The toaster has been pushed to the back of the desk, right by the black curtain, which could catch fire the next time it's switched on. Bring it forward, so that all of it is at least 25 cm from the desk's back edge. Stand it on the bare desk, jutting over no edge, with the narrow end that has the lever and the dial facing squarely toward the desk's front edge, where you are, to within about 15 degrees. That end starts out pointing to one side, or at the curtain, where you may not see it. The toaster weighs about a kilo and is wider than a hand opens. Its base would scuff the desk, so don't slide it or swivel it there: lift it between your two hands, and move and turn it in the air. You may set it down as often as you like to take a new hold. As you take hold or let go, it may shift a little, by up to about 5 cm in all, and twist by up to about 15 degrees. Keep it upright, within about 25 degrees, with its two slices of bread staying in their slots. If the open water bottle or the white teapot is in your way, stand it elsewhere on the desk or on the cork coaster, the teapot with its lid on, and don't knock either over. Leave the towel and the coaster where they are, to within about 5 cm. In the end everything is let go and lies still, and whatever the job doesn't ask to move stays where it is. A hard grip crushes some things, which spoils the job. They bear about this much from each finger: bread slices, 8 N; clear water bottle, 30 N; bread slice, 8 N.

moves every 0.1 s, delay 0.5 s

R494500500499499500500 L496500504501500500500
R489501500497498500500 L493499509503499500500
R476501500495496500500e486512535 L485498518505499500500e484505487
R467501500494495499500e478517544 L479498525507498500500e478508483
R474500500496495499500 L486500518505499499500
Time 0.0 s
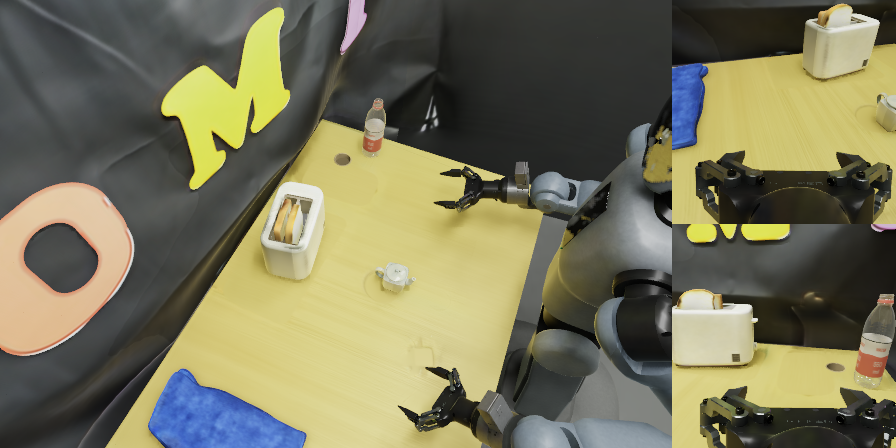C556 R564780467408528525526499596104e718756416 L537778330436556552563500578104e673744286

R474499500495496500500 L486499519505499499500
R469500501494495499500 L480497523506498500500e476513493
R462497501493494500500e466514536 L477495530508498500500e472514491
R462496501493493500494e466511539 L479497529507498499500
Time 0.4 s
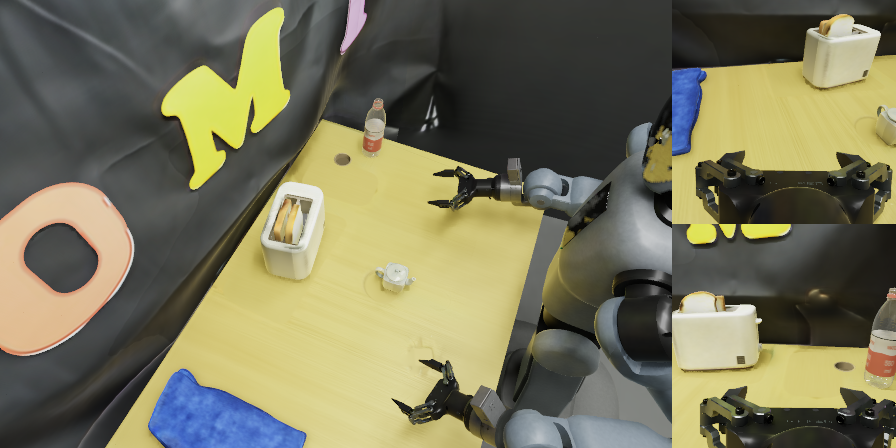C556 R558781467407530520523505597104e714759422 L532776336435553554562496579104e670746284

R463497502494493499494 L478496530508498499500
R463495502493494499500 L478494530508498499500e471515500
R477497501496496499500 L487497518505499499500e480501486
R477496501496496499500e479499527 L488498517503499500494
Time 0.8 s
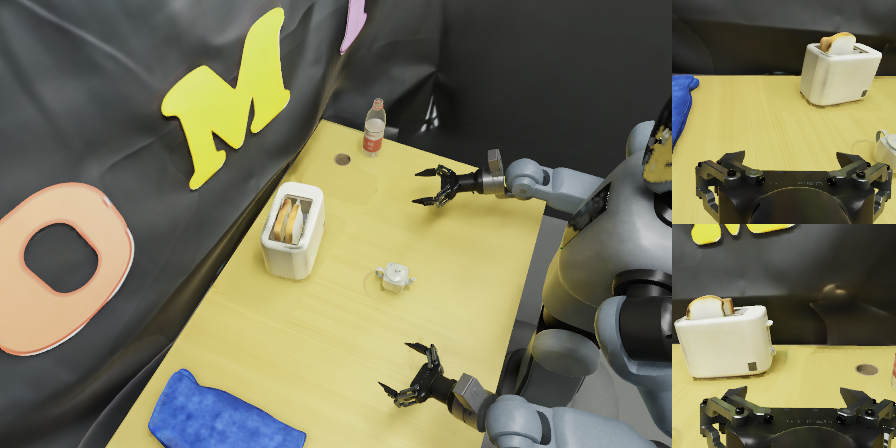C556 R544780467406532510515515598104e702765434 L524775346434548557559488580104e660752282

R470496499494495498500e472497534 L483497523506498499494
R463492503494494499500 L479494531508498499495e471515506
R478497502496496499500 L486498517504498499500e478503493
R478497503496496499494 L487498518504499499500
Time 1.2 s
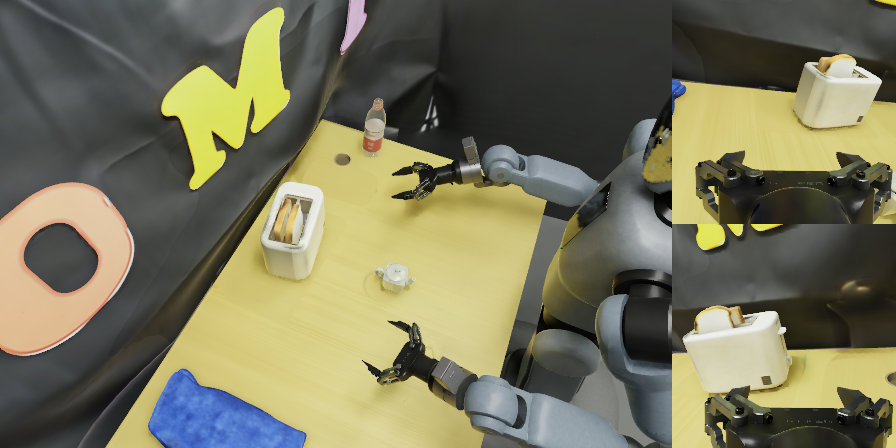C556 R531777467406533499507523597098e688769446 L516773357433543560557479579104e650759283

R471495500494495499494e472489532 L483496524506498499500
R463490502493494499495e464485538 L479495530507497499500e472514513
R479498504497496498500 L487498518504498499500e478502496
R478497502496497499500 L487498517504499499495
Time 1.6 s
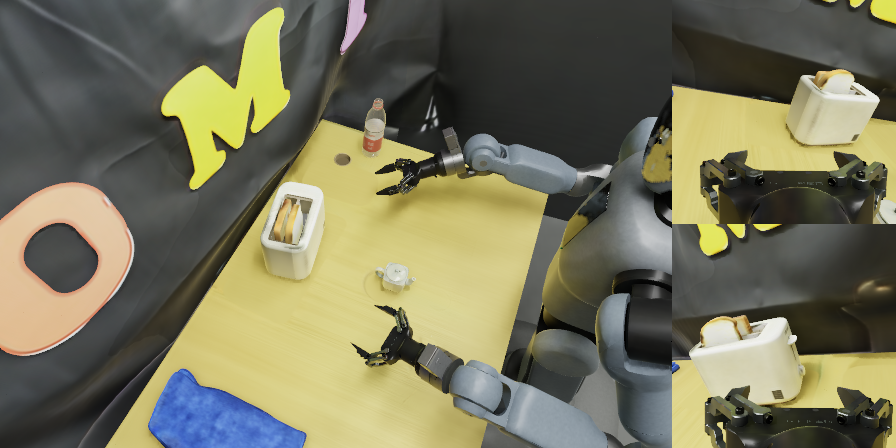C556 R520775467406534490501531595098e676768456 L510771366431539561555472579098e641763284

R471496499494495498500e470486523 L482497523506498498495
R463490500493494499500e462480529 L479495530508498498500e471510515
R478496506497497499500 L487498518504499499500e477500496
R478498504496497499495 L486499517503498499500
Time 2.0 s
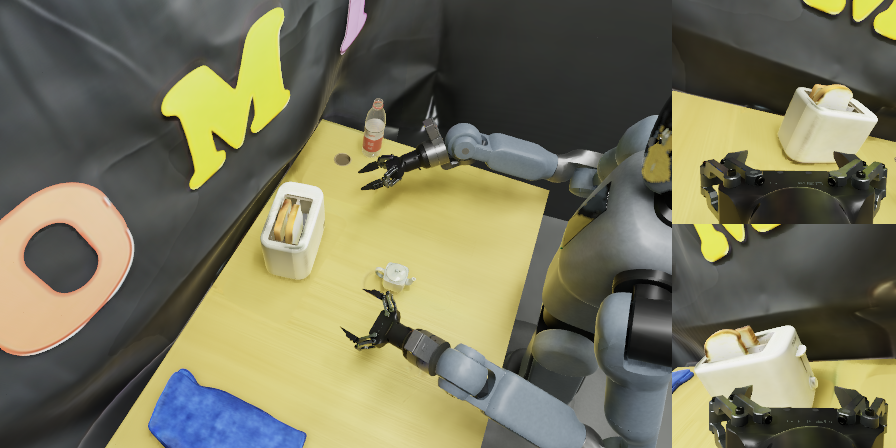C556 R509772467408534481495538592092e665764466 L504769375430535562552466578098e632767288

R471496500494495498495e468481518 L481497523506497499500
R463490500493494499500e459475521 L478494531508498499500e471506514
R478496505497497499500 L486499517504499499500e475497494
R478499505496498498500 L486499516503499499500
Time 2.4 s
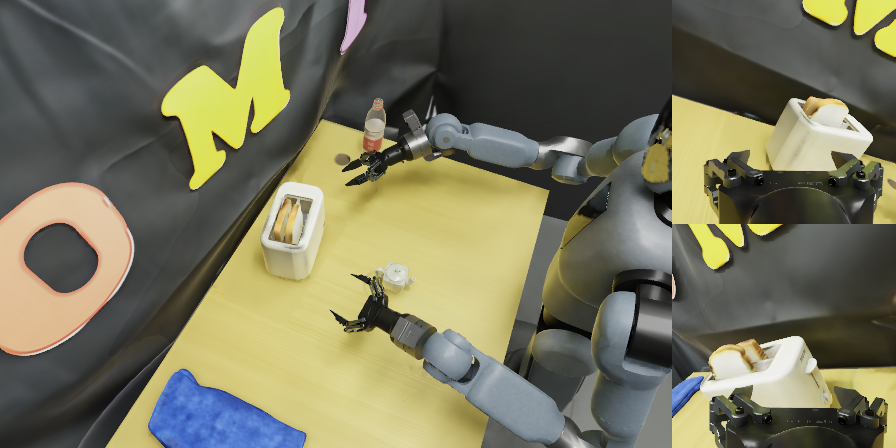C556 R498769467410533472489545588092e653759473 L497767384429532563549458576094e623770291

R471497499494495498500e465478509 L482497523506497498500
R466491499493495499500e460472511 L480495527507497499500e476504517
R477497506497498499500 L486498518505499499500e478498502
R482500504497498499500 L488500512503499499500
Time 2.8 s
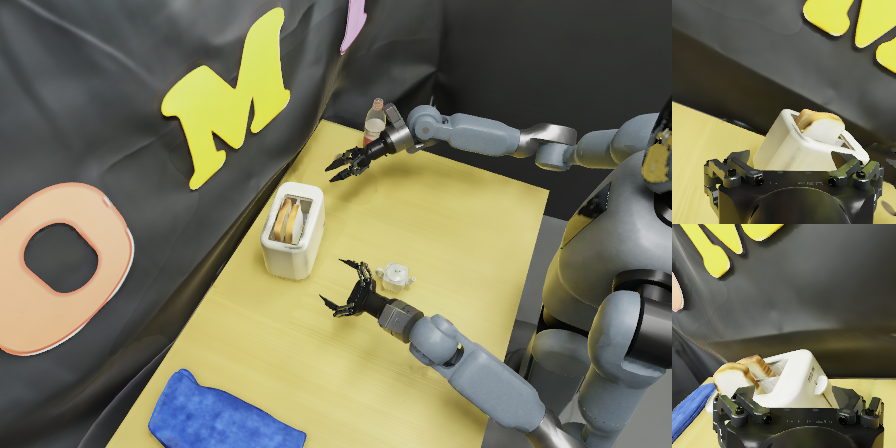C556 R487766467412531464484552584088e641752479 L491765393428527563547452574094e615771296

R483500500496497499500 L488499512503498499500
R483498501497498499500e478480504 L490498514503499499500
R486500502498499499500e483481505 L491499510502499499500e486498502
R490501503499499499500 L493500508502499500500e487497498
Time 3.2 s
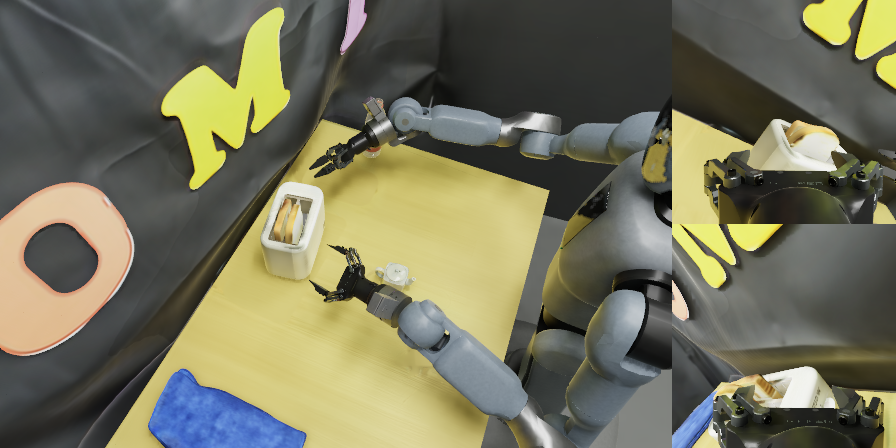C556 R478764466415529456480558579088e631745481 L485763401426524563544446572094e608772299

R491500503498499499500 L494500506
R492500500 L495501505501500499500
R493500501499499499500 L495499505
R494500500e492487504 L496501505502499499500
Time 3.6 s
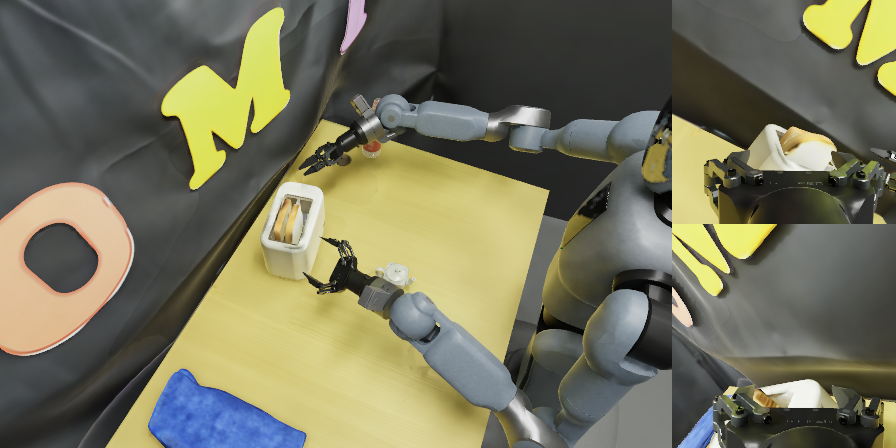C556 R471762466417528452477562575088e622739481 L481762406425522563542442570094e603772302

R494500500499499500500e492486504 L496501505
R496501502 L497501505e493498498
R498502503 L498500503e493497496
R498500498 L499501500
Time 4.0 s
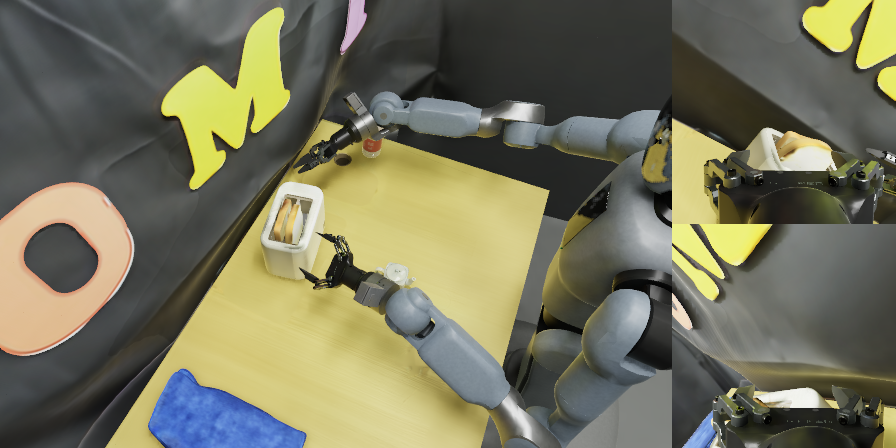C556 R468762467418527450477564573088e617735482 L479761408425521563542441569094e599772303

R499500498 L499502499
L499501499
hold
hold
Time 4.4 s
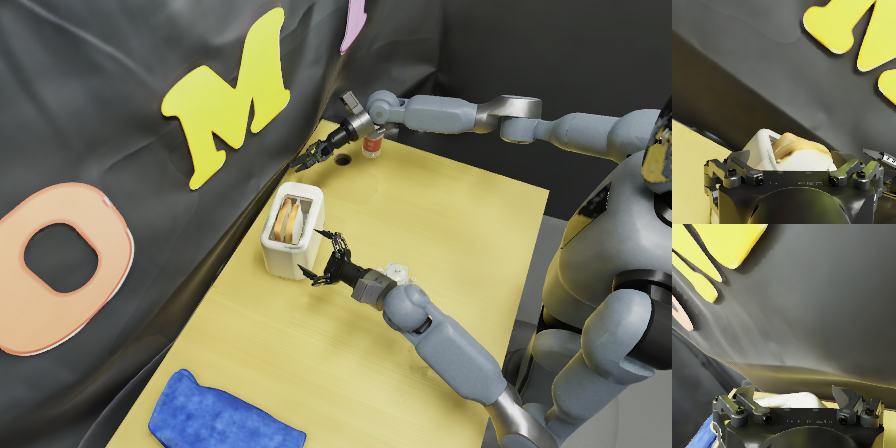C556 R466762467418527449476565572088e615732482 L478761410425520563541439568094e598772304

hold
R497508499 L497509505
R494516499 L494516511
R497526495 L496525514
R501530493 L498528514
R504528489 L500527514
R504523487 L500521514
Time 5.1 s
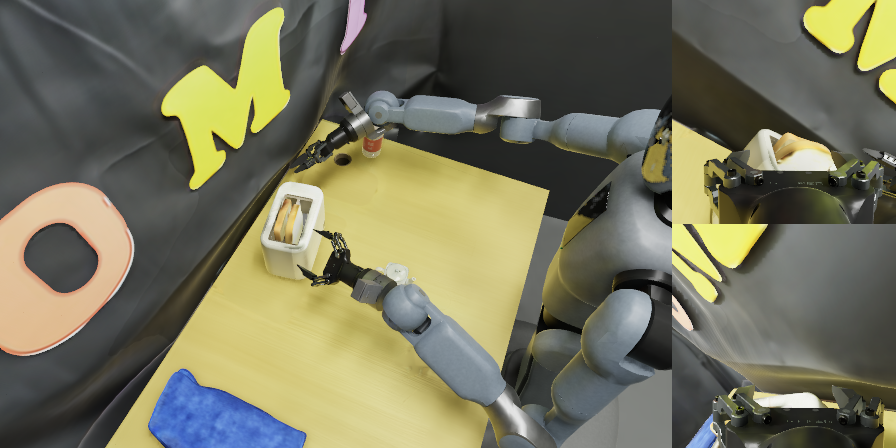C556 R466762467418526449476565572088e614732482 L477762410425520563541439568094e597771304

R502513489e501502499 L500512512
R502507490e501500501 L500507510
R502502490500498500500 L501500510
R502497488 L503495511502501501500
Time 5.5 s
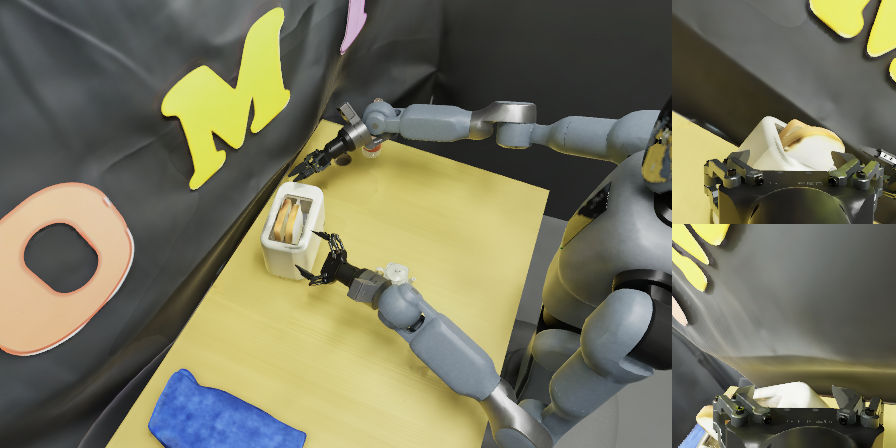C556 R465770464418526449476565572088e612733479 L476771415425520563541440568094e597772306

R502496485499498500500 L504493510e493498497
R502494481498497501500 L504495508e492497495
R501491477497496501500 L504493508501502501500
R501489474497495501500 L505490510502503501500
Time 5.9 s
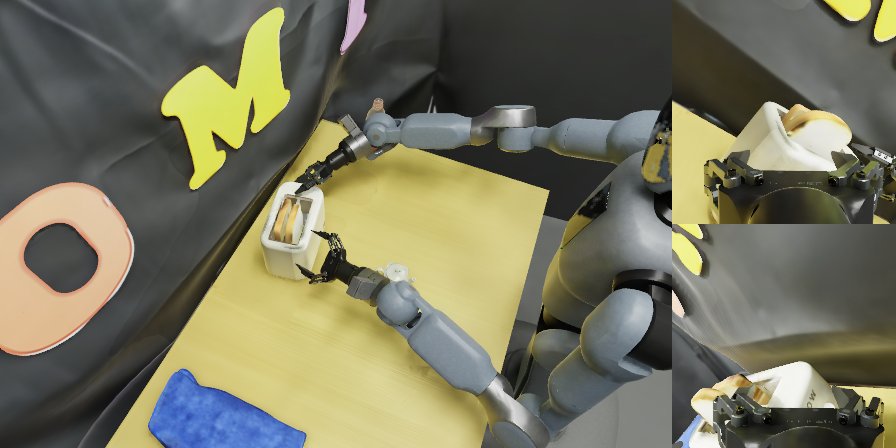C556 R465775460418526449476565572088e613735478 L475775419425521563541440569094e596772309

R501487472497495501500 L506487511502503501500
R500484470497495502500 L507485513502503501500
R500480469497495502500e499495503 L508480513503503501500
R500476469496494502500e499493505 L509475515503504501500
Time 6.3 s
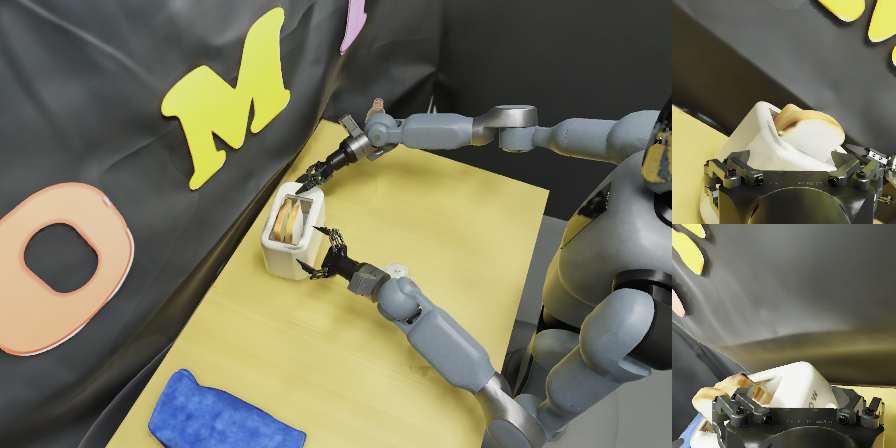C556 R466775459418527449476565572089e614736478 L476774421425519563541439568094e594772309

R500472470498494503507 L510469516503504502500
R500468471497494503500 L509464515504504502506
R501467470497494502500 L510463515504504502500e492497500
R500466471497495502500 L510462515504504502500e491497501
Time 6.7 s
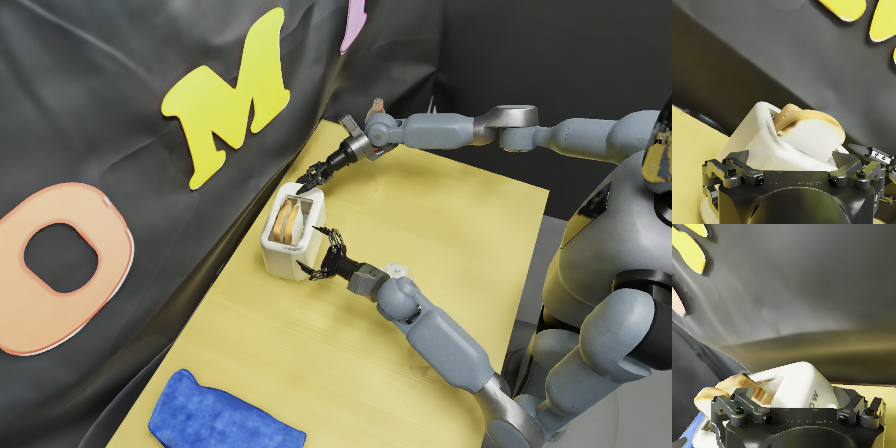C556 R466774458418527449477566572091e615735479 L475774420424520562540440569096e594772309

R500473471497495503500 L510470516504504502500
R500481472497495503500e497496501 L511478517504504502500
R501486471496494502500e496496500 L511484516503504502500
R501486471497494502500 L511484516503504502500
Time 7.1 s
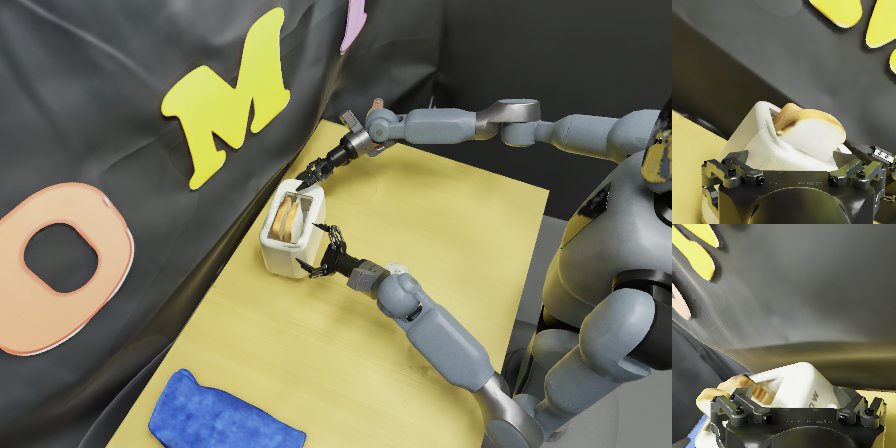C556 R466768458419528448477565572091e616733482 L475768420424521562540439569097e592771309

R501486472497494502500 L511484517504504501500
R501487472497495502500 L511484517504505501500
R501487472497495502500 L511484517504505501500
R501487472497494502500 L511484516503504502500
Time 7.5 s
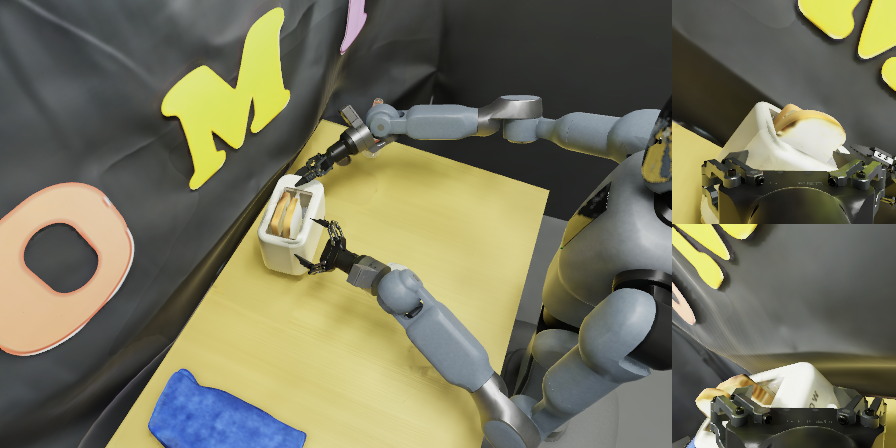C556 R466765458419527449476565572091e617732483 L475765420424520562540440569097e591771308

R500487471496494502500 L511484516503504502500
R500487472497495502500 L511484516504504502500
R500488472497495502500 L511484517504504501500
R500487472497495502500 L511484516504504501500
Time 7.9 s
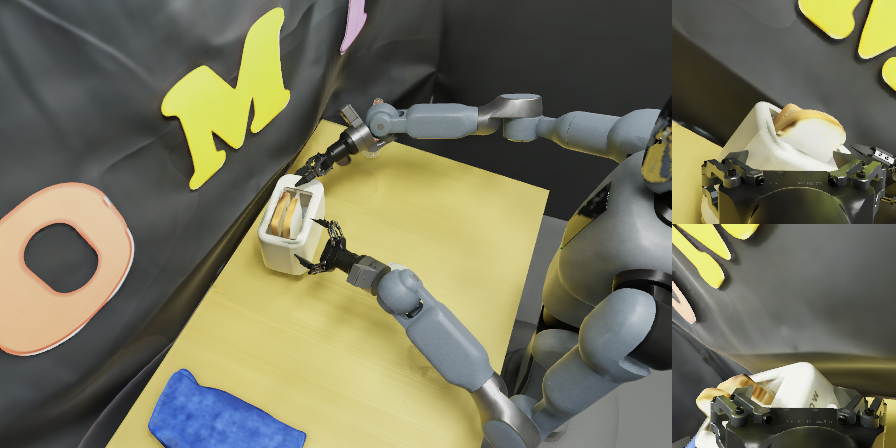C556 R466765458419527449476565572091e616731484 L475765420424521562540440569097e591771308

R500487472497495502500 L511485516503504501500
R500487472497495502500 L511485517503504502500
R501487472496495502500 L511484517504504502500
R501487472496494502500 L511484517504504501500
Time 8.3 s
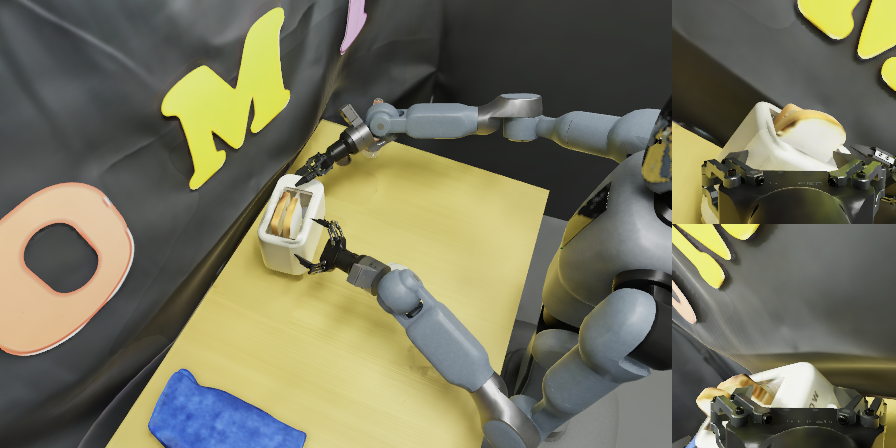C556 R466765458419527449476565572091e616731484 L475765420424520562540440569097e591771308

R500487472497494502500 L512485517504505501500
R500487472497495502500 L512485517504505501500
R500487471497495503500 L511485516504504502500
R500487471497495503500 L511485516503504502500
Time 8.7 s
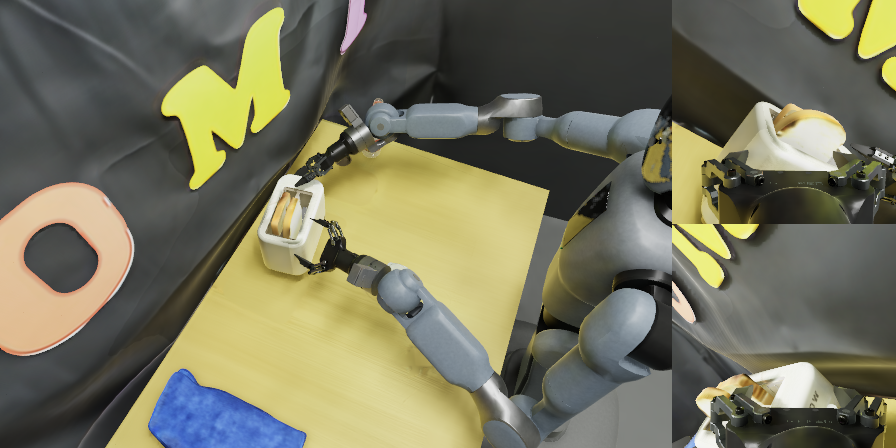C556 R466765458419527449477565572091e616731484 L475765420424520562540440569097e591771308

R501487471497494502500 L511485516503504501500
R500487471497494502500 L511486516503504501500
R500487472497494502500 L511485516504504501500
R500487472497495502500 L511484516504504502500
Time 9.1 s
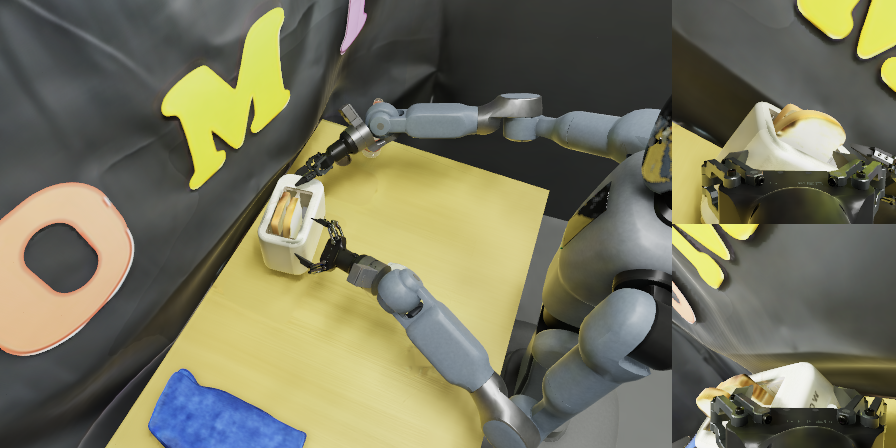C556 R466765458419527449477565572091e616731484 L475765420424520562540440569097e591771308

R500488472497495502500 L511484516504504502500
R500487472497495502500 L511485516504505501500
R500487472497495502500 L511485517504505501500
R500487472497495502500 L511485517503504501500
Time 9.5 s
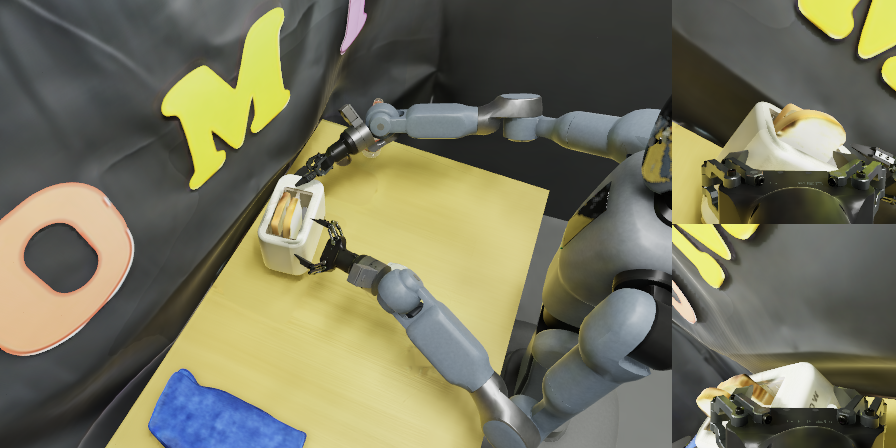C556 R466764458419527448476565572091e616731484 L475765420424521562540440569097e591771308

R500487472497495502500 L511485516503504502500
R500487472497495502500 L511485516503504502500
R501487472496495502500 L511485517504504502500
R501487472496495502500 L511485517504504501500
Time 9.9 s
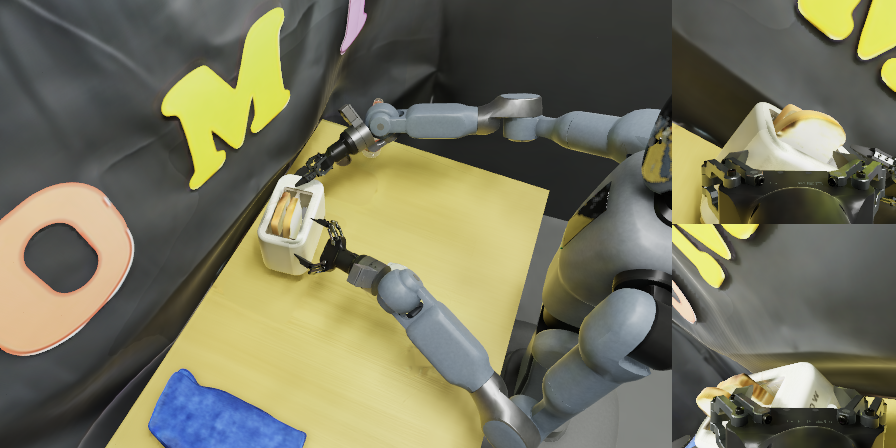C556 R466765458419527449476565572091e616731484 L475765420424520562540439569097e591771308

R501487472497495502500 L512486517504505501500
R500487472497494502500 L512487517503505501500
R500486472497494503500 L512486517503504501500
R500486471497494502500 L511486516503504501500
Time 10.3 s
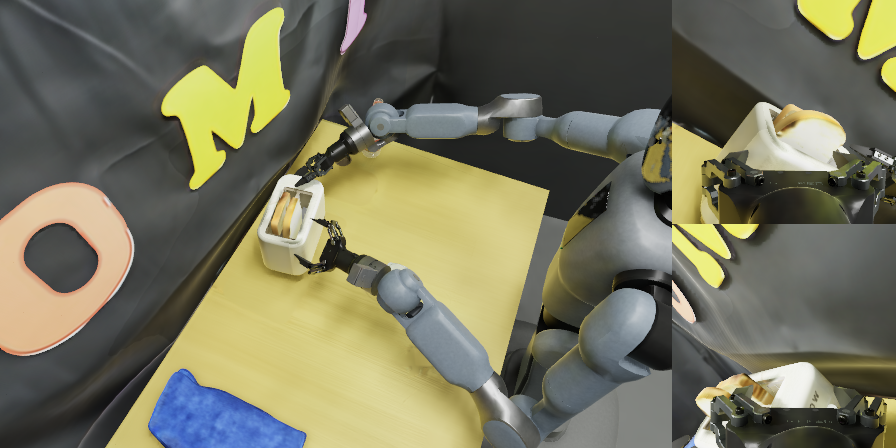C556 R466765457419527449476565572091e616731484 L475764420424520562540440569097e591771308

R500487471497495502500 L511486516504504501500
R500487472497495502500 L511485516504504502500
R500487472497495502500 L511485516504504502500
R500487472497495502500 L511486517503505501500
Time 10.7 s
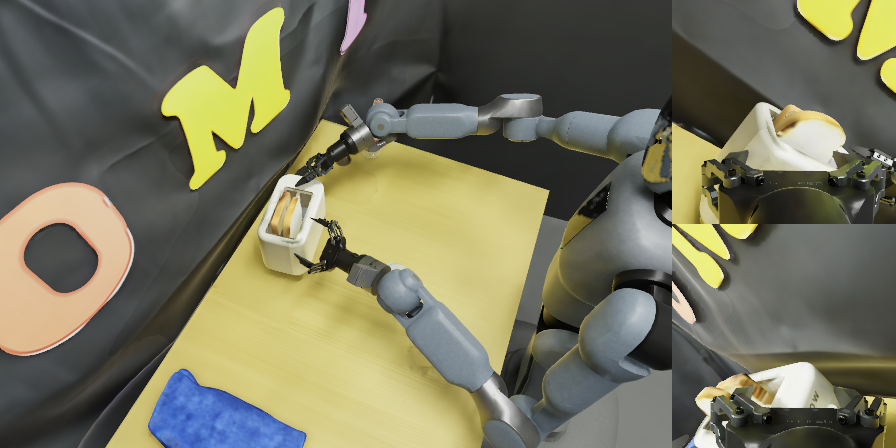C556 R466765458419527448476565572091e617731484 L475764420424520562540440569097e591771308

R500487472497495502500 L511487517503505501500
R500486471496495503500 L511486516503504501500
R500486471496494503500 L511486515504504501500
R500486471497494502500 L511486515504504501500
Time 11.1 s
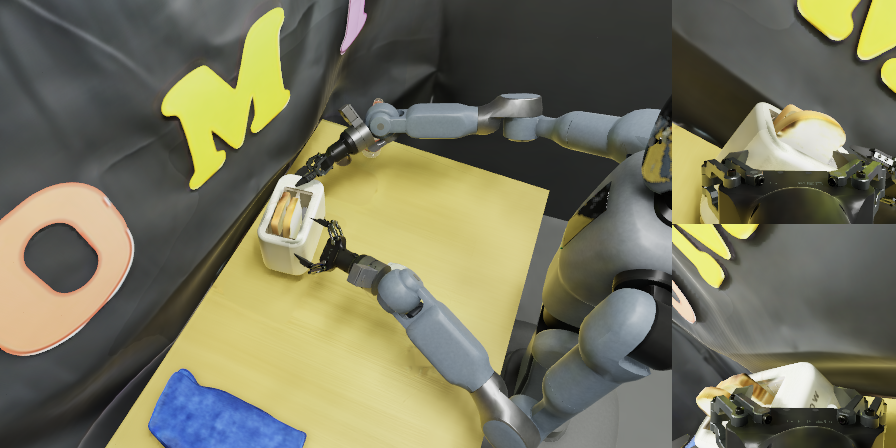C556 R466765458419527448476565572091e616731484 L475764420424520562540440569097e591771308

R500486471497495502500 L511486516504504502500
R500487471497495502500 L510485516503504502500
R500487471497495502500 L511486516503504501500
R500487471497494502500 L511487516503504501500
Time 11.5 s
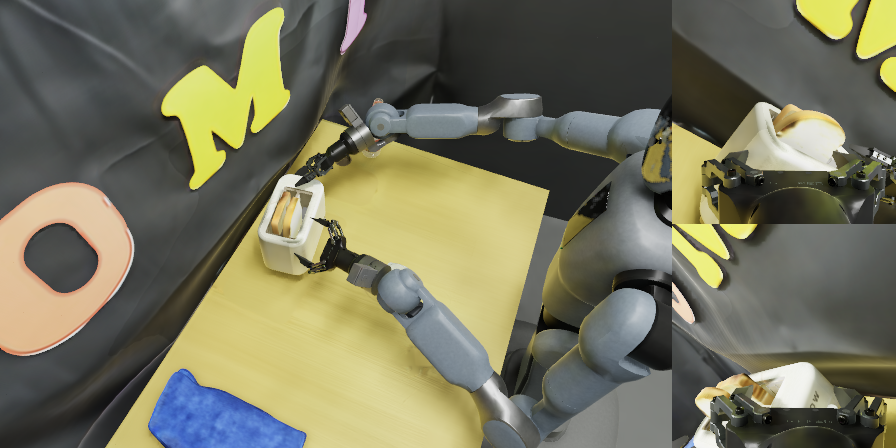C556 R466765458419527449476565572091e617731484 L475764420424520562540440569097e591771308

R500487471497494502500 L511487516503504501500
R500487472497495502500 L511486516503504501500
R500487471497495502500 L511486516504504501500
R500487471497495502500 L511486516504504501500
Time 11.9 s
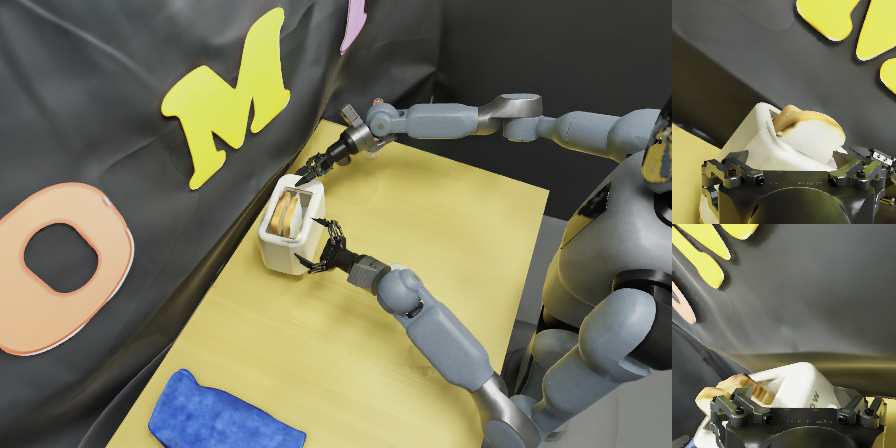C556 R466765458419527449477565572091e617731484 L475764420424520562540440569097e591771308

R500486472496495503500 L511485516504504501500
R500486472496495503500 L511486516504504501500
R500486472497494502500 L511486516503504501500
R500486472497494502500 L511486516503504501500
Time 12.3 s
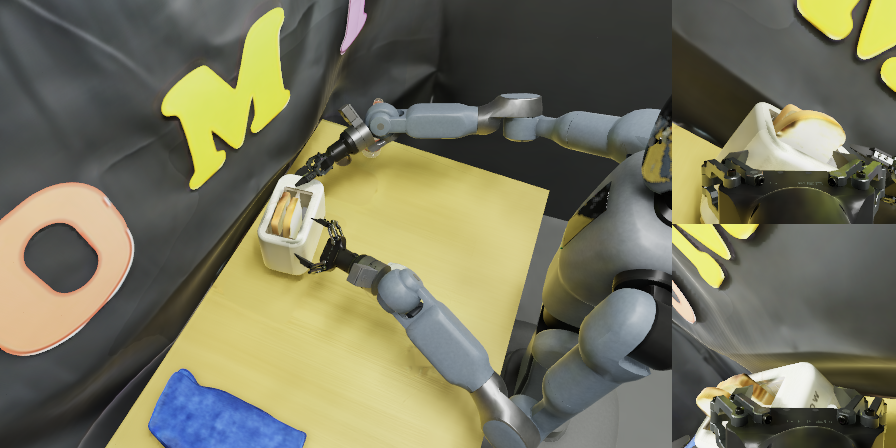C556 R466765458419527449476565572091e616731484 L475764420424520562540440569097e591771308

R500486472497495502500 L511486516504504502500
R500488472497495502500 L511485516504504502500
R500487472497495502500 L511486516503505501500
R500487472497495503500 L511487517503505501500
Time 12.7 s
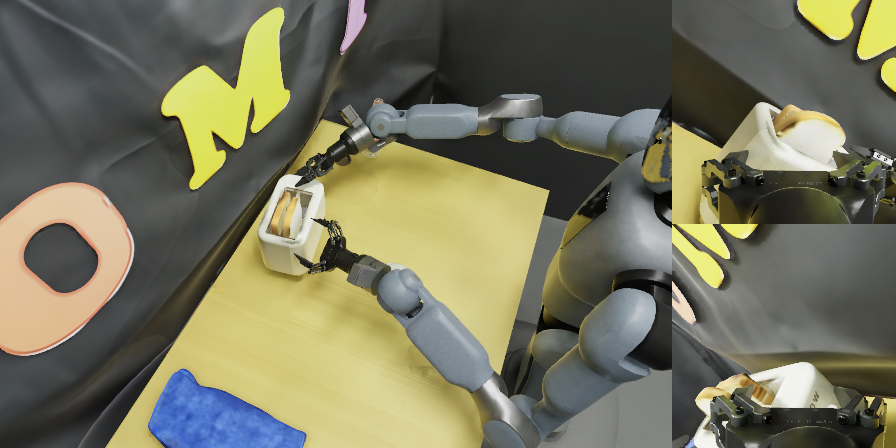C556 R466765458419527449476565572091e617731484 L475764420424520562540440569097e591771308

R500487472496495503500 L511486516503504501500
R501487472496494502500 L511486516504504501500
R501487472497494502500 L511486516504504501500
R501484472497495502500 L512483517504504502500
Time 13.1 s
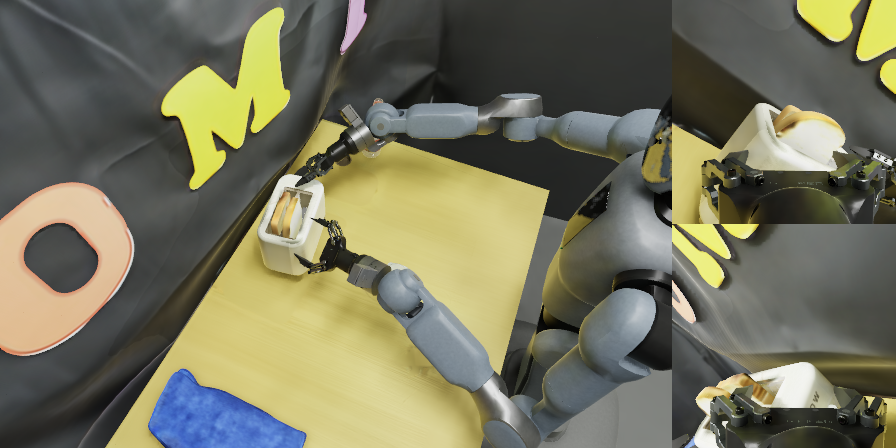C556 R466765458419528449477565572091e617731484 L475764420424520562540440569097e591771308

R502481472497495502500 L512480517504505502500
R505481472497495502500 L514481517504506502500
R507484472497496501500 L515482518504507501500
R511486470497496500500e509497508 L516484516504507502500
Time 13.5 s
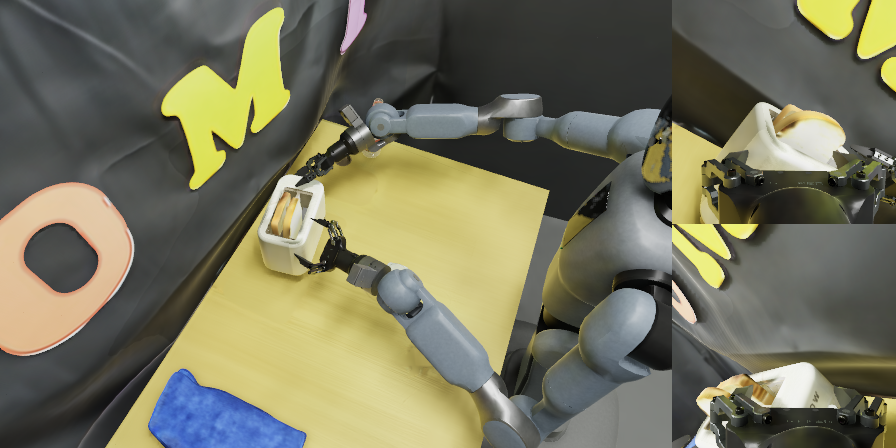C556 R466765458419527448476566572091e617731484 L475764420424520562540440569097e591771308

R514486470497496500500e511495510 L517484516505508502500
R516486470498496500500 L518484516505509502500
R517486469497496500500 L518484515505509502500
R518487469497496500500 L518484516505509502500
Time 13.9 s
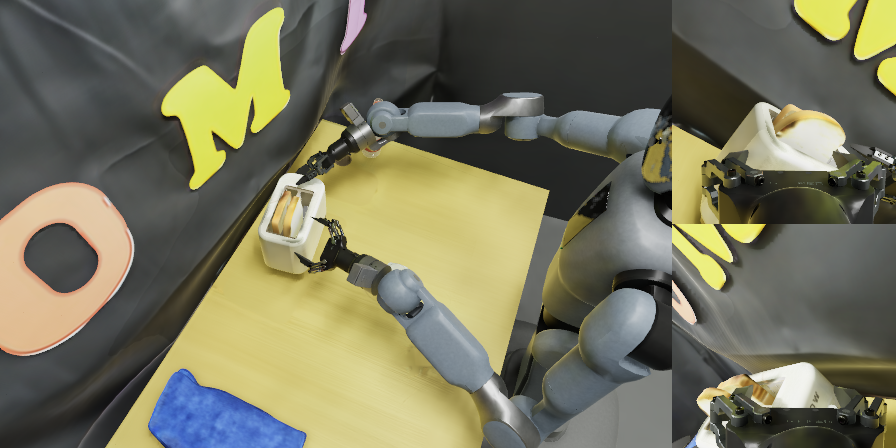C556 R467763458418528449477565572091e618731485 L476764420425520563541440568097e591770307

R518486469497497499500 L519485516505509502500
R519485469496497499500e515493511 L519485516505510502500
R520485468496496500500e514490512 L519487515505510502500
R520486469498496499500 L520488516505510501500
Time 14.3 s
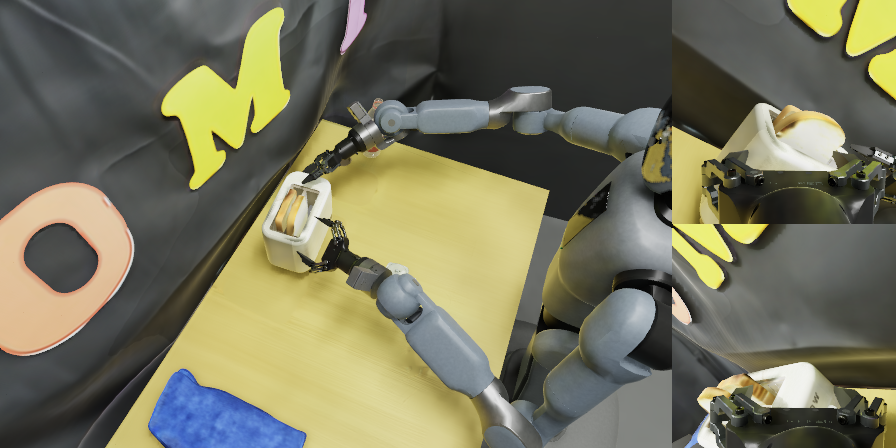C556 R472763459418531452482565573091e624730489 L478763421429519568545439565097e591770305

R520486468497497499500 L521490516504510501500
R522485468496497499500 L521489516504510501500
R523485469496498499500 L522489517505511501500
R524483470497498499500e518491509 L523489518506512501500
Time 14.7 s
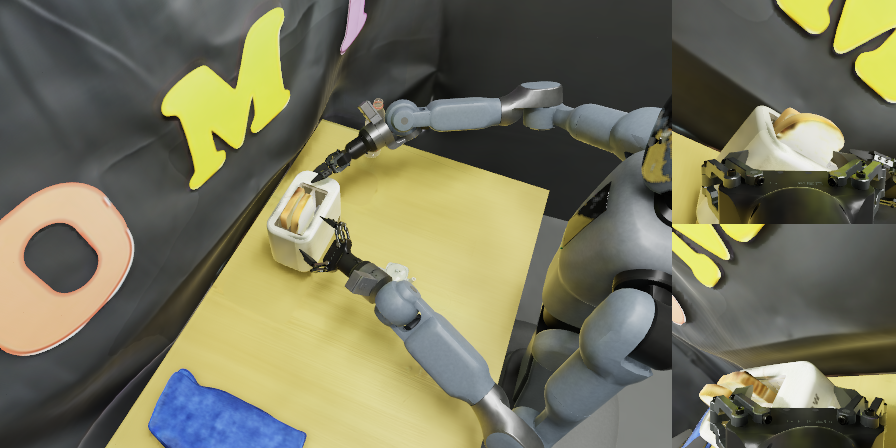C556 R479763460417534456488566574091e633729494 L480762421434515574552438559097e590768301

R525483469497498499500e518489510 L523490518505512501500
R527484469497498498500 L524490518505513501500
R527484470496499498500 L525489519505513501500
R529484471496500498500 L527490520505514501500
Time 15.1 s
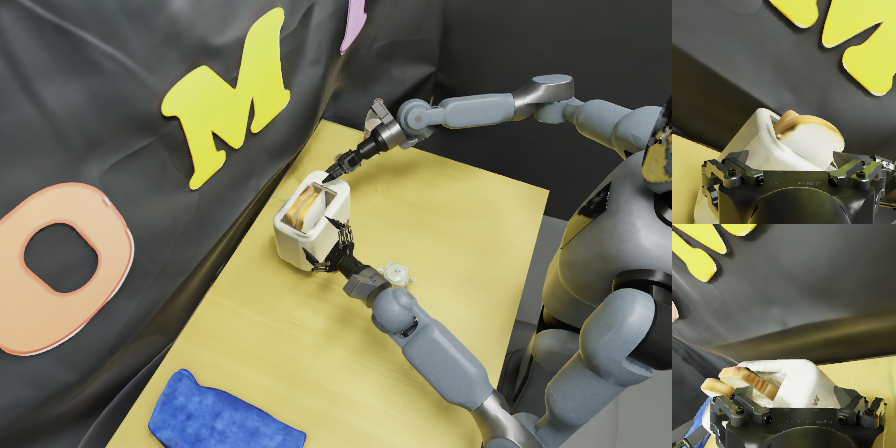C556 R487764460417539461496566575091e641727498 L483762422441513579557438553097e589767298

R529483472496500498500 L528489521506515501500
R531483471496500498500 L529490521506515500500
R532483471496501497500 L530491521506515500500
R533484471496502497500 L532491523506517500500
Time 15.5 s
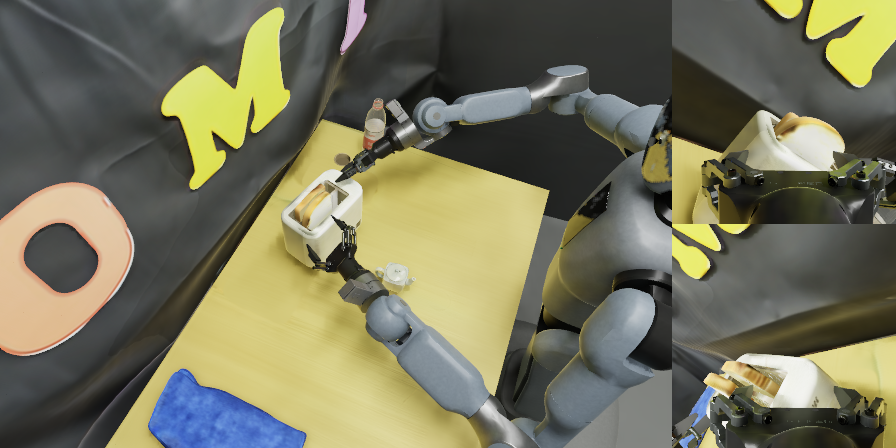C556 R496764460417544465504566575091e649724501 L486762423449510585563437545097e588765295

R533482471495502497500 L532491523506518499500
R533483471495502497500 L532491523506518499500
R531483472496503497500 L533492523506517499500e480491506
R527483473495503498500 L533493523505517499500e480491507
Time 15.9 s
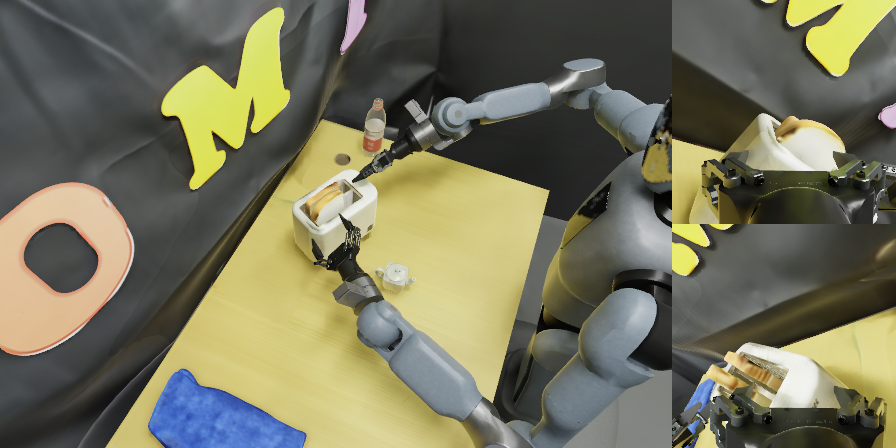C556 R509764460418550471515567573091e659720503 L491762426461506592569436533097e584763294

R524483473495502498500 L533493522505516499500
R521483477496503499500 L533492522505516499500
R518483480496503499500 L533493522506515499500
R516484480496503499500 L532492522506515498500
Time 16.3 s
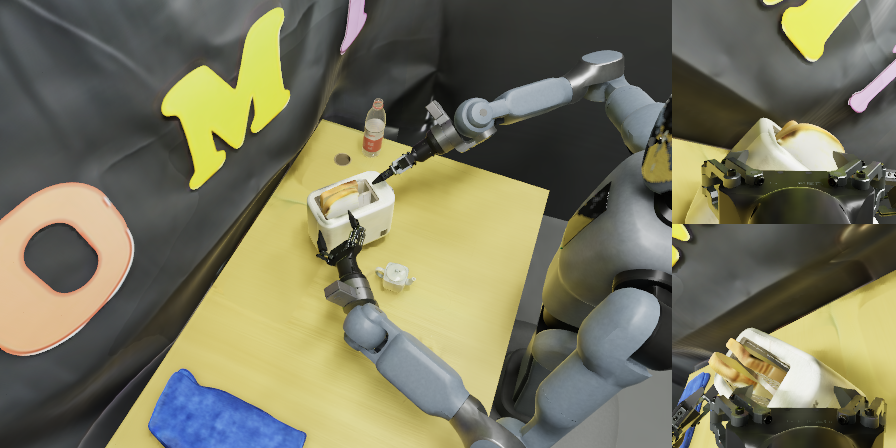C556 R523764458421557478529566569091e668716505 L497761431478502598573434517097e578761295

R514484482496503500500e507501499 L531492521505514498500e483493514
R512484483496503500500e506502498 L531491521505514498500e483492514
R510485484496503500500 L532491519505514499500
R508484486497503501500 L531492519504514498500
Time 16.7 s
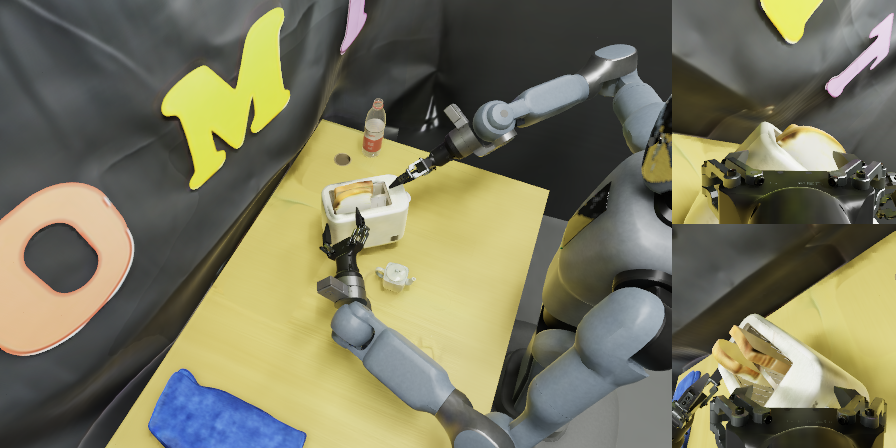C556 R536764454425564483542566562092e674712505 L502762435496498600575434502097e570757298

R507485488497504501500 L532492520504514498500
R505485489497504501500 L532491519505513498500
R504485489497503501500 L531491519505513498500
R502485491497504501500 L531492518504513498500e488493519
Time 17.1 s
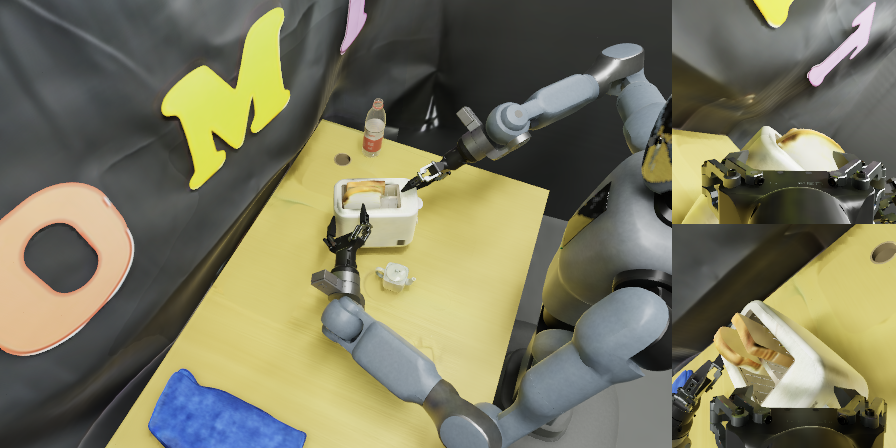C556 R543764451428568485550565557092e677711505 L506762439507495600574433492097e565755302

R500485493497504502500 L531491517504513498500e487492518
R498485494497503503500 L530492515504512498500
R497485495497503503500 L529492515504511498500
R495486499498504503500 L529494514504510498500
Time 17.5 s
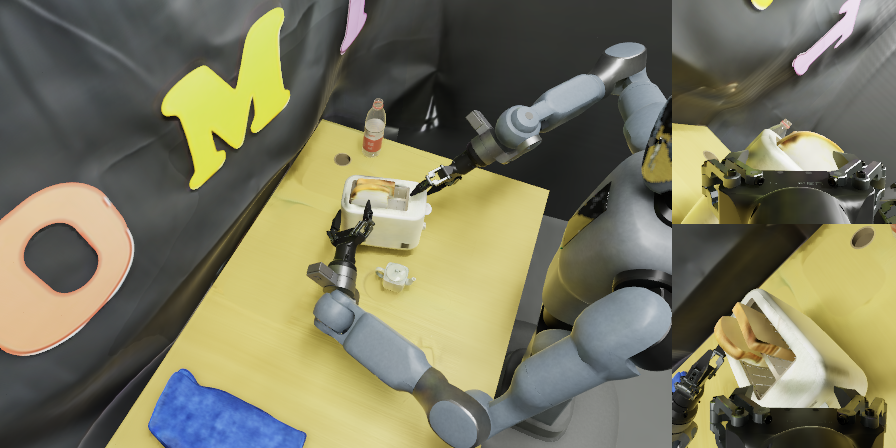C556 R550765447432572487558564550092e678711505 L511762444520492598571433480097e560752309

R492486500499503503500 L527494512504509498500
R490491500500502504500 L524499510503508499500
R488494501500501505500 L522502509503507499500e496497512
R489499501500501505500e502510497 L521506507502506499500
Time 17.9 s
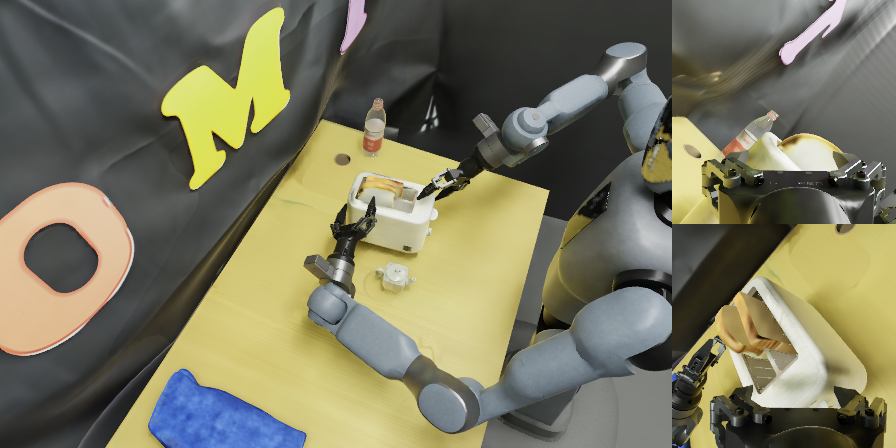C556 R554765444434574487563564544092e678711505 L515762447529490595568432472097e556750315

R489502502500500505500e502510497 L519509506502506499500
R490502502500500505500 L516507506502505499500
R491501504501501504500 L514506506502504499500
R494501503 L512504505502503499500
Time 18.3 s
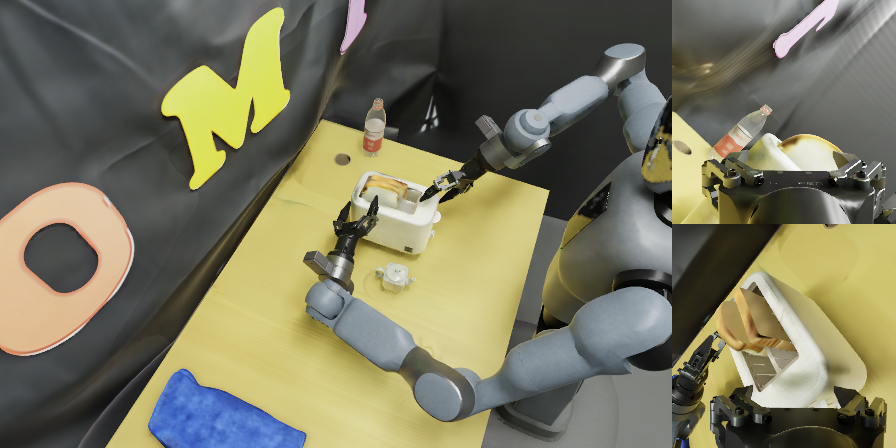C556 R556767443435575488566563541092e678712505 L516764449532488594567432469097e555749319

R496502501500500502500 L509503504
R499501500 L506499503501502499500
R500501501500500500500 L502500503
R502500502 L499499503500500500500
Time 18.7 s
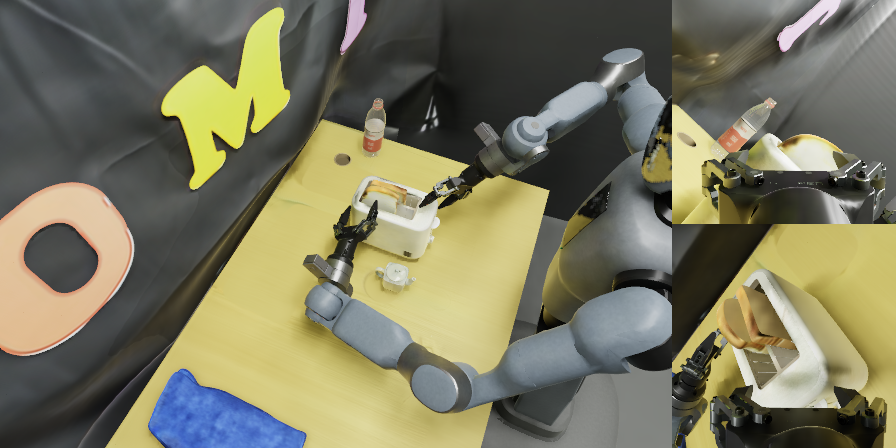C556 R556772442435575487565564541092e679714504 L516770449533489594566432468097e554749322

R504500502 L497498503
R504500501 L496498502
R507496500 L494494502
R509493500 L493492503
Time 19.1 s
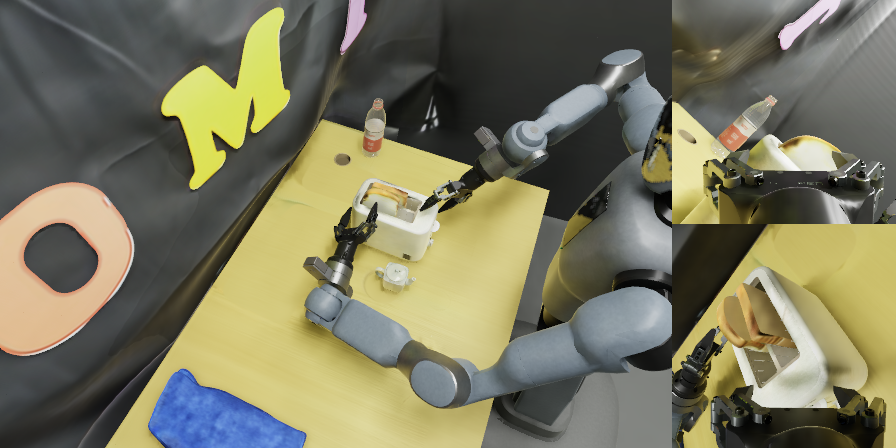C556 R557774441435575486565564541090e680715504 L516771449534488593566432468095e554749323

R506494500 L496494503
R502497500 L500498502
L502500501
L503500501
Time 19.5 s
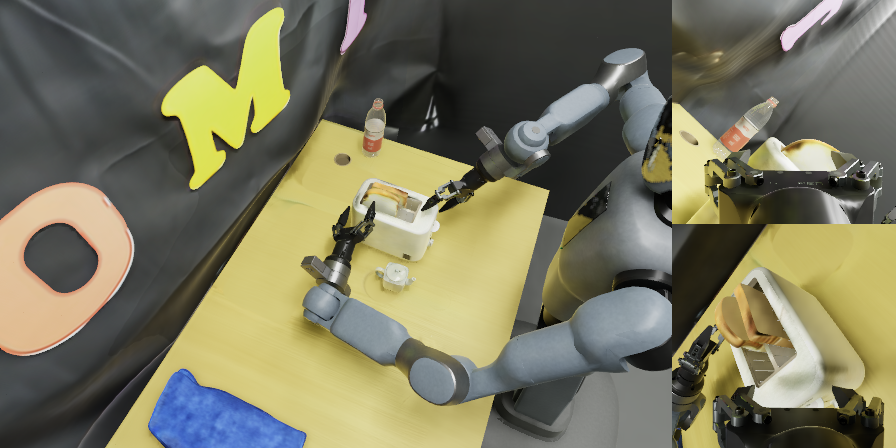C556 R558774442435575487565564541088e681714504 L515771450534488593566432468093e553748325

L503500501
L502500501
L502499502
hold
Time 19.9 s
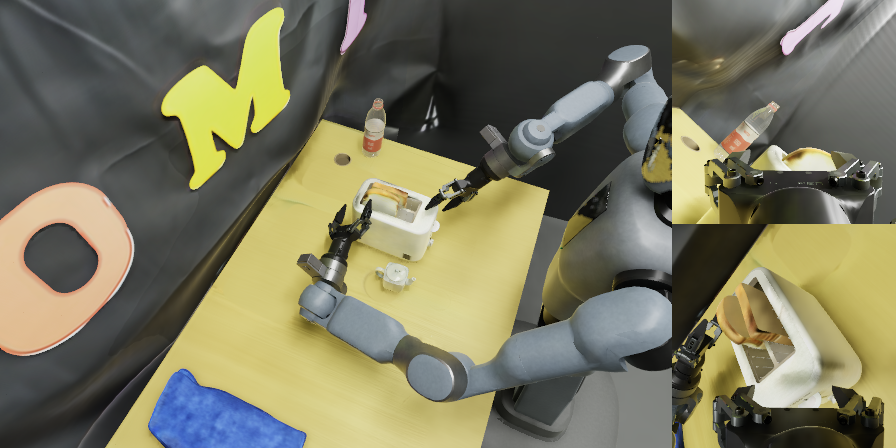C556 R560772441435575487565564541088e682712504 L513769450533488593566432468093e552747326

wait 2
R501496504 L499497500
R501491508 L498495499
R498482519501501500500 L496489499500500500514
R496477526 L493485498
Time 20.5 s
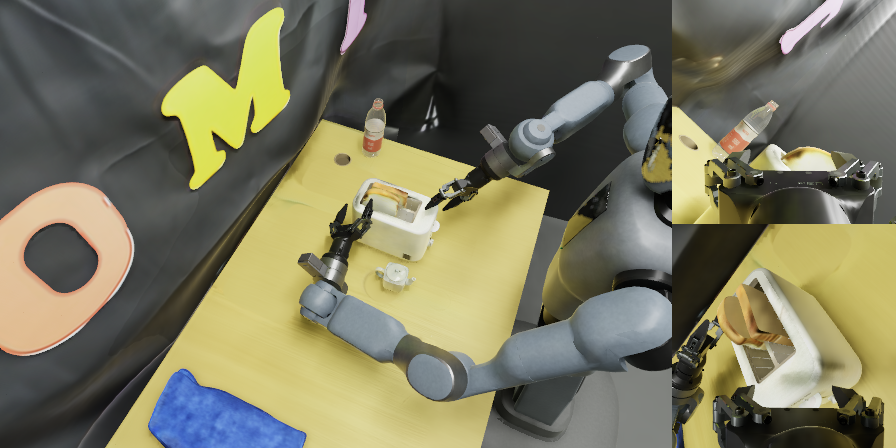C556 R560772442435575487565564541088e683711504 L514769450534488593566432467093e552747326

R495482523 L495487499501500501496
R492489526501502500514 L496486499
R490493530501503499500 L495484500
R488494533502503500500 L494482500500500500504
R492504530 L495480500500500500509
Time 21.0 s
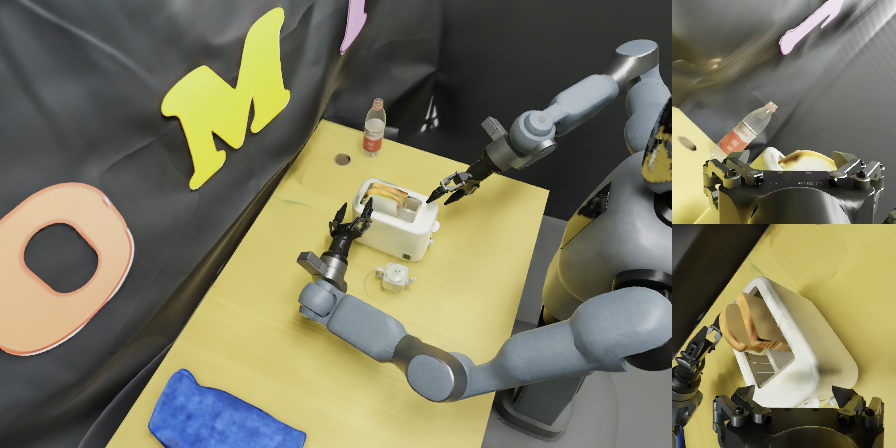C556 R560766447436576487566563540088e685707504 L513766450534488593565431468101e552746325

R494513531501502500500e506502498 L495478500500500500508
R510512524500501499500e517487496 L494474501501500501506e491487495
R522504512 L494474502e490486496
R519501506 L497486501
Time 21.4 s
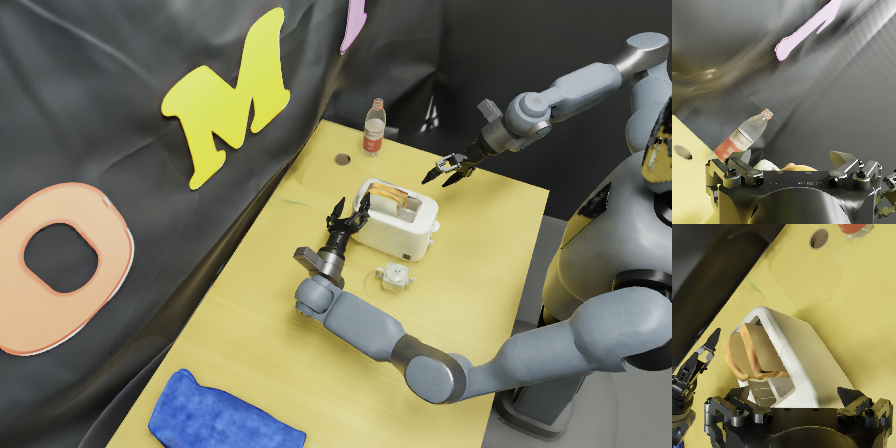C556 R557763456436576490568562540100e687703504 L511761451534488593565432467093e551745324

R515497499500499500500 L498491500
R515493496 L498494499
R517493498499498500500 L497492499
R514494496 L497493499e494491499
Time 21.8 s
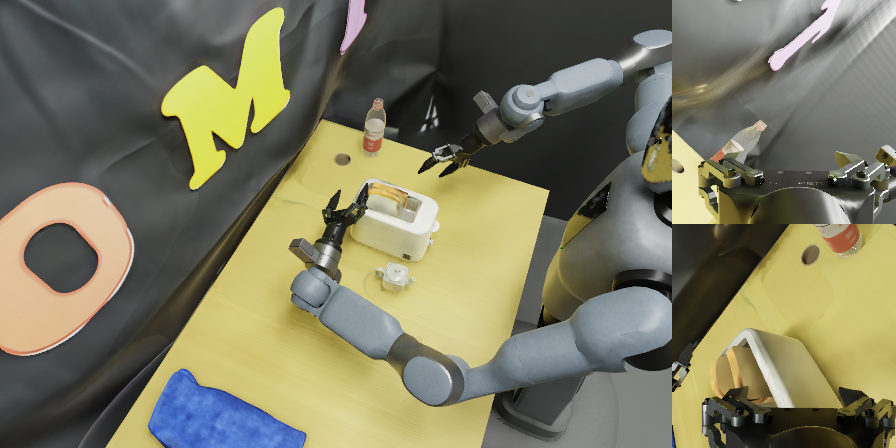C556 R560766467436576491568562539101e692698503 L509751451534488593565432467102e548742323

R511497499 L497494499e494490499
R509498497 L498497499
R508498498 L499497500
R507498498 L498497499
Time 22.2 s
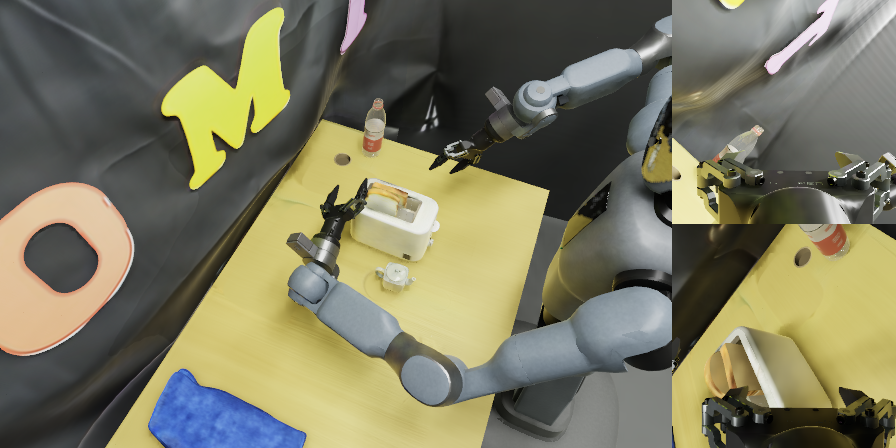C556 R566763466435575489567563539101e698687501 L509748452535488593565432467102e547740322

R506498498 L498498499
R506498498 L498497499
R506498498499499501500 L498497499500501500500e495491499
R503499498 L498498499e495491499
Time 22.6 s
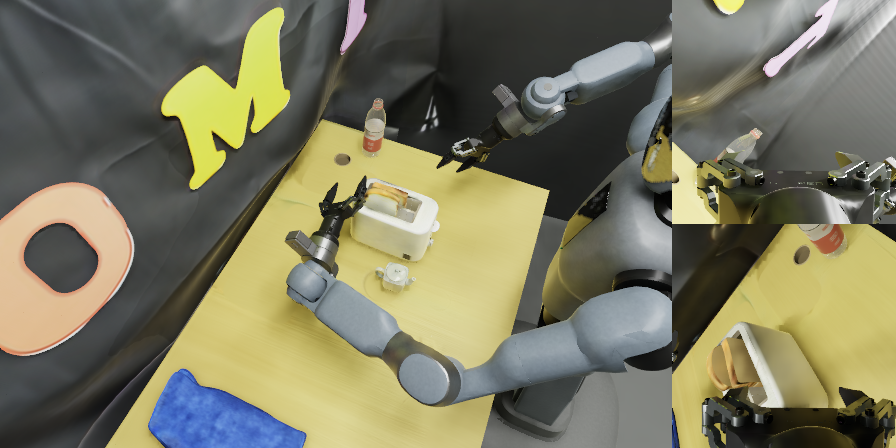C556 R569762466435575489567563540101e701680499 L508746452535488593565432467102e546738321

R502501500 L497501498
L497502498
L498501498
L498501498
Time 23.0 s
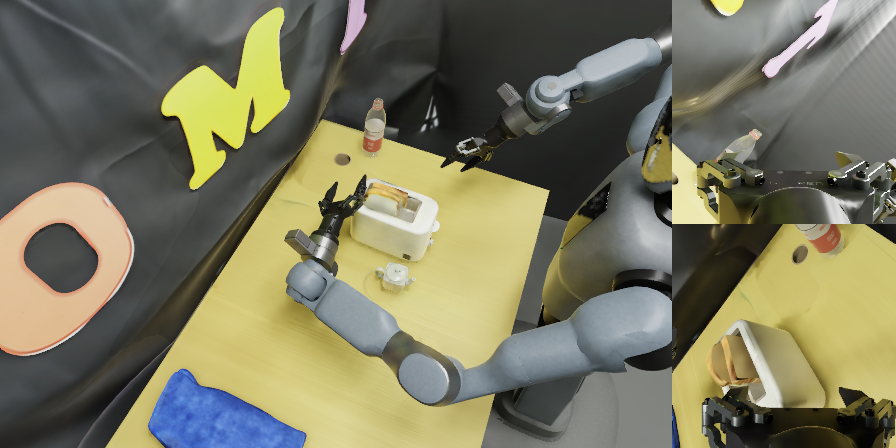C556 R571761466435575488566563540101e703677498 L508745452535487593565432466102e545737321

L498501499
hold
hold
hold
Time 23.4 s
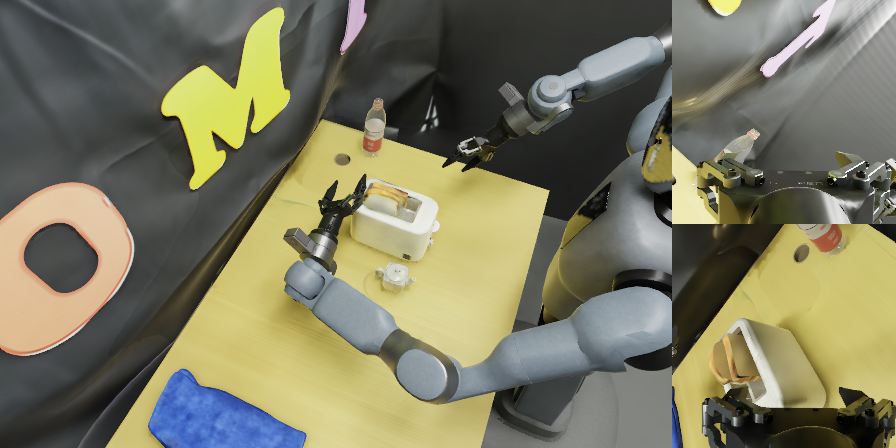C556 R572761466435575488566564540101e704675497 L508745452536488593565432466102e544735321

hold
hold
hold
hold
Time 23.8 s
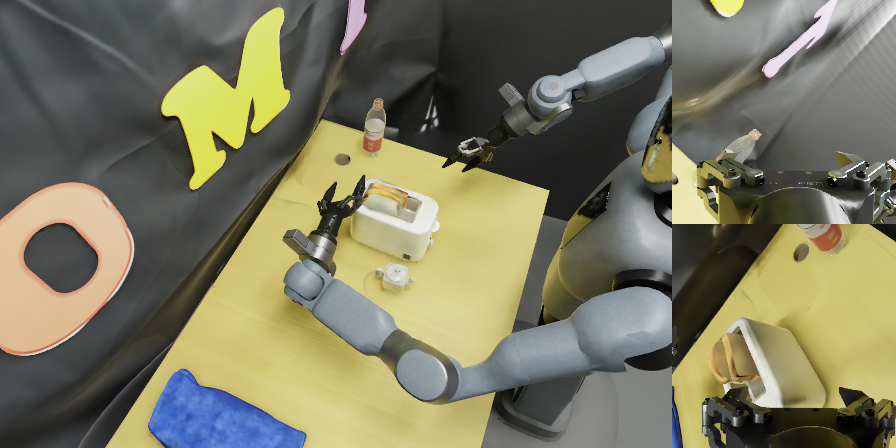C556 R572761465435575488566564540101e704675497 L507745451535488593565432466102e544735321

hold
hold
hold
hold
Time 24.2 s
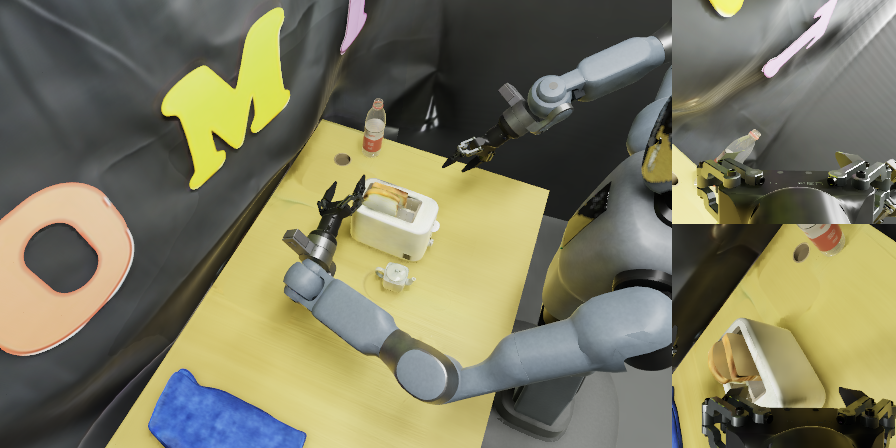C556 R572761466435575488566564540101e704675497 L507745451535488593565432466102e544735321

hold
hold
hold
hold
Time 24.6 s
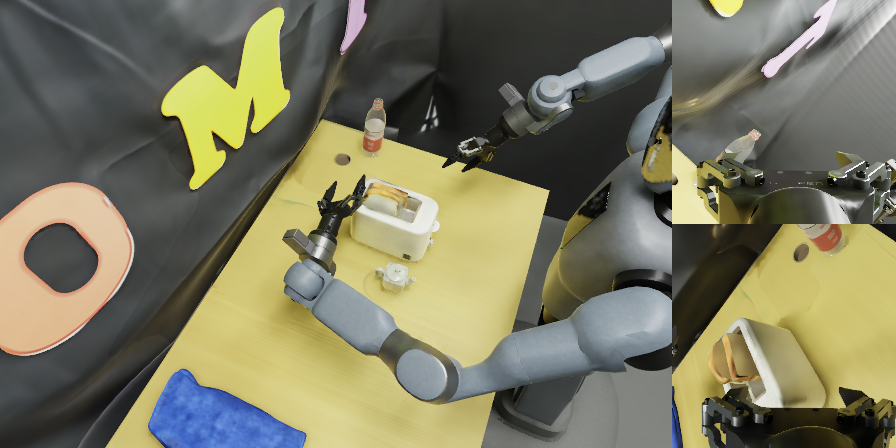C556 R572761466435575488566564540101e704675497 L507745452535488593565432466102e544735321

done
